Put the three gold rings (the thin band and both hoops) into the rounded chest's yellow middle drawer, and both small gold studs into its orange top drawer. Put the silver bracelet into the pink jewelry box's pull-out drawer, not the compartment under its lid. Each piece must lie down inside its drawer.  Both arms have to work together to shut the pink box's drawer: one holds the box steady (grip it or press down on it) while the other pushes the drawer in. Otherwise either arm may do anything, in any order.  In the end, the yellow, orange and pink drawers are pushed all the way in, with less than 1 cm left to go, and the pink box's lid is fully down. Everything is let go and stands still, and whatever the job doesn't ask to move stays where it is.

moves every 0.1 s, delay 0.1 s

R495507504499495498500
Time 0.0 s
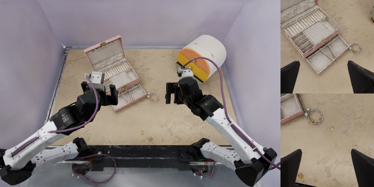C561 R541689354482566573598511515087 L461670351522534592598488481087

R491514508498489496500
R485522514496482494500
R480526519497477493500
R477524522498474494500
R474523522499471495500
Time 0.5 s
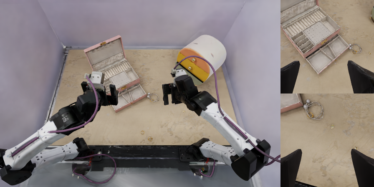C561 R538698357477574564596506528087 L461670351522534592598488481087

R474521523499471495500
R474520523500470495500
R473517525501470496500
R471512527502470497500
R470508530503470498495
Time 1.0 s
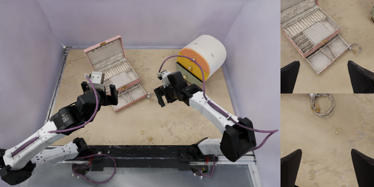C561 R532712361468583545583502556087 L461670351522534592598488481087

R470509530503470497495
R472512529502470497500
R473514528501470497500
R475514525500471497500
R479513519499474497500
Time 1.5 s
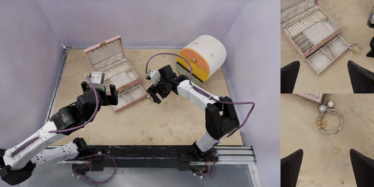C561 R523722370461587530560500580083 L461670351522534592598488481087

R484510513499478497500
R488509508499481497500
R491507505499484498500
R492506503499487499500
R493505502498489500500
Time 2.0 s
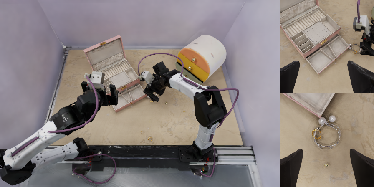C561 R520728375461590519542499591083 L461670351522534592598488481087

R493503502499490500500
R493502503499491500500
R493503503499491500500
R493502503499492500500
R493500502499494501500
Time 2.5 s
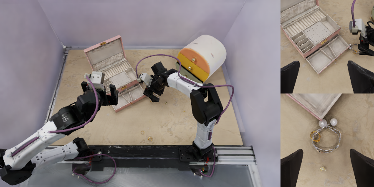C561 R519732376462592514534500594083 L461670351522534592598488481087

R494497501499495502500
R494495500499496502500
R493494501499497502500
R494494501499498502500
R495496500
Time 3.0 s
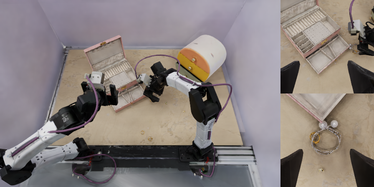C561 R519732376462592512531500595083 L461670351522534592598488481087

R497498498
R499500498
hold
hold
hold
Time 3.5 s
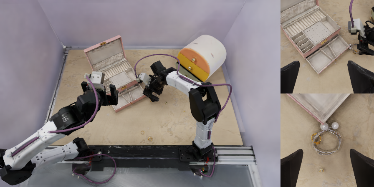C561 R518731376461591511529502596083 L461670351522534592598488481087

R498505501501496500500
R496509502501493500500
R496514502501493500500
R496514502501495501500
R496512503502497501500
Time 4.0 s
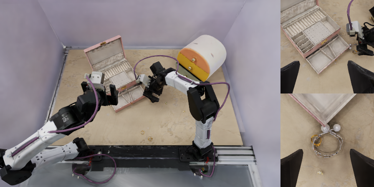C561 R518734376461592508525503597083 L461670351522534592598488481087

R496508503503498502500
R497510502
R498512500
R500515498
R500517497
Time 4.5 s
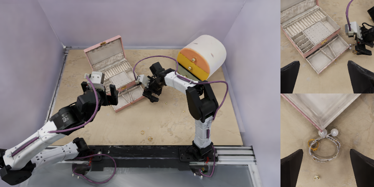C561 R517736377460591509523501597083 L461670351522534592598488481087

R500515497
R500512497500499500495
R500509498500499500495
R500507497500500500494
R500507497500500500494
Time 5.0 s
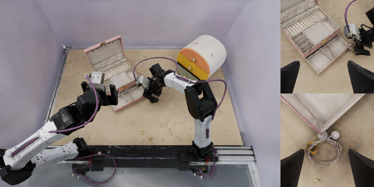C561 R517739377460591508523501597078 L461670351522534592598488481087

R500506497500500500494
R500505497500500500494
R500503498500500500494
R500502499500500500494
R501501498500500500494
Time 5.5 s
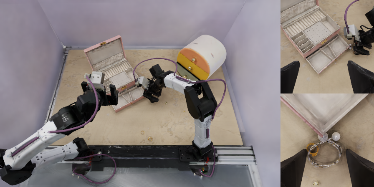C561 R517740377459591509522501597068 L461670351522534592598488481087

R501502497499500500494
R501501497499500499494
R502501496498500499494
R502501496498500499494
R502501496498500499494
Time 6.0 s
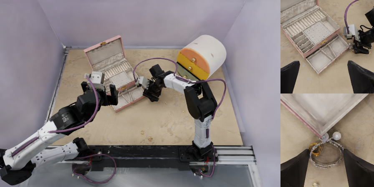C561 R516740378459591510522500597060 L461670351522534592598488481087

R502501496498500499495
R502501496498500499495
R502501496498500499507
R502501496
R502501496
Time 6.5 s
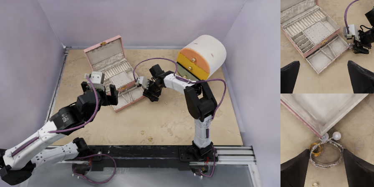C561 R516740378459591510522500597059 L461670351522534592598488481087

R502501496
R502501496
R502501497
R501501498
R501501498
R501501498
R501501498
R501501498
R503495499500506500500
R506489500500511500500
R508481502501519501500
R509473505503525501500
R507465511505529502500
R503458519509531503500
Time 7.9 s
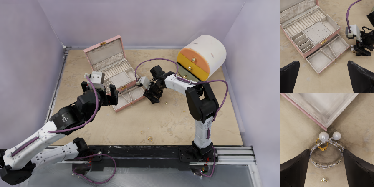C561 R519739374462592509534505594059 L461670351522534592598488481087

R495452524512531504500
R491451525513532504500
R486452524513532504500
R482451525514533504500
R478450528516533505500
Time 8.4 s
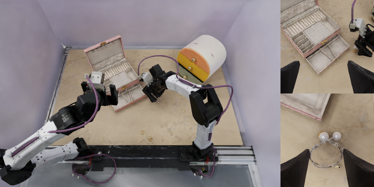C561 R518732372470593519561504579059 L461670351522534592598488481087

R475448528517534506500
R472451528518534507500
R471454528518535507500
R469460529517535507500
R469466529517536507500
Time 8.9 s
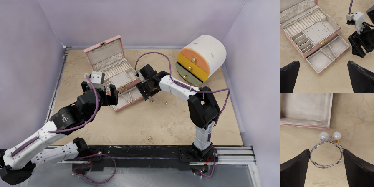C561 R509725373479592533582499557059 L461670351522534592598488481087

R469477531515536506500
R472488531514536505500
R480490529513529505500
R484491530513526505500
R486487530514524506500
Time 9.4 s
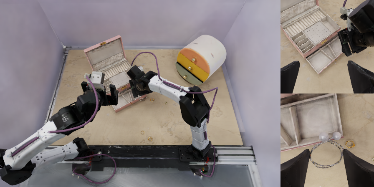C561 R500724374491590542596496529059 L461670351522534592598488481087

R483486533515523506500
R484486530514520506500
R487487528514518505500
R489487528514517505500
R490487528514517505500
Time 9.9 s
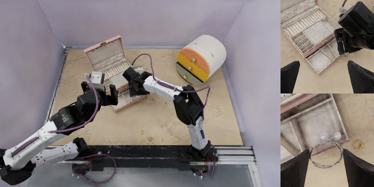C561 R497727376499589546599495511059 L461670351522534592598488481087

R489488528514517505500
R489488528514516505500
R490486527514514505500
R492483526513511505500
R493481526513508505500
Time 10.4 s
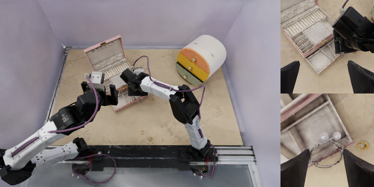C561 R496730378505588547600495499059 L461670351522534592598488481087

R492479526513507505500
R492480526513506504500
R492480526513506504500
R493482523512505504500
R495488518509503503500
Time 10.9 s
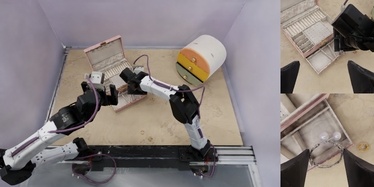C561 R495727380506586551600497494059 L461670351522534592598488481087

R497493511506502502500
R498495507503501501500
R499497504
R500498502
hold
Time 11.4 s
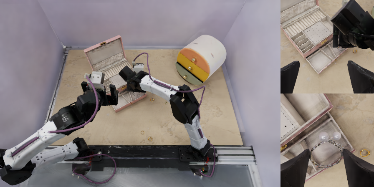C561 R494725384506582557600499492059 L461670351522534592598488481087

R501502499
R501502498
R501502498
R501502498
R500502498
R500502498
R501502498
R501501498
R500502498
R500501498
R501502498
R501502498
R501501498
R500507498
R501511499
R501516499
R501521499
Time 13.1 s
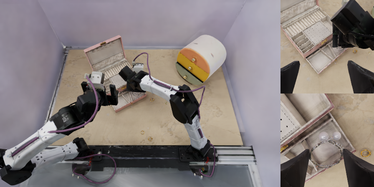C561 R493725384505582557600499492059 L461670351522534592598488481087

R500518499
R500517501
R499513502
R499513502
R498514502
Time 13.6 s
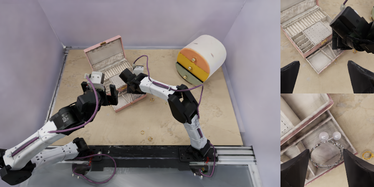C561 R494730383506583556600498492059 L461670351522534592598488481087

R499515501
R499515502
R499513501
R499509501501500501514
R499507501501500501509
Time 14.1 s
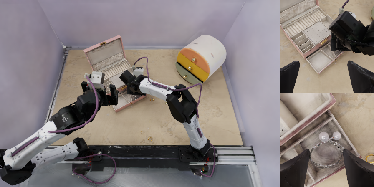C561 R494734384506583556600498492060 L461670351522534592598488481087

R500505501501500501506
R500504501
R500504500
R500504500
R500503500
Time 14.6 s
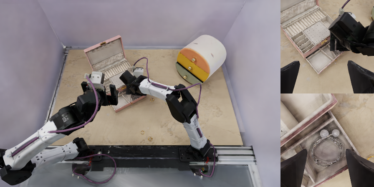C561 R493735384505583556600499492068 L461670351522534592598488481087

hold
hold
hold
hold
R500491499 L497507513499501501500
R500482499 L493514525497501502500
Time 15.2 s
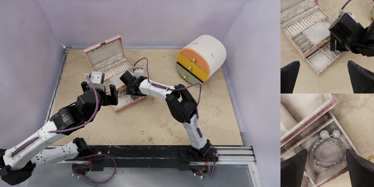C561 R493735384505582556600499492068 L461670351522534592598488481087

R500481499 L494514525498502502500
R500477498501498500500 L499516528497505502494
R500473497502497501500 L504515529498508501494
R500470496503495501500 L502515535498508501495
R500467494504494502500 L500516538499508501476
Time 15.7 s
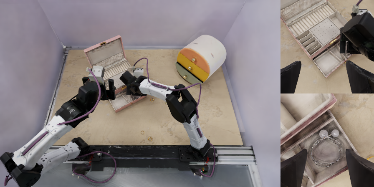C561 R494735384505583556600498493068 L456679361516542589599492486082

R500467491505492502500 L503517538499510501476
R498470490506491503500 L504516537500510501483
R494473487507489504495 L503516538500510501475
R491475485508488505495 L502516539500509501477
R490476483508488505500 L501515539501509501483
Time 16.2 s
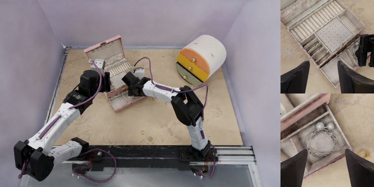C561 R496730380501581559600498501065 L452689375517550585598495483043

R488477484508487505494 L500513541501508501476
R487476487509488506494 L500509543502508501476
R487476489510488506500 L500504545503508501483
R488476489510488506493 L500500547504508501488
R487477489510488506494 L499498548505508501489
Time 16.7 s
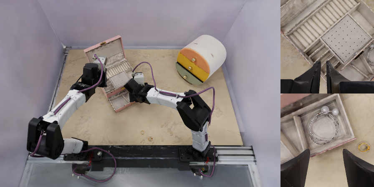C561 R496729372492578562599498514057 L449703388518560578598497480008

R486477490510488507500 L498499548504507501494
R486479490510488507493 L498503547504507501500
R485480490511487507494 L498507546503507502500
R485481492510488507495 L499506540503507501500
R482486491511487507500 L500510531503506501500
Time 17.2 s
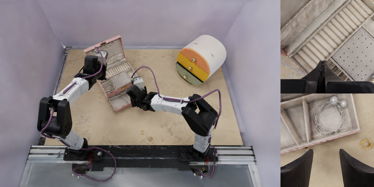C561 R495729367483574565596499527046 L446711403519564575597499476000

R480489491512487508500 L502511523504506500500
R482488493511489507500 L504504517505505500500
R481488496510489508500 L505505514506504499500
R479485501511490509500 L504506511506504499500
R480486501510490509500 L504508509506503499500
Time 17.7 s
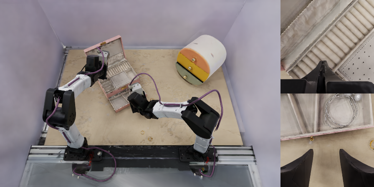C561 R493733362473569568592497539046 L445719408520565573596501473000

R482485501509492508500 L503508506504503499500
R481485502508493508500 L503507506503503499500
R482485503507494507500 L503505506504503499500
R484488503506494506500 L503506506504503499500
R485492502506494505500 L503509504503502499500
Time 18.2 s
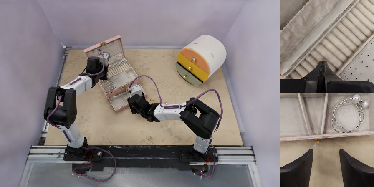C561 R490733362465563570589499546046 L446722409520563575596501472000

R486495501505494505500 L502511503
R487498501505494504500 L502514501
R488498501504495503500 L502515499
R489498500503496503500 L501515498498502500500
R491496500502497502500 L501515497497502500500
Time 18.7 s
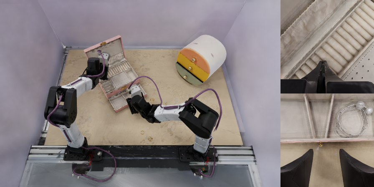C561 R489733363461559570587499549046 L446722411521560577596502472000

R492496500502498502500 L501515496497502500500
R492497499501498502500 L501515496496502500500
R492497499501498502500 L501514495496502500500
R493497499 L501514495496502500500
R494497499 L500513494496502500500
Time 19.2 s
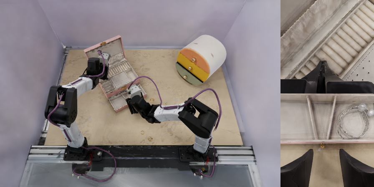C561 R488733363459558570586499551046 L446722411522559578596502472000

R496497500 L500513493496502500500
R498498501 L500513493496501500500
R498498502 L500513493495501500500
R499498502 L500512493495501501500
R499498502 L500512493495501501500
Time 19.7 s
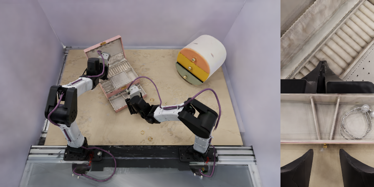C561 R487733362458558570586500552046 L446722412523558578596502471000

R499497502 L500512493495501501500
R499497502 L500512493495501501500
R499498502 L500512493495501500500
R499497502 L499512493495500501500
R499498501 L499511493495500501500
L499511493495500501500
L499511493495500501500
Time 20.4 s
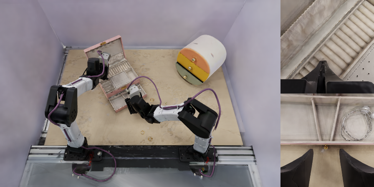C561 R486732363458557570586500552046 L447723412523558578595502470000

L499511493495500501500
L499511493495500501500
R496500505 L499511493495500501500
R491500511 L498511493495500501500
R486501519 L499511492495500501500
R485503523 L499511492495500501500
R485504527 L498511492495500501500
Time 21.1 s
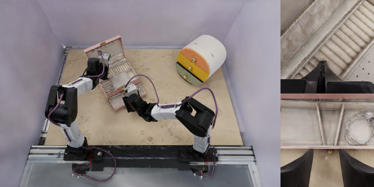C561 R482732366457556571585500552046 L447723412523558578595502470000

R486503530 L498511492495500501500
R486503529 L499511492495500501500
R488504525 L499511493495500501500
R491504520 L498511492495500501500
R496504512 L498511492495500501500
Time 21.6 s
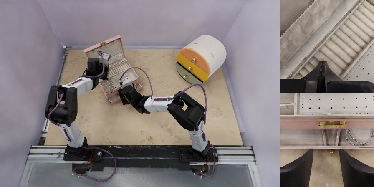C561 R475732377457556571586501551046 L447723412523558578595502470000

R497504509 L498511492495500501500
R498505508 L498511492495500501500
R497504509 L499511492495500501500
R497504509 L498511492495500501500
R498504508 L498511492495500501500
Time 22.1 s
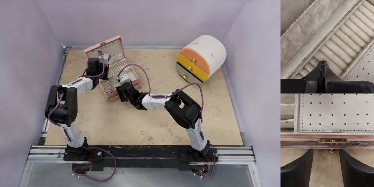C561 R472732381457556571586500552046 L447723412523558578595502470000

R498504508 L499511492495500501500
R498504509 L498511492495500501500
R499504506 L498511492495500501500
R501504504 L498511492495500501500
R502504502 L499511492495500501500
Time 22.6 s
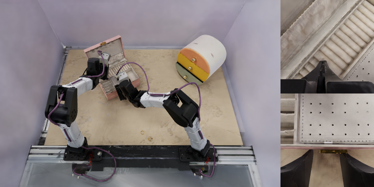C561 R471732384457557570585500552046 L447723412523558578595502470000

R502503502 L498511492495499501500
R502503502 L499511493495499501500
R502503502 L498511493495500501500
R502503502 L498511493495499500500
R502502502 L498510493495499500500
R501500502 L499510493495499500500
L499510493495499501500
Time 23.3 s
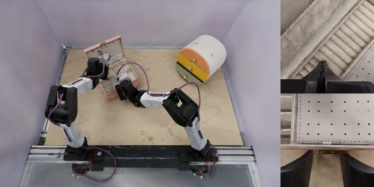C561 R471733384457558570585500552046 L447723412523558578595502470000

L498510493495499501500
L499510493495499500500
L498510493495499500500
L498510493495499501500
L499510493495500501500
L498510493495499500500
L498510493495499500500
L499510493495499501500
R507494492501503500500 L499497495495500501500
R514488484501506500500 L499484496495499500500
R528483483501513500500 L498471496495501500500
R541476485501519501500 L498460496497503500500
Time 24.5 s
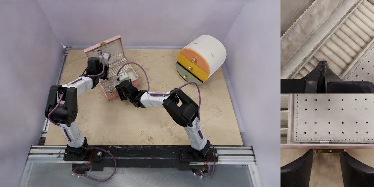C561 R473734384460558571586499550046 L447722412524560577595501470000

R533474488502517502500 L497461497
R536475494501518502500 L493451496503505499514
R542483497500520500500 L492440497508507498506
R546492497498519499500 L493433500511508497500
R551492499498521498500 L491424500514510496500
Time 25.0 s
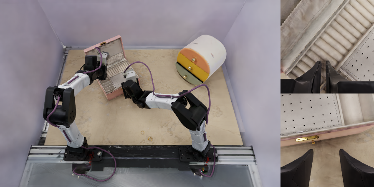C561 R483725384472555579594499534046 L443721406526570567594498466006

R541494499499516499500 L497429506516508497506
R544492501499518499500 L495428502516510496507
R542492499499516499500 L495431501516510497505
R550491500499519499500 L490429497516513496516
R556489502500521499500 L483424496517513496516
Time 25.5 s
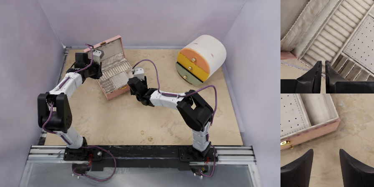C561 R495722388487555583599499517046 L439712402533568565591495459009

R554490501500521499500 L485425496517514496512
R554490500500522498500 L483428497517516496520
R554491499499522498500 L483432497517518497519
R551493497499520498500 L484438497516518497514
R553490498499521499500 L483441505516518497516
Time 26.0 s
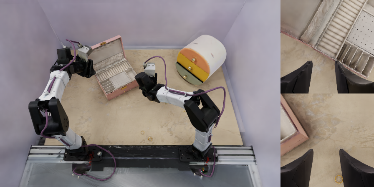C561 R511719393506554584600499494046 L428699399544563564586493449042

R554487498500522499500 L484445512516520497515
R549487496500521499500 L486453516514519497511
R549484497501522499500 L488460518513519497506
R549481499502522499500 L493463518512519497505
R545480499503520499500 L497461518512518497500
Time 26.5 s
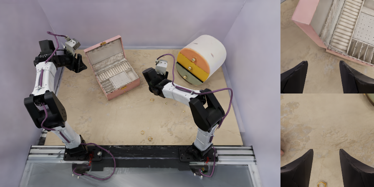C561 R528717396525555580596498472046 L418690404556556560576493435060

R548479500503521499500 L502464518512516497500
R549479499503522499500 L506468516511514497500
R546480498502520499500 L509470514511512497500
R548480498502521498500 L513474514511509498500
R548482497501521498500 L518477513510507498500
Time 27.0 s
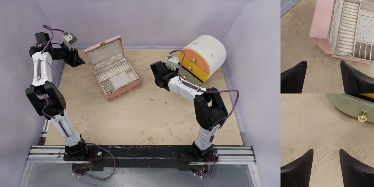C561 R543712400542553574587500451046 L416688411566553554566493425062

R545483497501520497500 L519478513510506499500
R534489494500515497500 L517475513511505499500
R530495492499513496500 L517476514511504499500
R525499490498511496500 L514474515512503499500
R525498492498511496500 L514474515512502499500
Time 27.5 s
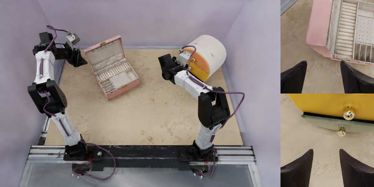C561 R556706403554552567577502436046 L419690413568552551563492423062

R523499493498511496500 L514476514510502499500
R522501492497510496500 L513478512509502499500
R519504491497509496500 L511478511509502499500
R517504490496507496500 L510478511509501499500
R516503491497507496500 L509478511509501499500
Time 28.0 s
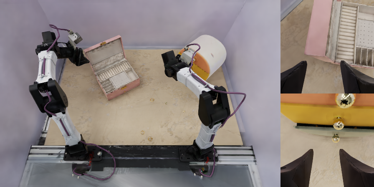C561 R561704404559551562571503430046 L422690415569551551562494422062

R516502491497507496500 L510479511508501499500
R514503491497507496500 L510479510508501499500
R511504490497506496500 L509479509508501499500
R509505489497505496500 L507479509508501500500
R508505489497504496500 L506479508508501500500
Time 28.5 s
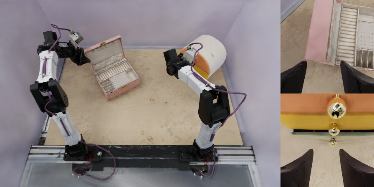C561 R564703405561551560568504427046 L423690416569551551562494422062

R507505489497504496500 L506479507508501500500
R507505489497503495500 L506478507508501500500
R506505490497503496500 L506479506507501500500
R504504493498502497500 L504480504506500500500
R502505494498501498500 L502482503505500500500
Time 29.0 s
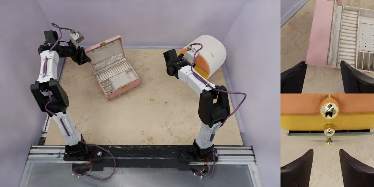C561 R566703404564550558566501425046 L424690418569550552562496422062

R501505496 L501483501505500500500
R500505498 L500484500504500500500
R501505498 L501487499504501500500
R500503499 L501490498
L500494498
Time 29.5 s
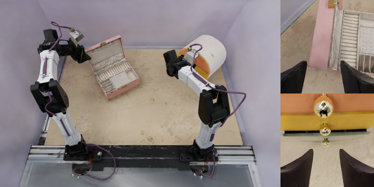C561 R567704402566550556565499424046 L424687418569547554562499422062

hold
L499502500
L499504500
L499504500
L499503500
L499503500
L499503500
L499503500
L499503500
L500503500
L500503500
L500503500
R501500502 L504502492503500503500
R502501504 L508500485508499505500
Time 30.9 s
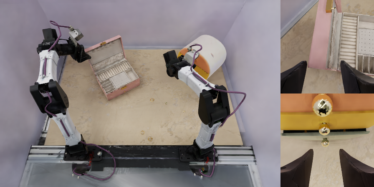C561 R567704402566550556565499424046 L425685418570546554561500421062

R503501505 L514499475514499509500
R503502506 L518490471521499513500
R504503506 L521487472526499516500
R505504507 L520491475529499517500
R504504507 L517499479529498518500
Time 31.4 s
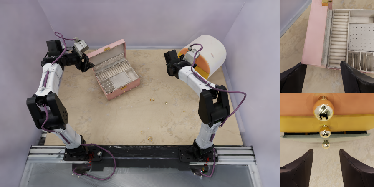C561 R568704403566550556565499424046 L432686404567544559559516421062

R504504507 L513505481529496518500
R504503507 L512509483530495518500
R503503507 L510510484530495518500
R503503507500498501500 L509512485527495515500
R503503507 L508513486523494513500
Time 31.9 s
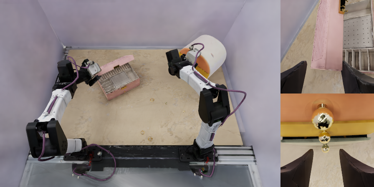C561 R570705405566550556565499424046 L441692390562537569551548428062

R502503507 L504507493519494509500
R503504506 L504510493515493507500
R503505506 L503514492512493505500
R502505505 L501512494510494503500
R502505505 L500515495508494502500
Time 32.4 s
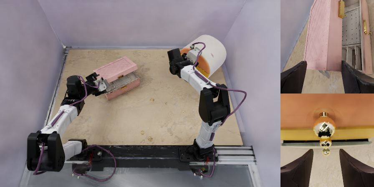C561 R571705407566549557566499425046 L447701381560533573546561435062

R502504506 L499515498508494501500
R502504505 L498510501508493501500
R503504506 L495509498507494501500
R503503507 L491506498507494500500
R502503506 L490503499506494500500
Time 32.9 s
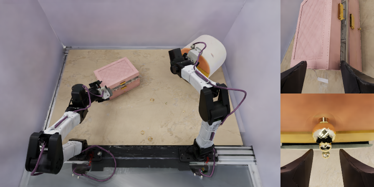C561 R573705408566550557566499425046 L449709377559532574545563437062

R501503506500498502500 L487501496505494500500
R501502506 L485495497506495500500
R501501507 L483494496506495500500
R501502505 L486497498505495500500
R500502505 L487501498503496501500
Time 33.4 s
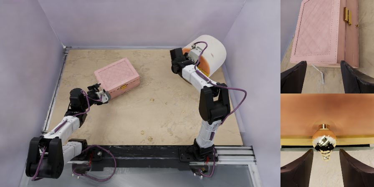C561 R574706409565550557566499425046 L447709374559529575546564439062

R500502505 L488504497502496501500
R500502505 L488506494501496501500
R501502505 L490507492
R501502506 L491508491
R501501505 L492510493
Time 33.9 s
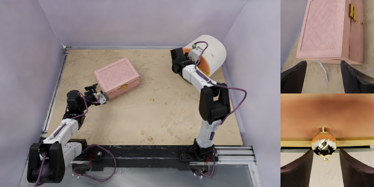C561 R574706409565550557566499425046 L443707373557526578547567443062

R500501505 L494513494497499500500
R499500504 L496514496496499500500
R499500504 L497514496496498500500
R498500504 L497514496496498500500
R499500504 L497514497496498500500
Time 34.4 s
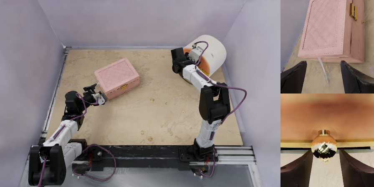C561 R575707410565550557567499425046 L442707372557525578547568443062

R499500503 L497512498496498500500
R499499502 L497507500498498500500
R499498502 L497505500
R500497501 L497503500
R500497501 L497500501
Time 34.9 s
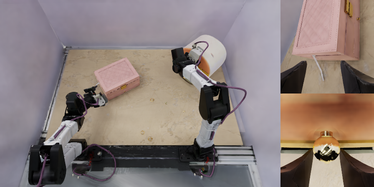C561 R574707410564551557567499426046 L442710371557528577547566441062

R500497501 L497498502
R500498501 L498498502
R500498501 L499497502
R500498501 L500497502
R500498501 L500497501
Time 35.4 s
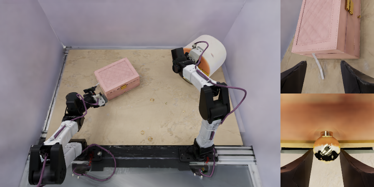C561 R574707410564551557567499426046 L442711371556529578548566442062

R500498501 L501497501
L501497501
L501497501
L501497501
L501498501
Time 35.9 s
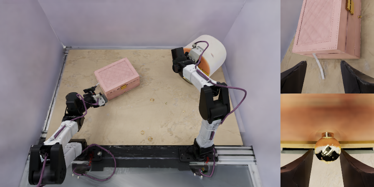C561 R574707411564551558567500426046 L442710371556528578548566442062

L500498501
hold
hold
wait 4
R500500500500500499460 L500496496
R500500500500500499460 L500493492
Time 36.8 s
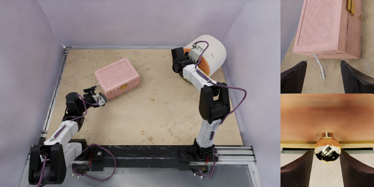C561 R574707411564551558567500426040 L442710371556528578548566442062

R500500500500500499467 L499491488500500500505
R499500500500500500480 L499491485499500500505
R490500491500500500480 L498495483497500500507
R481500482500500500480 L499499482495500500500
R472500472 L499499481494501499506
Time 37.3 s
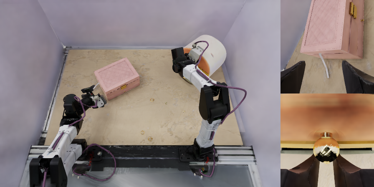C561 R574707410564551557567499426021 L441705368555525580548569446068

R464500463 L499498481495501499500
R469500465 L500499485495501499500
R469500465 L502500485495502499500
R473500467 L502500485495503500500
R473500467 L502499486495503500500
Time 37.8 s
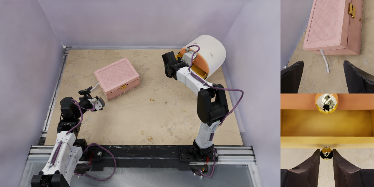C561 R565706403566549557566498425021 L440701363554525581549569446073

R479500472 L502500488496502500500
R482500474 L503501489496503500507
R485500477 L503501490497503500507
R485500477 L503500491497503500505
R486500478 L502499492498502500500
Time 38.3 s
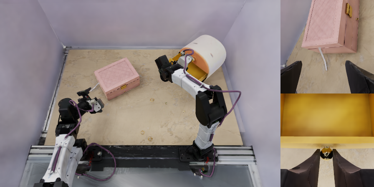C561 R558706397566549557566499425021 L439700360554526580549567445079

R488501479 L503498492
R489501480 L502498493
R489501480 L502498493
R489501480 L502499494498502500500
R491501482 L502499494498503500500
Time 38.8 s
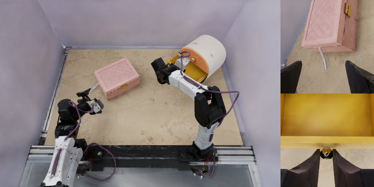C561 R555706394566548558566499425021 L439700359554526580549567445080

R494501484498499502490 L503499495499503500500
R496501486498499502490 L503499495
R497501487497499502490 L504499496
R497501487497499502490 L504500496
R497501487497499502490 L503500497
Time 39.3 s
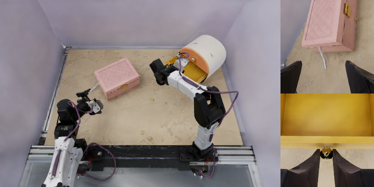C561 R554706393566548558566499425021 L439699358555526580549567444080

R498501488497499502490 L502500498
R500501490
R502501493
R503501496
R504500498
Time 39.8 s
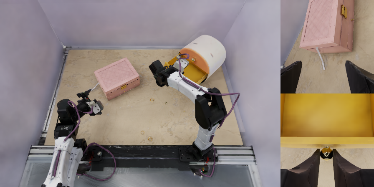C561 R552706390564551558568500426021 L440700357556527578548566443080

R504500499
R503500499
R503500500
R503500500
R503500500
R503500500
R502500500
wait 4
R502500500500501499520
R502500500500501499520
R501500500500501499518
R499499503
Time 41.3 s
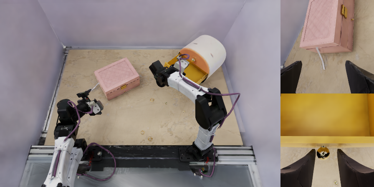C561 R553707389564552557567498426039 L440700357556527578548567443080

R498498505
R498498506
R498498505
R491501499499495502500
R484503492496490503500
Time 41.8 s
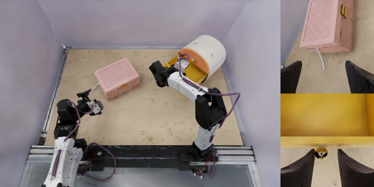C561 R553707389565551556567497426040 L440700357556527578548567443080

R479514485492484505500
R474522479488479507500
R469528481486475509500
R466531486485474510500
R461532490484473511500
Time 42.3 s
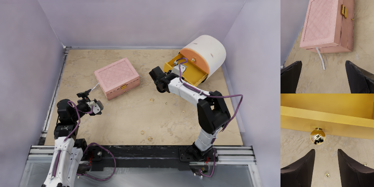C561 R549714383555558560577491437040 L440700357556527578548567443080

R457532493484472511500
R452527494485471511500
R448526494484470511500
R444525492484470510500
R444525491483470509500
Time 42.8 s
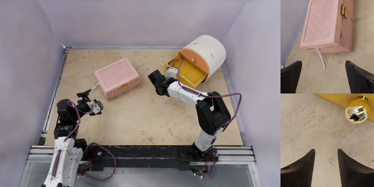C561 R538723380534572561592490461040 L440699357556527578548567443080

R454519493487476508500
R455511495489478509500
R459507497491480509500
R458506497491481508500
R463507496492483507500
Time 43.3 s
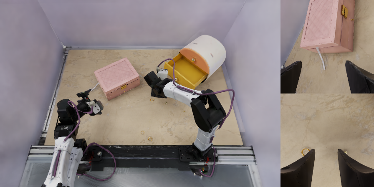C561 R527729377517582555598491483040 L440699357556527578548567443080

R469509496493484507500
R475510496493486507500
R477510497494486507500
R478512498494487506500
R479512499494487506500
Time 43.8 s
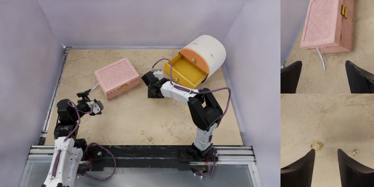C561 R522731376508586551600493496040 L440699357556527578548567443080

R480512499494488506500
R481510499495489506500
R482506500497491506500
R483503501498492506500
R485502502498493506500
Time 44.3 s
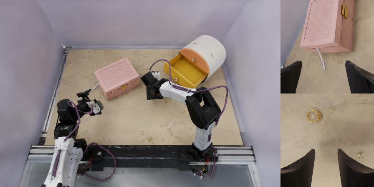C561 R520734375504588547600494503040 L440699357556527578548567443080

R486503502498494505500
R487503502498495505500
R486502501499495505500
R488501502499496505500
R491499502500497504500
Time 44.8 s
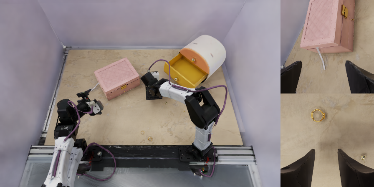C561 R518735374500589546600496507040 L440699357556527578548567443080

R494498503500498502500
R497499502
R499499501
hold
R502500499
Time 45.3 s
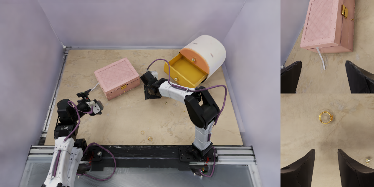C561 R516735375496589546600499509040 L440699357556527578548567443080

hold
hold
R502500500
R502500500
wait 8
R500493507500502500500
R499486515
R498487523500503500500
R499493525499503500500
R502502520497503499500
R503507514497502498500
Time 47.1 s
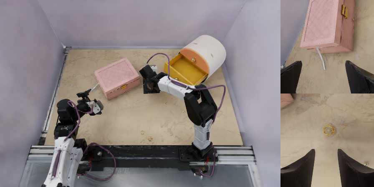C561 R514730383496588548600501506040 L440699357556527578548567443080

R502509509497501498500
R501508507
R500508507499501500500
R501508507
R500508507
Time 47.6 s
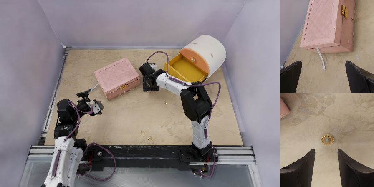C561 R514733387499589546600499504040 L440699357556527578548567443080

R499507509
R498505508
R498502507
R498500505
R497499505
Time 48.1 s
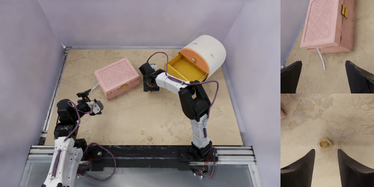C561 R515735388500590545600498503040 L440699357556527578548567443080

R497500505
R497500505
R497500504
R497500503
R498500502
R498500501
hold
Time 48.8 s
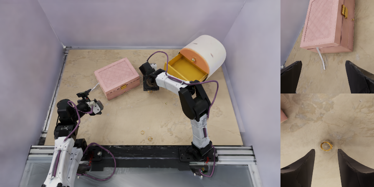C561 R514735389500589546600499503040 L440699357556527578548567443080

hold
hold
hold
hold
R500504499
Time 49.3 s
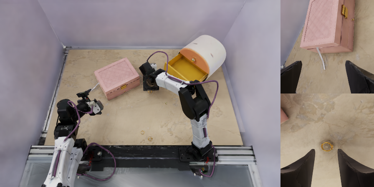C561 R514735389499589546600499504040 L440699357556527578548567443080

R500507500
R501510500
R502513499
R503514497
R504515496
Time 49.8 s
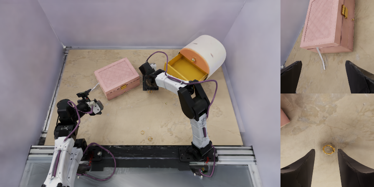C561 R513736390498588547600500504040 L440699357556527578548567443080

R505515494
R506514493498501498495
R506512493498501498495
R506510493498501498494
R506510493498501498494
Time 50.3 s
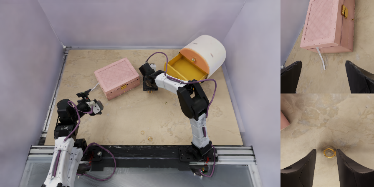C561 R513738391497588548600501504035 L440699357556527578548567443080

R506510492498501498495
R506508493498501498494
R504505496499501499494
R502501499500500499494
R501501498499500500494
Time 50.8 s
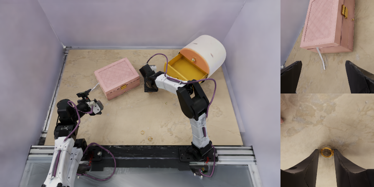C561 R514740389499589546600500504026 L440699357556527578548567443080

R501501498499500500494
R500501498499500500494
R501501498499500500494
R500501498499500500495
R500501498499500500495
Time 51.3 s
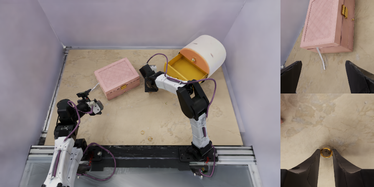C561 R514740390499589547600499503022 L440699357556527578548567443080

R500501498499500500507
R500501498
R500501498
R500501498
R500501498
R501501498
R500501498
R500501498
R500501498
R500501498
R500501498
R500501498
R500501498
R501501498
R501501498
R501501498
R501501498
R501501499
R502484499501496500500
R503468499502491500500
R509447499503486500500
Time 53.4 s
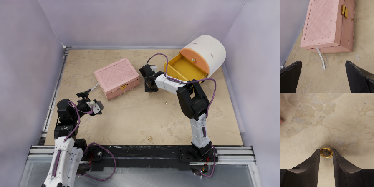C561 R514740389499589546600500504022 L440699357556527578548567443080

R514426501506482500500
R511429508509486502500
R513422512511485503500
R515421513511484502500
R521416514511483502500
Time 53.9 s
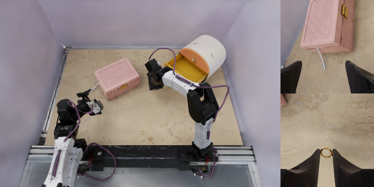C561 R519726386492590543598500518022 L440699357556527578548567443080

R516426515512486502500
R519422515513486503500
R522423514512485502500
R529418516511483501500
R522430515512486501500
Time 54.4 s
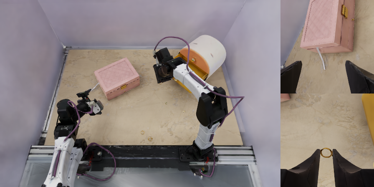C561 R528707388484589544595502531022 L440699357556527578548567443080

R528430515512486501500
R531432513511484501500
R535434517512483501500
R538440522513484502500
R535458518510485500500
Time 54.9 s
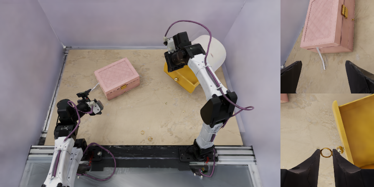C561 R541687395477585548591501541022 L440699357556527578548567443080

R532478516509483499500
R531490519510481500500
R522494516509484500500
R519506515510485500500
R514516515512484500500
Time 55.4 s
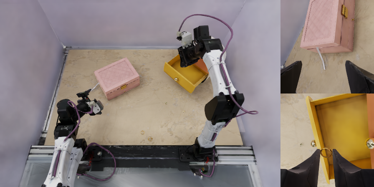C561 R556684398470583548586501551022 L440699357556527578548567443080

R512522515513483501500
R511516517518483501500
R511505522523484502500
R507500522525484502500
R503490522524486502500
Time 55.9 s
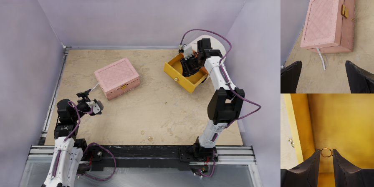C561 R562705396462584539578507562022 L440699357556527578548567443080

R501486523524487501500
R500483523523487501500
R499484520522488501500
R499483519520489501500
R499482518519490501500
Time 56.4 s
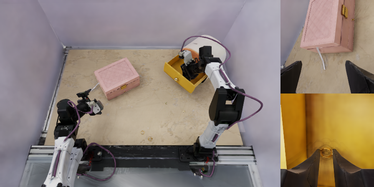C561 R562713396455580540571504570022 L440699357556527578548567443080

R499479519518491500500
R500482517517492500500
R501485515515493499500
R501488513514493499500
R502489512513494498500
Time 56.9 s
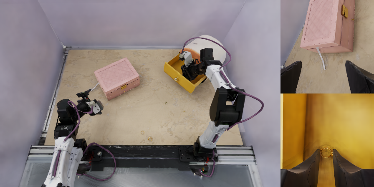C561 R562713398450575543566501575022 L440699357556527578548567443080

R502489512511495498500
R502489511510496498500
R502489511509497497514
R503489511509497497507
R502490510509497497500
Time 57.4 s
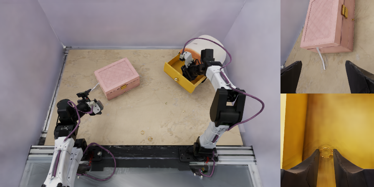C561 R562713398449573545564498577028 L440699357556527578548567443080

R502490509507498498500
R502490508506499498500
R502491506505499499500
R502491505504500499500
R501492504503500500500
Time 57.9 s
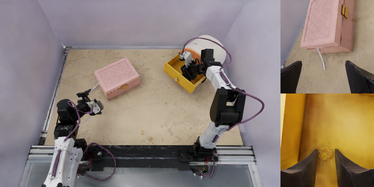C561 R562713400449572547562494578029 L440699357556527578548567443080

R501493502
R501493501
R501494501
R500496501
R499498501
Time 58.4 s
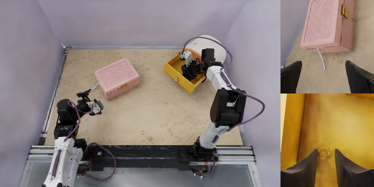C561 R563711400449571548562492578029 L440699357556527578548567443080

hold
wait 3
R500482501499500499500
R500464501498500498500
R498444496496500496500
R496439486492501494500
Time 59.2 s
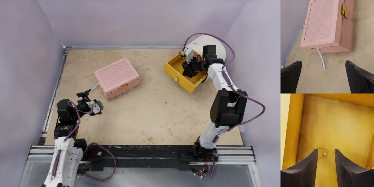C561 R563703403449570551562489577029 L440699357556527578548567443080

R490452469487501493500
R481466456482500492500
R475492446480500492500
R473505442480501492500
R478513447483502493500
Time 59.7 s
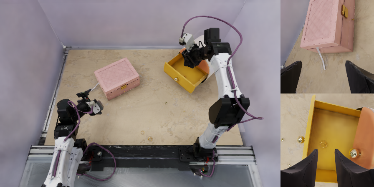C561 R557680398454575548560486579029 L440699357556527578548567443080

R479520450485502494504
R480527454487503495500
R479533455487503495500
R485527468490503496500
R484525475493503496500
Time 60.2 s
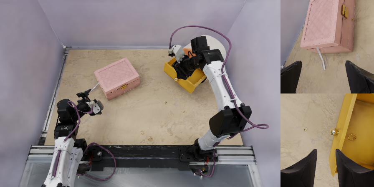C561 R547685380458583537557493582033 L440699357556527578548567443080

R483526477495504496500
R478532471495503496500
R482525477496503497500
R484523479497503498500
R484525480498504498500
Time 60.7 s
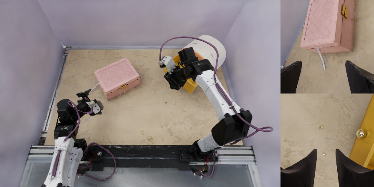C561 R539692370460586532556495583033 L440699357556527578548567443080

R479532473497503497500
R482527478497502497500
R482526481498503498505
R483527481498505498505
R480533474497504497500
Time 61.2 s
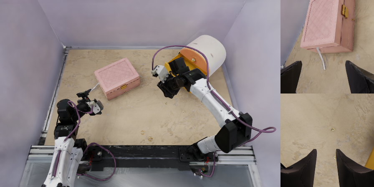C561 R532699361461587531555496583035 L440699357556527578548567443080

R483526478497503497500
R483525480498504498500
R484526480499505498500
R480532473498504498500
R484527478498503498500
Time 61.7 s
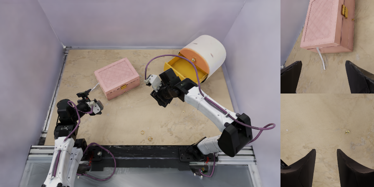C561 R524707352462588528555497584037 L440699357556527578548567443080

R484526480498504498500
R483526480499505498500
R479531473499504497500
R484527477498503497500
R486528479499504498500
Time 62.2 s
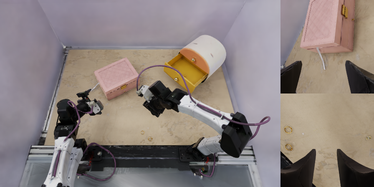C561 R515714341461589526553498585037 L440699357556527578548567443080

R485530480499506498500
R481536473498505497500
R485531476498503496500
R486531479498504496500
R489531482499505496500
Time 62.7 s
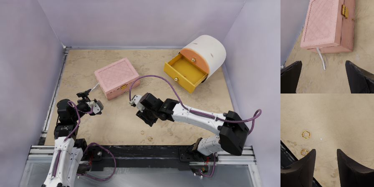C561 R507720332460588524552500586037 L440699357556527578548567443080

R488533480499505496500
R489533478499504496500
R494528486499504496500
R498526491500505497500
R500525494500504497500
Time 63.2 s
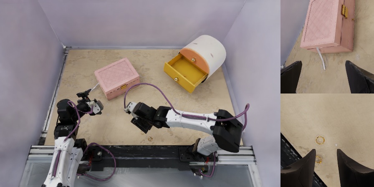C561 R500725325459588524552501585037 L440699357556527578548567443080

R502526493500503496500
R503526493500503496500
R503525493500503496500
R504525494500503496500
R504525494500502496500
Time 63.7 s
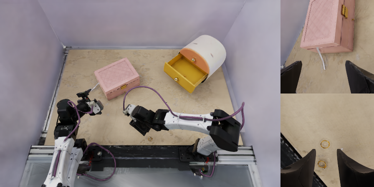C561 R498728323458587524553502585037 L440699357556527578548567443080

R505524495500502495500
R506522496500502495500
R507519497501502495500
R508518498501502495500
R509518498500502494500
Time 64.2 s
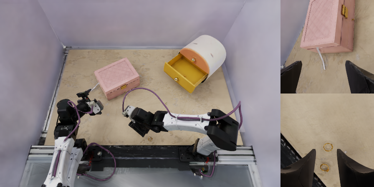C561 R497730322457587524553503585037 L440699357556527578548567443080

R509518498500502494500
R509516498500502495500
R507510498500502496500
R503503500
hold
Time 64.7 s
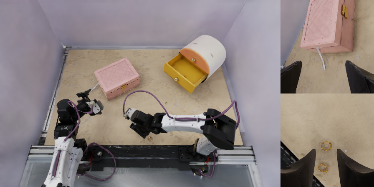C561 R500735321462589524554500584037 L440699357556527578548567443080

R498499501
R498498500
R498498500
R498497500
R498497500
R498497500
R498497500
R498497500
R499498500
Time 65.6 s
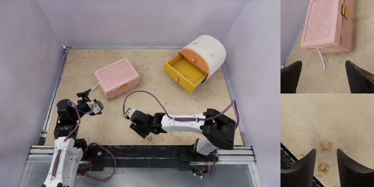C561 R499735322462589525555500583037 L440699357556527578548567443080

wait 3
R501504500
R501508500
R500510500
R500513500
R500515500
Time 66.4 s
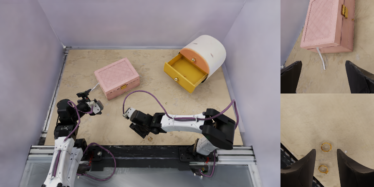C561 R499735322462589525555500583037 L440699357556527578548567443080

R501515500
R502515499
R503513498500499500495
R503511498500499500495
R503509498500499500494
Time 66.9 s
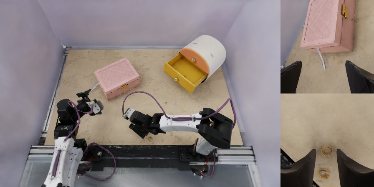C561 R498737322462589525555500583035 L440699357556527578548567443080

R504509498500499500494
R505509498500499499495
R505509498500499499494
R504507499500499499494
R502504500500499500494
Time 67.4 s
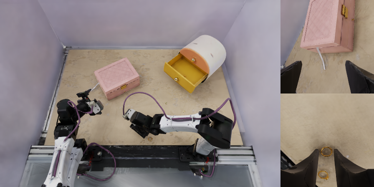C561 R499739322462589525555500583026 L440699357556527578548567443080

R500502500500499500494
R500501500500500500494
R500500500500500500494
R500500500500500500494
R501500500500500500495
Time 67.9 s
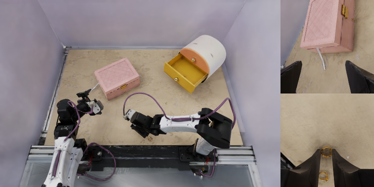C561 R499740322462589525555500583020 L440699357556527578548567443080

R501500500500499500507
hold
hold
hold
hold
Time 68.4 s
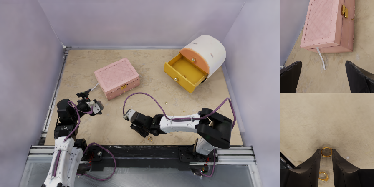C561 R499740322461589525555500584020 L440699357556527578548567443080

R505489505500501499500
R509478512
R521465526501502497500
R529452539502502497500
R533444548503501498500
R537445548503500498500
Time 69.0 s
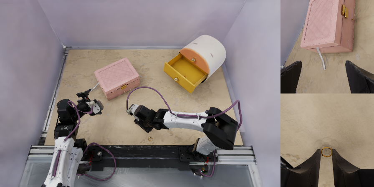C561 R505733329465590527557498582020 L440699357556527578548567443080

R541450543502498496500
R543453540501497495500
R542452539500496495500
R542450539501496496500
R542449538501496497500
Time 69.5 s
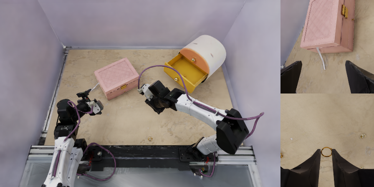C561 R521717350469590532561493579020 L440699357556527578548567443080

R542451536500496496500
R542452534499496496500
R541455534498496495500
R542459532497496495500
R543460531497496494500
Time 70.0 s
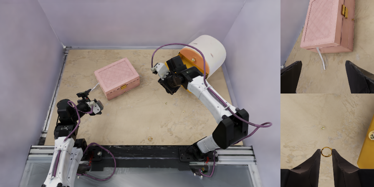C561 R537698369472589537562487577020 L440699357556527578548567443080

R539466526497496495500
R535471521497497496500
R532476516497497496500
R521484508497497497500
R522489510497498498500
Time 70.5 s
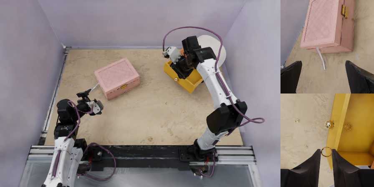C561 R552686383477590538561483577020 L440699357556527578548567443080

R525493513498498498500
R529492519499499498500
R531503522500500497500
R528513519500500497500
R522518515
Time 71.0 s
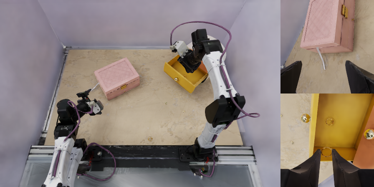C561 R562686390481591538561481577020 L440699357556527578548567443080

R518527515501500498500
R515535515
R512539515502500499500
R509527515504500499500
R508519516506500499500
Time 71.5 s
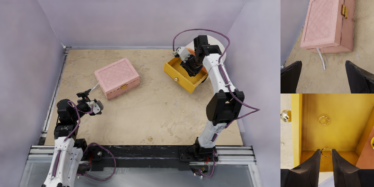C561 R569699393484593534560482578020 L440699357556527578548567443080

R506516515505501500500
R506517512504501500500
R506514510503501500500
R506512509503501500500
R505510508
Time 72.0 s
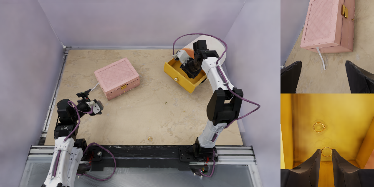C561 R570707395485592537560479577020 L440699357556527578548567443080

R505510507
R504509506
R504510505
R504510504
R504508504
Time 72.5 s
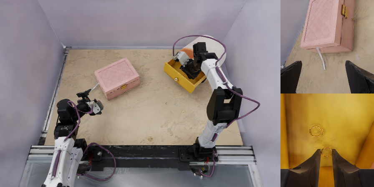C561 R571710397485591538560478577020 L440699357556527578548567443080

R503504503
R502502503
R502501502500501500514
R502501501500501500509
R502501501500501500506
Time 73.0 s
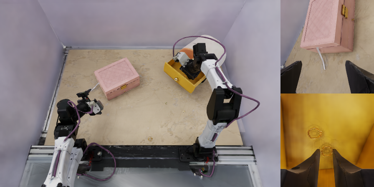C561 R571711397485591539560477577027 L440699357556527578548567443080

R502501501
R502501501
hold
hold
hold
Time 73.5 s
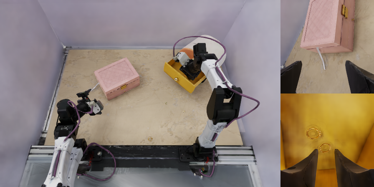C561 R572712398485591539560477576029 L440699357556527578548567443080

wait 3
R498482498499502500500
R495465495498503500500
R491444489496506500500
R488432482495508501500
R483438465491510501500
R478450451486511501500
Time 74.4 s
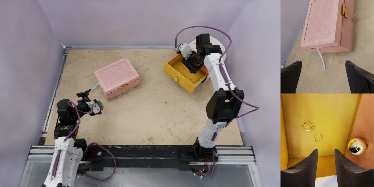C561 R571695399487589543564474573029 L440699357556527578548567443080

R475474441483512501500
R475488439484512500500
R479498444486512500500
R480500446490512500505
R480500448494511500505
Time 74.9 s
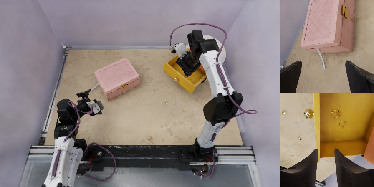C561 R561688385489595530571486569029 L440699357556527578548567443080

R478503449495511500500
R484499463498509500500
R483502470500509500500
R483507471500509500500
R479513465499509500500
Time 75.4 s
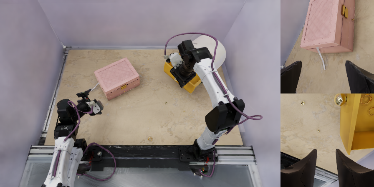C561 R554692370492597523577491564033 L440699357556527578548567443080

R482506474501507501500
R483505476502507501500
R482507476502508501500
R479513469501508501500
R482508475501506501500
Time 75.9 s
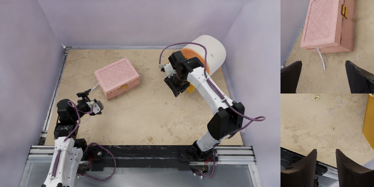C561 R546699360495598519580493560033 L440699357556527578548567443080

R483508476502508501505
R482509477502509501505
R479514470501508501500
R483509476501506501500
R483509477502507501500
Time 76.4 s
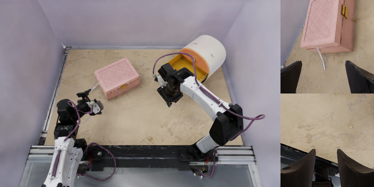C561 R538707349496599515582495557038 L440699357556527578548567443080

R482510477502508501500
R478514470501508501500
R483509476501507501500
R484509477502508501500
R483510477502509501500
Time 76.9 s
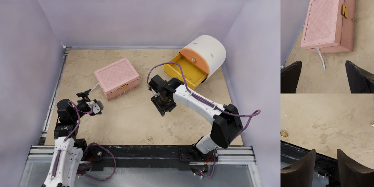C561 R531714340497599513585496553038 L440699357556527578548567443080

R479515470501508501500
R484510476501507501500
R484511478500508501500
R483513477500509501500
R479519470499508500500
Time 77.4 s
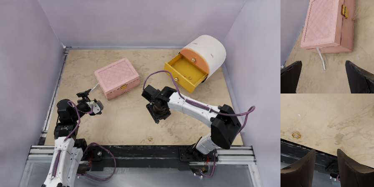C561 R524719331496599512587497548038 L440699357556527578548567443080

R484516475499506499500
R484519476498507499500
R485518479498509499500
R484520476498508499500
R485518475497507499500
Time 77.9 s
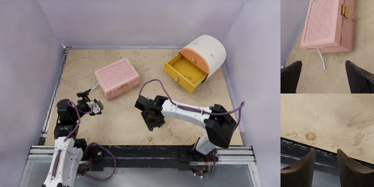C561 R517726322497599510590498544038 L440699357556527578548567443080

R491512482498506499500
R494511487498506499500
R496511489498505499500
R498513488498504499500
R499512488497503499500
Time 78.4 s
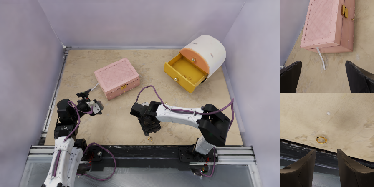C561 R512731317497600509592499539038 L440699357556527578548567443080

R499510489498503499500
R498509490498503499500
R498509490498503498500
R499509489497502498500
R501507491498502498500
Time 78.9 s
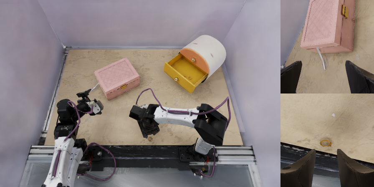C561 R511734315497600508593500537038 L440699357556527578548567443080

R502504492
R503502493
R503501493
R504501493
R504501494
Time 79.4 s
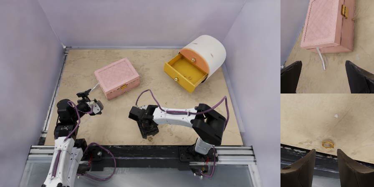C561 R510736315497600507593500536038 L440699357556527578548567443080

R505501496
R504500498
R504500498
R503499498
R503499499
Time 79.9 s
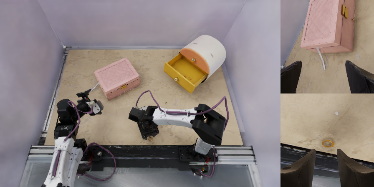C561 R510736314498600507594500535038 L440699357556527578548567443080

R502500499
hold
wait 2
R500504500
R500507500
R500509500
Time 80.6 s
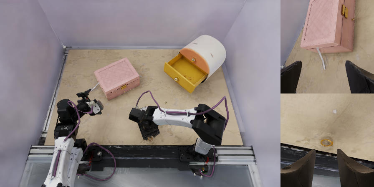C561 R512736313500600506594498535038 L440699357556527578548567443080

R497510501
R494511503
R493511503501499503500
R493510503501499503500
R493507503501499503495
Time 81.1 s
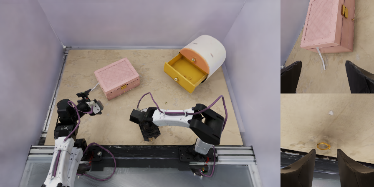C561 R513740312501600505594497535038 L440699357556527578548567443080

R493504504501499503495
R493502504501499503494
R494502504501499503494
R494502503501499502495
R494502503501499502494
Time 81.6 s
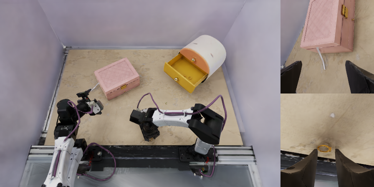C561 R513740312500600505594498535030 L440699357556527578548567443080

R495501503501500502494
R496500503501500502494
R497500503501500501494
R498500502501500501494
R499500502500500500494
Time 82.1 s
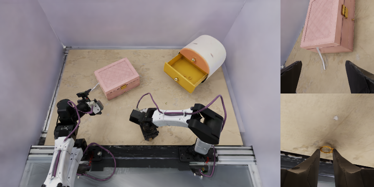C561 R511741313499600505594499535022 L440699357556527578548567443080

R500500502500500500495
R500500502500500500507
hold
hold
hold
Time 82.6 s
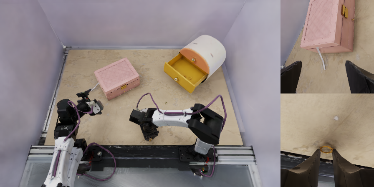C561 R511741313499600505593499536021 L440699357556527578548567443080

hold
R503487506503498501500
R507473512505497503500
R516458527508495504500
R524444541511494506500
R531439551512493506507
R535440552511491505500
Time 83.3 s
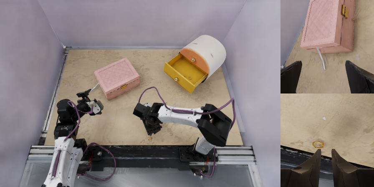C561 R515732320493599511592502538018 L440699357556527578548567443080

R500500500500500500500
R500500500500500500507
R494508488
R502497500
R503493504501504503507
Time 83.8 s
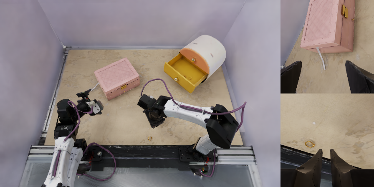C561 R517728327491599514591502541014 L440699357556527578548567443080

R501493501501502503500
R500493500501501503500
R500493500501501503507
R500493499501501502500
R500495499
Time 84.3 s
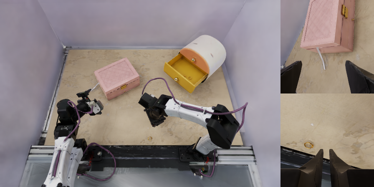C561 R518727328491598515592503540010 L440699357556527578548567443080

R501498498500501501507
R501500498
R501501498
R501501499499501499507
hold
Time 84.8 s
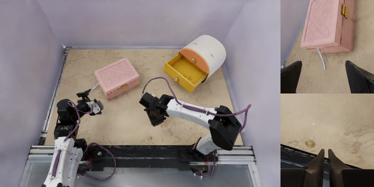C561 R518725328489598516592504540006 L440699357556527578548567443080

hold
R501501499500500499507
hold
hold
R501501500500500499507
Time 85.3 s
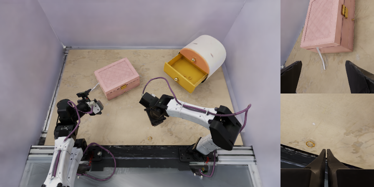C561 R518725328489598516592504539002 L440699357556527578548567443080

hold
hold
R501501500500500499507
hold
R494506490498498498527
R489510482497496497527
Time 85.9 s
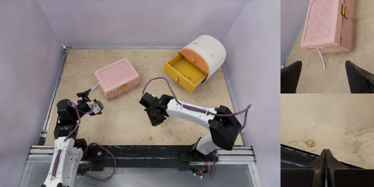C561 R518725328489598515592504539003 L440699357556527578548567443080

R487512479496496496521
R487513479496496496515
R489511484497497497513
R489509488497498498510
R489508490498498499500
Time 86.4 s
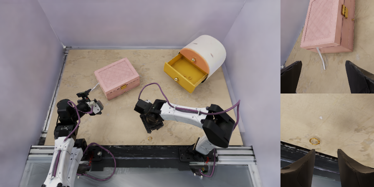C561 R515730321494599511590501543039 L440699357556527578548567443080

R489507492498498500500
R488505493
R487504493498498502500
R486505493498498502500
R486505493498498502500
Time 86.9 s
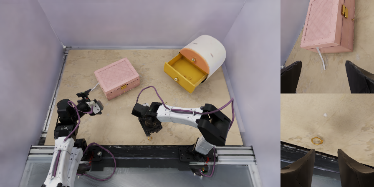C561 R514733317497600508589499545040 L440699357556527578548567443080

R486504495499498502500
R487501497499498503500
R487499500500499503500
R488498501500499504500
R488498501500499504500
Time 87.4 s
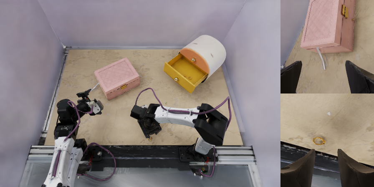C561 R514734316499600506589498546040 L440699357556527578548567443080

R488498501500499504500
R489498501500499503500
R491499500
R495499500
hold
hold
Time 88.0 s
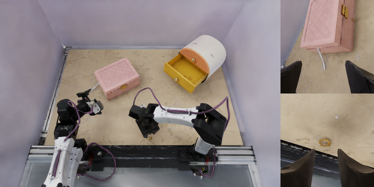C561 R511734316496600506588501547040 L440699357556527578548567443080

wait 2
R501505497
R501509495
R500512494
R502513493500499499500
R506515494
R508516496
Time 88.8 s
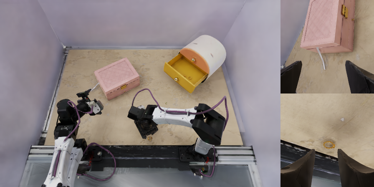C561 R509735315494600507588502548040 L440699357556527578548567443080

R508516497
R507516497
R507514497
R507511497499500498495
R508509497499501498495
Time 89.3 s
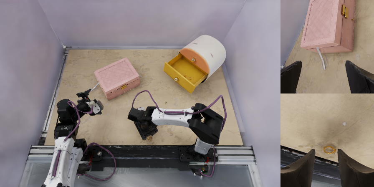C561 R508739315494600507588502548039 L440699357556527578548567443080

R508508497499501497494
R509507497499500497494
R509507497499500497495
R509506497499500497494
R508505497500500498494
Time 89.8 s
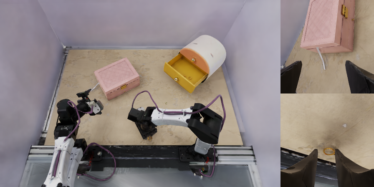C561 R509740315495600507588502548030 L440699357556527578548567443080

R506503498500500498494
R503502500500500499494
R500500501501500500494
R500499501501500500494
R500499501501500500494
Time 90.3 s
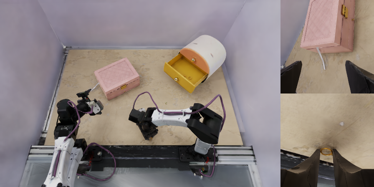C561 R511741314496600506588500548022 L440699357556527578548567443080

R499499501501500500495
R500499501501500500495
R500499501501500500507
hold
hold
hold
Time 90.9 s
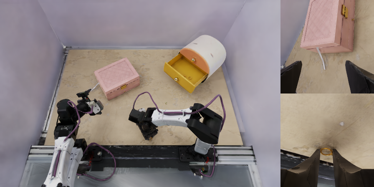C561 R511741314497600506588500548022 L440699357556527578548567443080

R504486508503499502500
R508473514505499504500
R518458529507497505500
R526449540508495506500
R535448550508493505500
R537449551508490504500
R537450549507488504500
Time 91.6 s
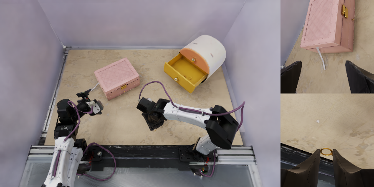C561 R517728326489598515588503547022 L440699357556527578548567443080

R537450547507486504500
R537450544505485504500
R536450542505485505500
R536450540504484505500
R536450539504484505500
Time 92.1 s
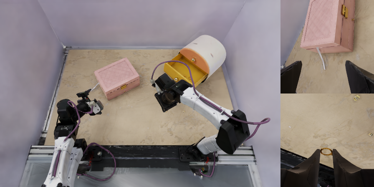C561 R533711347485596524586501551022 L440699357556527578548567443080

R536450538504484506500
R536453538503484506500
R536459537501484505500
R535462537500483505500
R530468532500484505500
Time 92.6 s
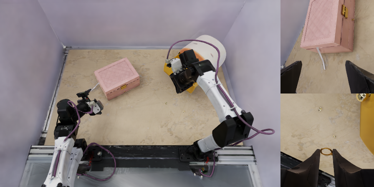C561 R549692365479593530582500557022 L440699357556527578548567443080

R526473528500484505500
R522478523500485505500
R513485514499487505500
R514491517499488505500
R515494520500488505500
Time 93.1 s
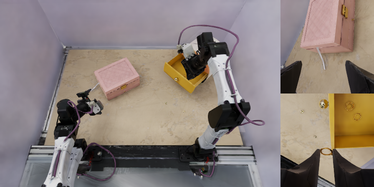C561 R562683378475592530576500565022 L440699357556527578548567443080

R517494526501489506500
R517507528501489506500
R513519525501488506500
R506520518501488506500
R501527517503488506500
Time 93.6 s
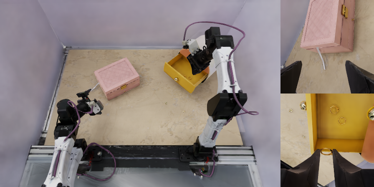C561 R569686387471592526571502570022 L440699357556527578548567443080

R498534516505489506500
R496540516505489506500
R496527517507491506500
R495517518511491506500
R495513516511492507500
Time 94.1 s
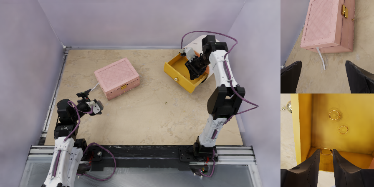C561 R570701389468592521565506576022 L440699357556527578548567443080

R495515510509492506500
R495508509509493506500
R495501510510494506500
R494497509510494506500
R495495508509495506500
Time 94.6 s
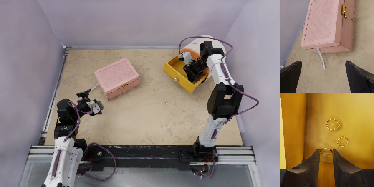C561 R570711390465592520561505579022 L440699357556527578548567443080

R495494507509495506500
R495493506509495506500
R495494505508495506500
R496491505508495506500
R496490505507496505500
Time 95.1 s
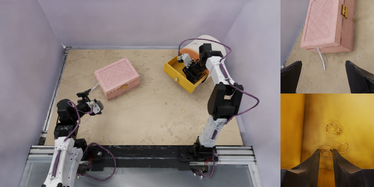C561 R569714391464591522559504581022 L440699357556527578548567443080

R496490505506496505500
R496490504505497505514
R496490503505497505507
R496490503505497505500
R497491503505498505500
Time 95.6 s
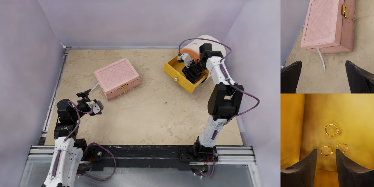C561 R569713391463590523557503582031 L440699357556527578548567443080

R497491502504498503500
R497494501503499502500
R498497501
hold
hold
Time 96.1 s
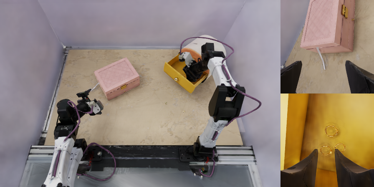C561 R568711392459587527556501583029 L440699357556527578548567443080

R500502499
R500502499
R500502499
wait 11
R502493501501506500500
R503484502503513500500
R505474504505520501500
R506463505507525501500
R506457508509529501500
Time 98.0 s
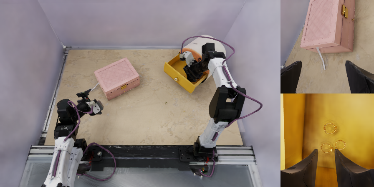C561 R569708392462587531564500577029 L440699357556527578548567443080

R506457507509530501500
R505461506508531501500
R501463505508531501500
R496465504508531501500
R493466502509531501500
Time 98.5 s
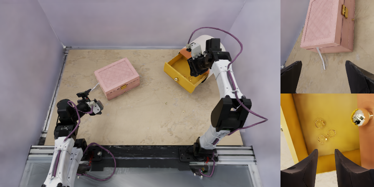C561 R571695393476583550586494551029 L440699357556527578548567443080

R490469500509532501506
R487472497510533501506
R483479495510533501507
R481484493510534501500
R480490493511535501505
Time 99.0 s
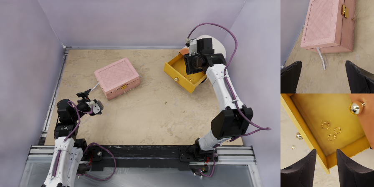C561 R564686390494579561597491521036 L440699357556527578548567443080

R480494494512535501500
R481499494512536500506
R482501496513537500500
R485505498513537500505
R488511499513538500500
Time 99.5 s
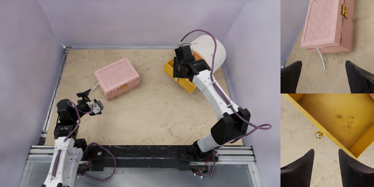C561 R552687385515574565599491488043 L440699357556527578548567443080

R494521502511538499500
R498528503508538498500
R506530505508537497500
R511527507508536497500
R515517511510534497500
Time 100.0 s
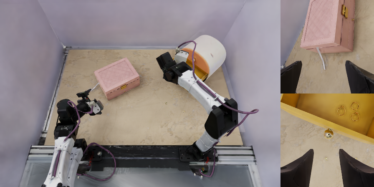C561 R546696384539569561587494451045 L440699357556527578548567443080

R517510514511531497500
R520502517510523497500
R524498518508517496500
R530494522506511496500
R535493528504508495500
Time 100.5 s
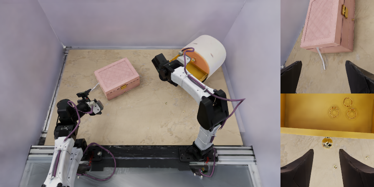C561 R550702388553566553571499430045 L440699357556527578548567443080

R537494533503505495500
R537495538503501495500
R529495533502500495500
R528496534502499496500
R524496533501498496500
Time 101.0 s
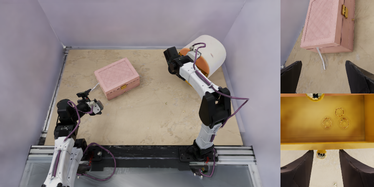C561 R563701397558564550566500425045 L440699357556527578548567443080

R522497533501498497500
R517497527501499497500
R514497524502499497500
R512497521501498497500
R512497521502499498500
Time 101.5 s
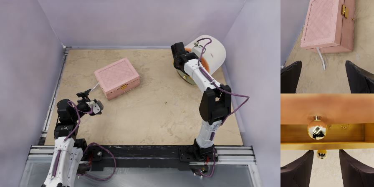C561 R570701404558564550567499425045 L440699357556527578548567443080

R514496521
R512496520
R511496518
R510496517
R510496518
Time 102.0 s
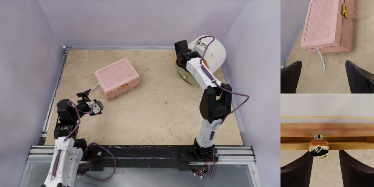C561 R573701407557564551567499426045 L440699357556527578548567443080

R510496517
R508497515502500498500
R506497513
R504497512
R503496511502500498500
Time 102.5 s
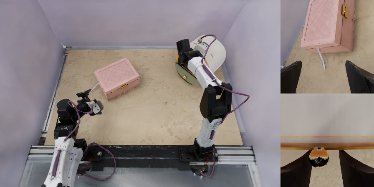C561 R575701409557564551567499426045 L440699357556527578548567443080

R503496511502500498500
R503497510
R504498506
R503498504
R503498503
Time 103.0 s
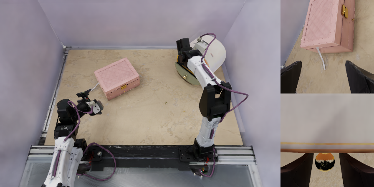C561 R575701411557564552568499427045 L440699357556527578548567443080

R503498503
R503498502
R503497502
R495495494
R487493486
R482483481
R481473476
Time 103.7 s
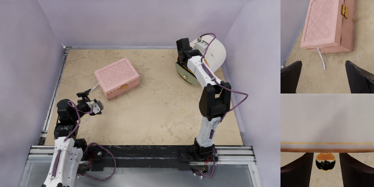C561 R575701411558563552568499426045 L440699357556527578548567443080

R484467479
R492462484
R502470488
R506483488496501500500
R507497486493500500500
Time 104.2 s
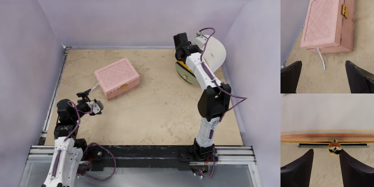C561 R571690412558559556567503426045 L440699357556527578548567443080

R507502488493500500500
R505504489492499500500
R502506490492498499500
R501507491491497500500
R500508491492497500500
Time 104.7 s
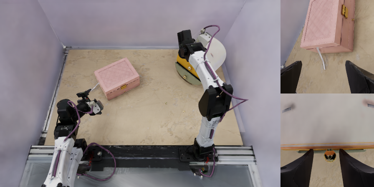C561 R575687413560559555565504425045 L440699357556527578548567443080

R500509491492498500500
R500509491493498501500
R500509491493499501500
R500509491494499501500
R500509491494499501500
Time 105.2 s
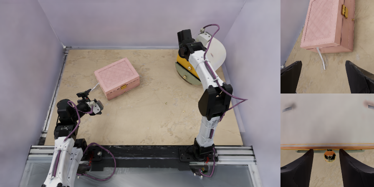C561 R575687413560559554566502425045 L440699357556527578548567443080

R500509491494499501500
R500509491494499501500
R499508492495499501500
R498506493496499500500
R497505495497499500500
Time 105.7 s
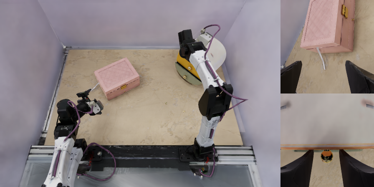C561 R576688412559561553566500425045 L440699357556527578548567443080

R496504496
R496503497
R495503498
R497502499
R498502499
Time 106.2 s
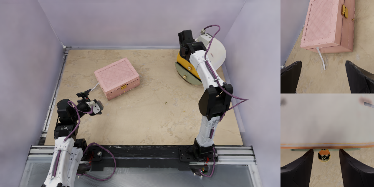C561 R576689411559562551566498425045 L440699357556527578548567443080

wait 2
R499498501
R499498501
R499498501
R499498501
R499498501
R499498501
R499498501
R499498501
R499498501501500500460
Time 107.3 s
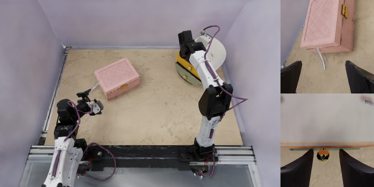C561 R576690411559563551566498425045 L440699357556527578548567443080

R499498501501500500460
R499498501501500500467
R502498500500500500480
R502498500500500500480
R502498500500500500480
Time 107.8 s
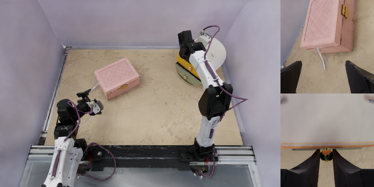C561 R576690411558563551567499426021 L440699357556527578548567443080

R502498500
R501498500
R492498491
R482498483
R471498474
R462498465
R469498470
R471498472
R474498475
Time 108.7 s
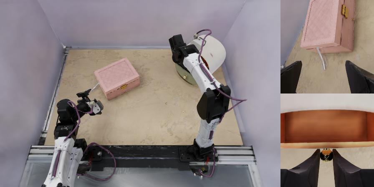C561 R567690404560562551567497426021 L440699357556527578548567443080

R474498474
R479498479
R482498481
R484498484
R484498484
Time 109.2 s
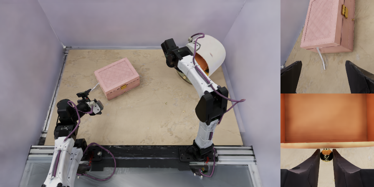C561 R560690398560562551566497425021 L440699357556527578548567443080

R485498484
R487498486
R488498487
R488498487
R488498487
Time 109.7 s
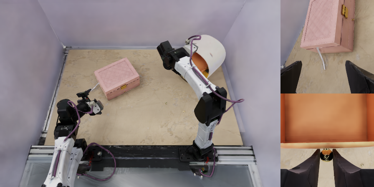C561 R556689395560562550566497425021 L440699357556527578548567443080

R489498489
R492498491
R494498493
R495498494
R495498494
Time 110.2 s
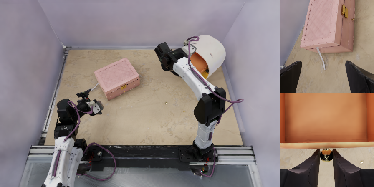C561 R554689393560562550566497425021 L440699357556527578548567443080

R495498494
R496498495
R497498497
R498499499
R499499501
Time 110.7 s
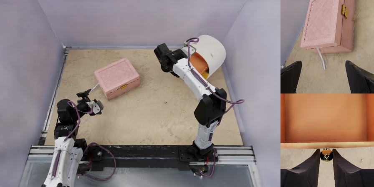C561 R553689391559562551566498425021 L440699357556527578548567443080

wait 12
R499499501501500500520
R500499501501500500520
R500499501501500500518
R503500498
R506502497498502498500
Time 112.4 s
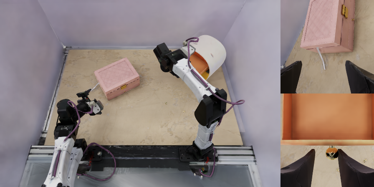C561 R552688393557562553568501426040 L440699357556527578548567443080

R506503496498502498500
R506503496498502498500
R498506489496497498500
R490508482494491499500
R482519477493486500500
R475526476493482502500
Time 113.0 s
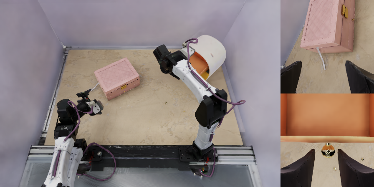C561 R551690389557563553570497428040 L440699357556527578548567443080

R474527482495482503500
R472531487496482504500
R470533491496482505500
R468535491496482505500
R466535490495481506500
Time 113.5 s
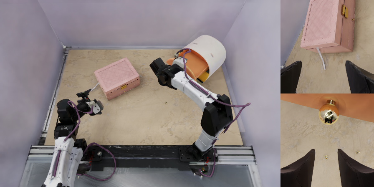C561 R544702379545569556583491445040 L440699357556527578548567443080

R465534489495480507500
R468530490496482507500
R469530489495480508495
R469532489494478508495
R475532488492475508495
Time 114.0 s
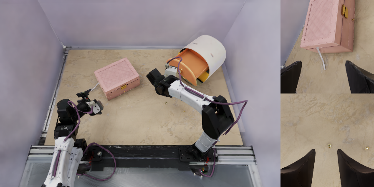C561 R536716373530576557593490464037 L440699357556527578548567443080

R480531489491473509500
R492526495491474509500
R499521500493477509500
R505516505494480508500
R500510506497485507500
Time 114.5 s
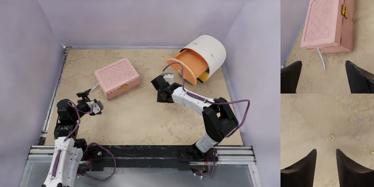C561 R535727367511585551599493490034 L440699357556527578548567443080

R496509505498487506500
R495509505499489505500
R497510505499491505500
R499510505499493504500
R500509506500494504500
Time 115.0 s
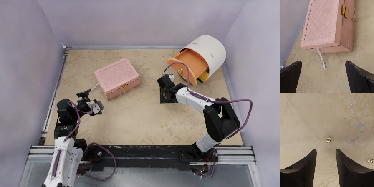C561 R537731367503588547600496502034 L440699357556527578548567443080

R499510506500494504500
R499511505499494503500
R498510505499495503500
R497508505500496503500
R496508504500497503500
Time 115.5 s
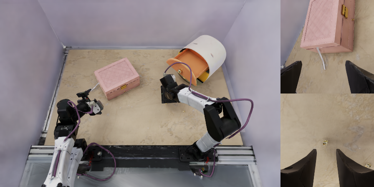C561 R539732368499589546600498506034 L440699357556527578548567443080

R497508503499498502500
R496507503
R496507503
R497507503
R498506502
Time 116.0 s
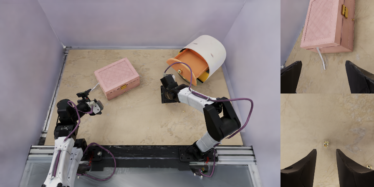C561 R538733368497589546600499508034 L440699357556527578548567443080

R499504501
hold
hold
hold
hold
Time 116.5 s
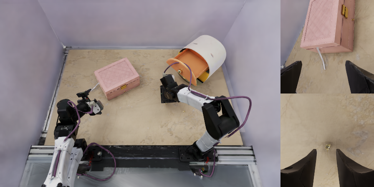C561 R538734369496589546600500509034 L440699357556527578548567443080

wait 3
R501504500
R501507500
R501509501
R501509502
R500508504
R500507505
R500505505
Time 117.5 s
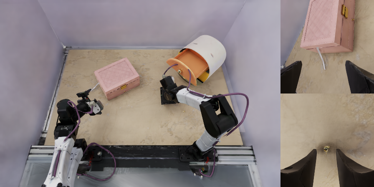C561 R538738368497590544600499508034 L440699357556527578548567443080

R499502504502499501495
R499500504502499501495
R499499503502499501494
R499498503501500501494
R499498502501500500494
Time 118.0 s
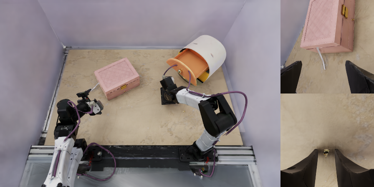C561 R538740369496589545600499509028 L440699357556527578548567443080

R500498501501500500494
R500498501501500500494
R500498501501500500494
R500499501500500500494
R500499501500500500494
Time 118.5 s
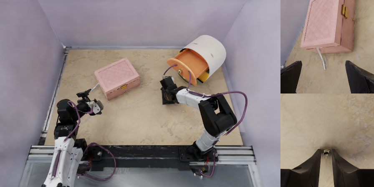C561 R538740369496589546600500509018 L440699357556527578548567443080

R500499501500500500494
R500499501500500500495
R500499501500500500495
R500499501500500500495
R500499501500500500495
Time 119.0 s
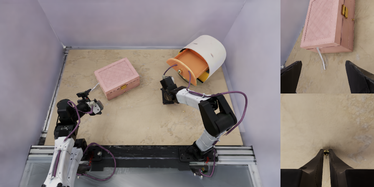C561 R538740369496589546600500509009 L440699357556527578548567443080

R500499501500500500495
R500499501500500500495
R500499500500500500495
R499499500500500500507
R499499500
hold
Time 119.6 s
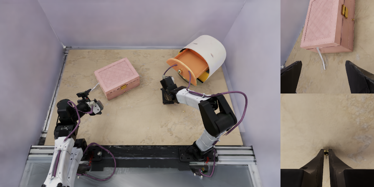C561 R538740369496589546600500509008 L440699357556527578548567443080

hold
R499483499502496498500
R500467498503491497500
R502445496505487495500
R505427496506486495500
R509421494506486495500
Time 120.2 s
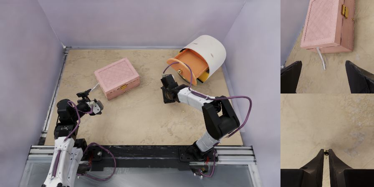C561 R539731369495588547599497516008 L440699357556527578548567443080

R515424489503487494500
R523432486500489493500
R527437485497489493500
R533438489497491494500
R534439491497490495500
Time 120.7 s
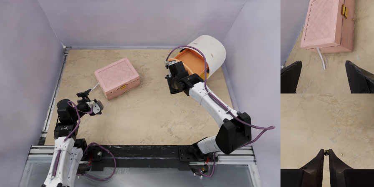C561 R544701371492584554596491528008 L440699357556527578548567443080

R535441494497490495500
R536442497497489495500
R537448505497488495500
R538457512495488495500
R533476518493487495500
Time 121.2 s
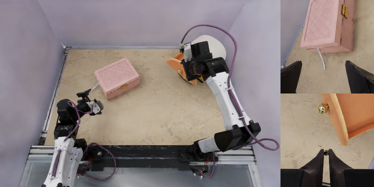C561 R559674375492581558593485533008 L440699357556527578548567443080

R527488521493487496500
R517498516493487497500
R511509520495487497500
R507517525497488497500
R504519524498490498500
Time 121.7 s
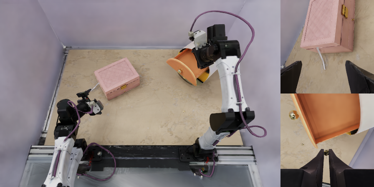C561 R571669385492584554589481543008 L440699357556527578548567443080

R501526527499491499500
R499529530502492499500
R497531531503492500500
R496529526502494500500
R497528523502495500500
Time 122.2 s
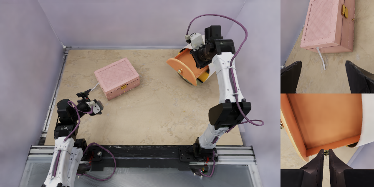C561 R572678392490586550584480551008 L440699357556527578548567443080

R498525519503496500500
R498525515503496501500
R498521514503497501500
R498516513503497501500
R497512512503498501500
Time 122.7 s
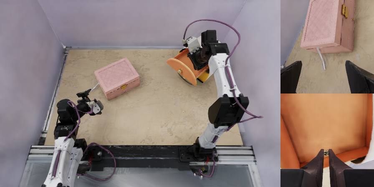C561 R573687396490587549582479554008 L440699357556527578548567443080

R497512510502498501500
R497515508
R498516507
R498517507500498501500
R498515507
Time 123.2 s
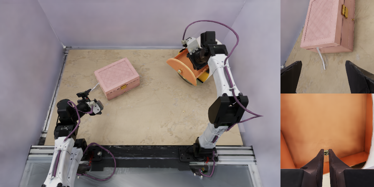C561 R573690398490586551581477554008 L440699357556527578548567443080

R497512506
R497510505500498502515
R497509504500499502515
R497509503500499502513
R497510503
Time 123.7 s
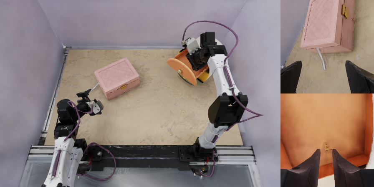C561 R573691399490585551580477555022 L440699357556527578548567443080

R497508502
R497504502
R498501502
hold
hold
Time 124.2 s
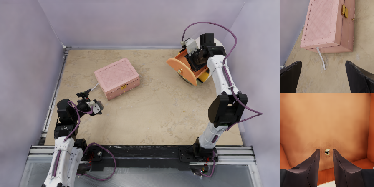C561 R572693400488585551580478555023 L440699357556527578548567443080

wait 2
R499486494499500501500
R498470490499500502500
R501454478499501504500
R505442468500501505500
R508454454498502505500
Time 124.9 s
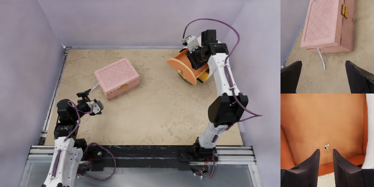C561 R572686399486584552580479556023 L440699357556527578548567443080

R508464442497502505500
R503471447499501504500
R498486447499500504500
R496501449498500504500
R495511451497500503500
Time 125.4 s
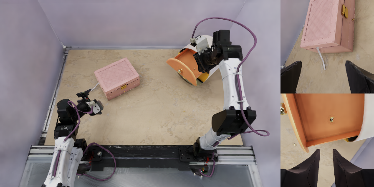C561 R575677384483584551583483554023 L440699357556527578548567443080

R494513458500501503506
R492513464503501503506
R490516468504502503505
R488519472504502503500
R486521476504502503500
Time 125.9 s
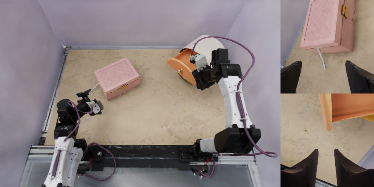C561 R573688366482587546583489554028 L440699357556527578548567443080

R484523479504502503500
R484525482504502502500
R485527484504503502500
R487527487504503501500
R489529490503504501505
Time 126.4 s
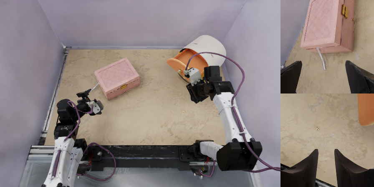C561 R568702356479587544583492555029 L440699357556527578548567443080

R490530494503505501505
R490531496503505501500
R492534500503505501500
R494533504503505501500
R495529508503505501500
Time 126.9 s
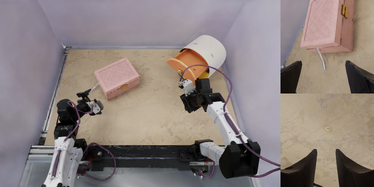C561 R563718350478588541584495554033 L440699357556527578548567443080

R496520510503504501500
R498517511502504501500
R500515511501504502500
R501515509500504502500
R501513508500503502500
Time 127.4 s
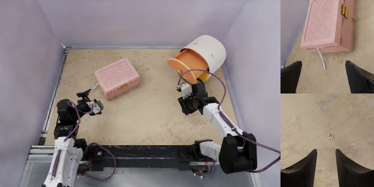C561 R563728351478589541585497552033 L440699357556527578548567443080

R500510507500503502500
R499507506500503502500
R499507505500502502500
R500507504499503502500
R500508503499503502500
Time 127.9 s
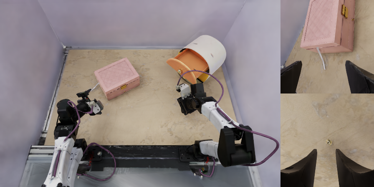C561 R563733353478589540586498551033 L440699357556527578548567443080

R500506503499502502500
R499503502
hold
hold
hold
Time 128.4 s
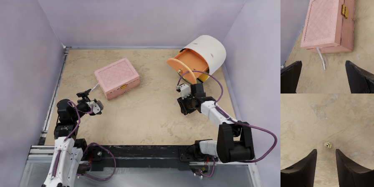C561 R563735353477589539586500550033 L440699357556527578548567443080

hold
hold
R501502501
R502505503
R502508504
R502508503500501500500
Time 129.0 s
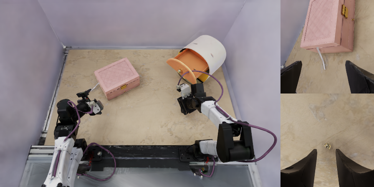C561 R563735354477589540587501549033 L440699357556527578548567443080

R501508501
R500508501
R500509501
R500507501500500500495
R500504501500500500495
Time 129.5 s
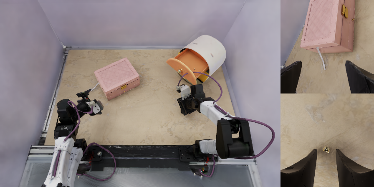C561 R563739354477589539587501549033 L440699357556527578548567443080

R500501502501500500494
R500500501501500500494
R500501500500500500495
R500501499500500500494
R500501499500500500494
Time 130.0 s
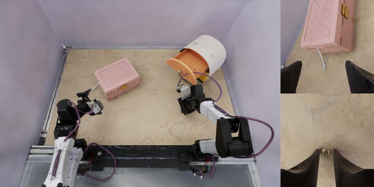C561 R563739355477589540587501549023 L440699357556527578548567443080

R500501499500500500494
R500500500500500500494
R500499500500500500494
R500499500500500500494
R500499500500500500495
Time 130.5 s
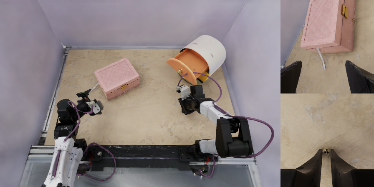C561 R563739354477589540587501549013 L440699357556527578548567443080

R500499501500500500495
R500499500500500500495
R500499501500500500495
R500499501500500500495
R500499500500500500507
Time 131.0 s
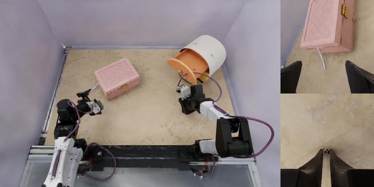C561 R563739354477589540587501549011 L440699357556527578548567443080

hold
hold
hold
R497484499503498500500
R495468497505496500500
R492447497507495500500
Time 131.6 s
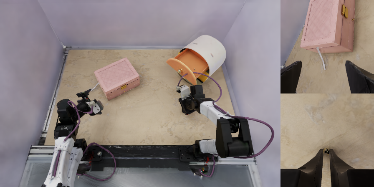C561 R563739354477589540587501549011 L440699357556527578548567443080

R491431499508494500500
R493426500506494499500
R497430496502494499500
R505436496498495498500
R510439499497495498500
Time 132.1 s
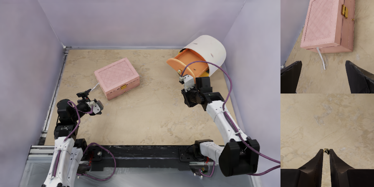C561 R561712358474582551586495551011 L440699357556527578548567443080

R515441505497495498500
R519445509496495498500
R520450515495494498500
R519452519496494498500
R518456527497493498500
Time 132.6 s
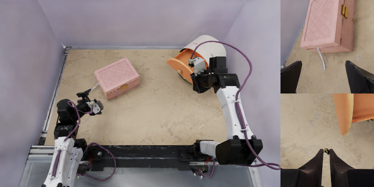C561 R568686366475581552586494551011 L440699357556527578548567443080

R516461533497493498500
R510474536498493499500
R505485536498493499500
R501494531498493499500
R496502532499494499500
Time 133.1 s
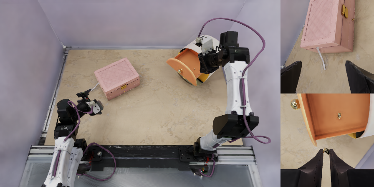C561 R574673382474581552584493554011 L440699357556527578548567443080

R492509535500495499500
R488514534501495499500
R485520535502495499500
R482521536505495499500
R483521534506497499500
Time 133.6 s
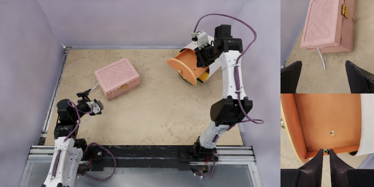C561 R572678394472583548582495557011 L440699357556527578548567443080

R487519528505498499500
R490522523504499499500
R493521519503499498500
R494521515503500498500
R495518514503500498500
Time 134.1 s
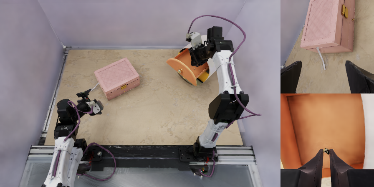C561 R569685401470581550580493559011 L440699357556527578548567443080

R495516512503500498500
R496512511503500498500
R496511511503499498500
R496511510503499499500
R496512509
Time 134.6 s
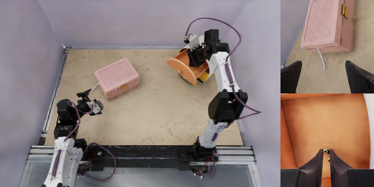C561 R568690403470580551580492559011 L440699357556527578548567443080

R496512507
R496508506
R496505506
R496504505501499499514
R496504504501499499512
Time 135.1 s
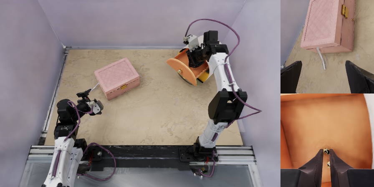C561 R568692404470580552580491559012 L440699357556527578548567443080

R496505503500499499509
R498505502
R500504501
R502502501
hold
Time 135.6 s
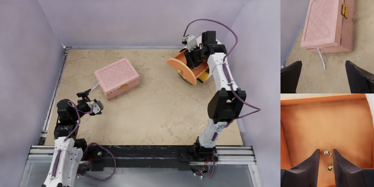C561 R567693405470580552580491560023 L440699357556527578548567443080

hold
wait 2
R500485499501506500500
R499470498502512500500
R499454497503519500500
R498440496504524501500
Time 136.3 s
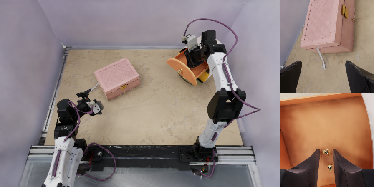C561 R567691406474580554583490555023 L440699357556527578548567443080

R497441492504528501500
R498448486503530502500
R495461480501531502507
R494467476501532503507
R491470473502533503509
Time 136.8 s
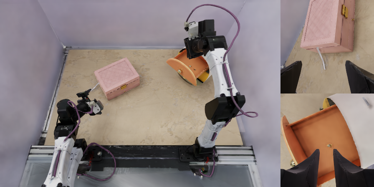C561 R563673406490576564595488530027 L440699357556527578548567443080

R489471470504533503505
R487474467506534502508
R487475465509534502505
R488479464511535502508
R491489463510536502505
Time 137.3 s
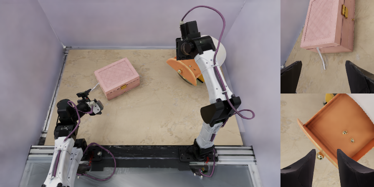C561 R552670398509575565599489498038 L440699357556527578548567443080

R495501468510536501507
R498510472509537501500
R505516479510536500500
R510516484511536500500
R517517493512536499500
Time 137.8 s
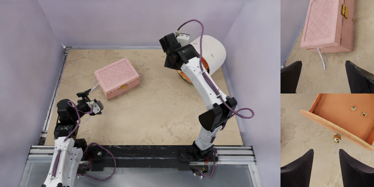C561 R544675389531571563593492464045 L440699357556527578548567443080

R521517498512535499500
R523515503510533497500
R523514503508530496500
R525506506506522496500
R528495509506516496500
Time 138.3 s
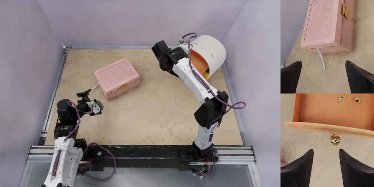C561 R547685390551566555575498434045 L440699357556527578548567443080

R535486514505510496500
R541484520505507496500
R544487526503505495500
R543489530502502495500
R533491525501500495500
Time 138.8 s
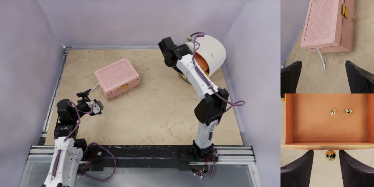C561 R557685396557565551567501425045 L440699357556527578548567443080

R531491525501499496500
R528491524501498497500
R526490524501498498500
R521490519
R518490516
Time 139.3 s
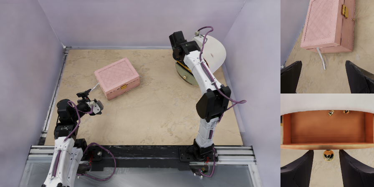C561 R567685405558564551566499425045 L440699357556527578548567443080

R515490513
R515490513
R517490513
R516490511
R514490510
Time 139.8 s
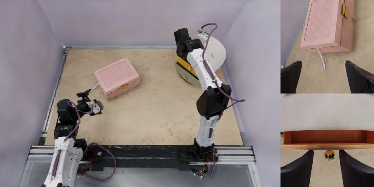C561 R571685409558564551567499426045 L440699357556527578548567443080

R513490509
R513490509
R513490509
R511490507
R509490505
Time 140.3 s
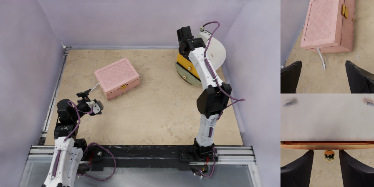C561 R574685411558564551567499426045 L440699357556527578548567443080

R507490503
R506490503
R507490503
R506490503
R506491502
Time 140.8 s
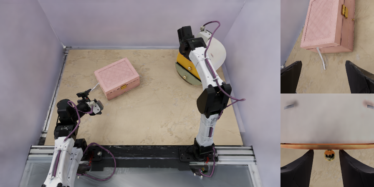C561 R574685412557564552568499426045 L440699357556527578548567443080

R505494501
R504497500
R503499499
R502499499
R502499499
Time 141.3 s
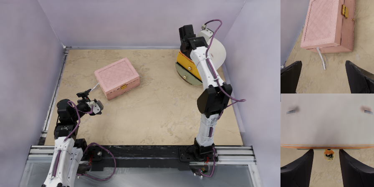C561 R575683412558563552568499426045 L440699357556527578548567443080

R502499499
R502499499
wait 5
R502500501
R504500502
R503500502
R503499502
R503499502
R503499502
R503499502
R503499502
R503499502
R503500502
R503500502
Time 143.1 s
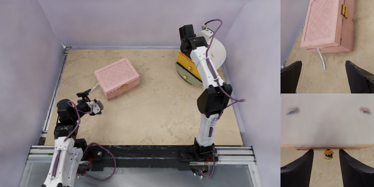C561 R576683412558563552567499426045 L440699357556527578548567443080

R502500501
R501500501
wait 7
R492499494501500500510
R485498487501500500510
R477497479500500500520
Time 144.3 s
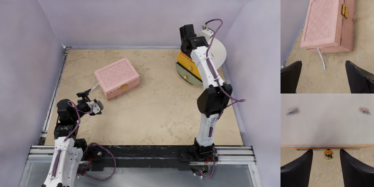C561 R576683413558562552567498426051 L440699357556527578548567443080

R471496474500500500513
R469493470500499501509
R472493471
R477493469498499502513
R481493470498499501513
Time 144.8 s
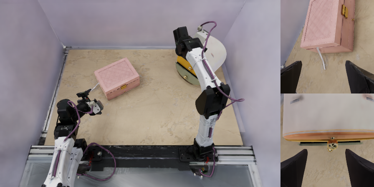C561 R571682410560560553566500425069 L440699357556527578548567443080

R482495470497499501509
R480496470496498501500
R481495471496498501500
R483496472496498501500
R483494472497497501500
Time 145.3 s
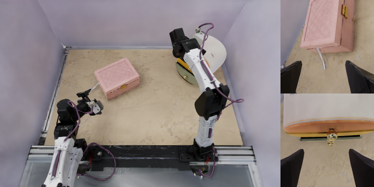C561 R567682407561560552565500424079 L440699357556527578548567443080

R484493473497497501500
R486493474497497501500
R488495476497497501500
R490496478496498501500
R491497478496497501500
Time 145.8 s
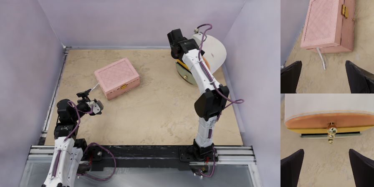C561 R565681406561560552565501424079 L440699357556527578548567443080

R490497479496497501500
R490496480497497501500
R491496482497497501500
R494499487497498501500
R498502493
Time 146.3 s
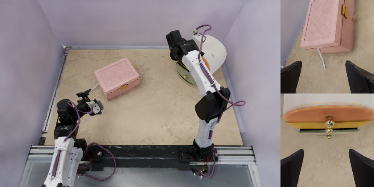C561 R563679401559561553566500425079 L440699357556527578548567443080

R499506497
R499507500
R498506501
R498504502
R498503503
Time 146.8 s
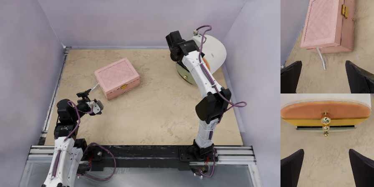C561 R563680400559562552567498425079 L440699357556527578548567443080

R499502503
R499502503
R500502503
R500501503
R500501503
R500501503
R500501502
R499501502
R499500502
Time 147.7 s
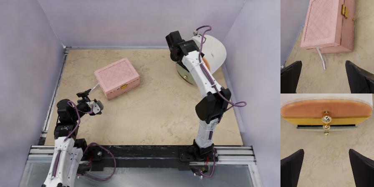C561 R563680400559562551567498426079 L440699357556527578548567443080

R500500502
R500499502
R500498501
R500498501
R500498501
R500498501
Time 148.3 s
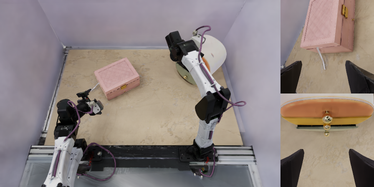C561 R563681400559562551567498426079 L440699357556527578548567443080

hold
hold
hold
hold
hold
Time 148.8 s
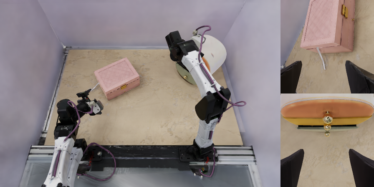C561 R563680400559562552567499426079 L440699357556527578548567443080

hold
hold
hold
hold
hold
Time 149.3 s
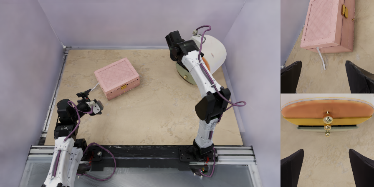C561 R563680400559562552567499426079 L440699357556527578548567443080

done
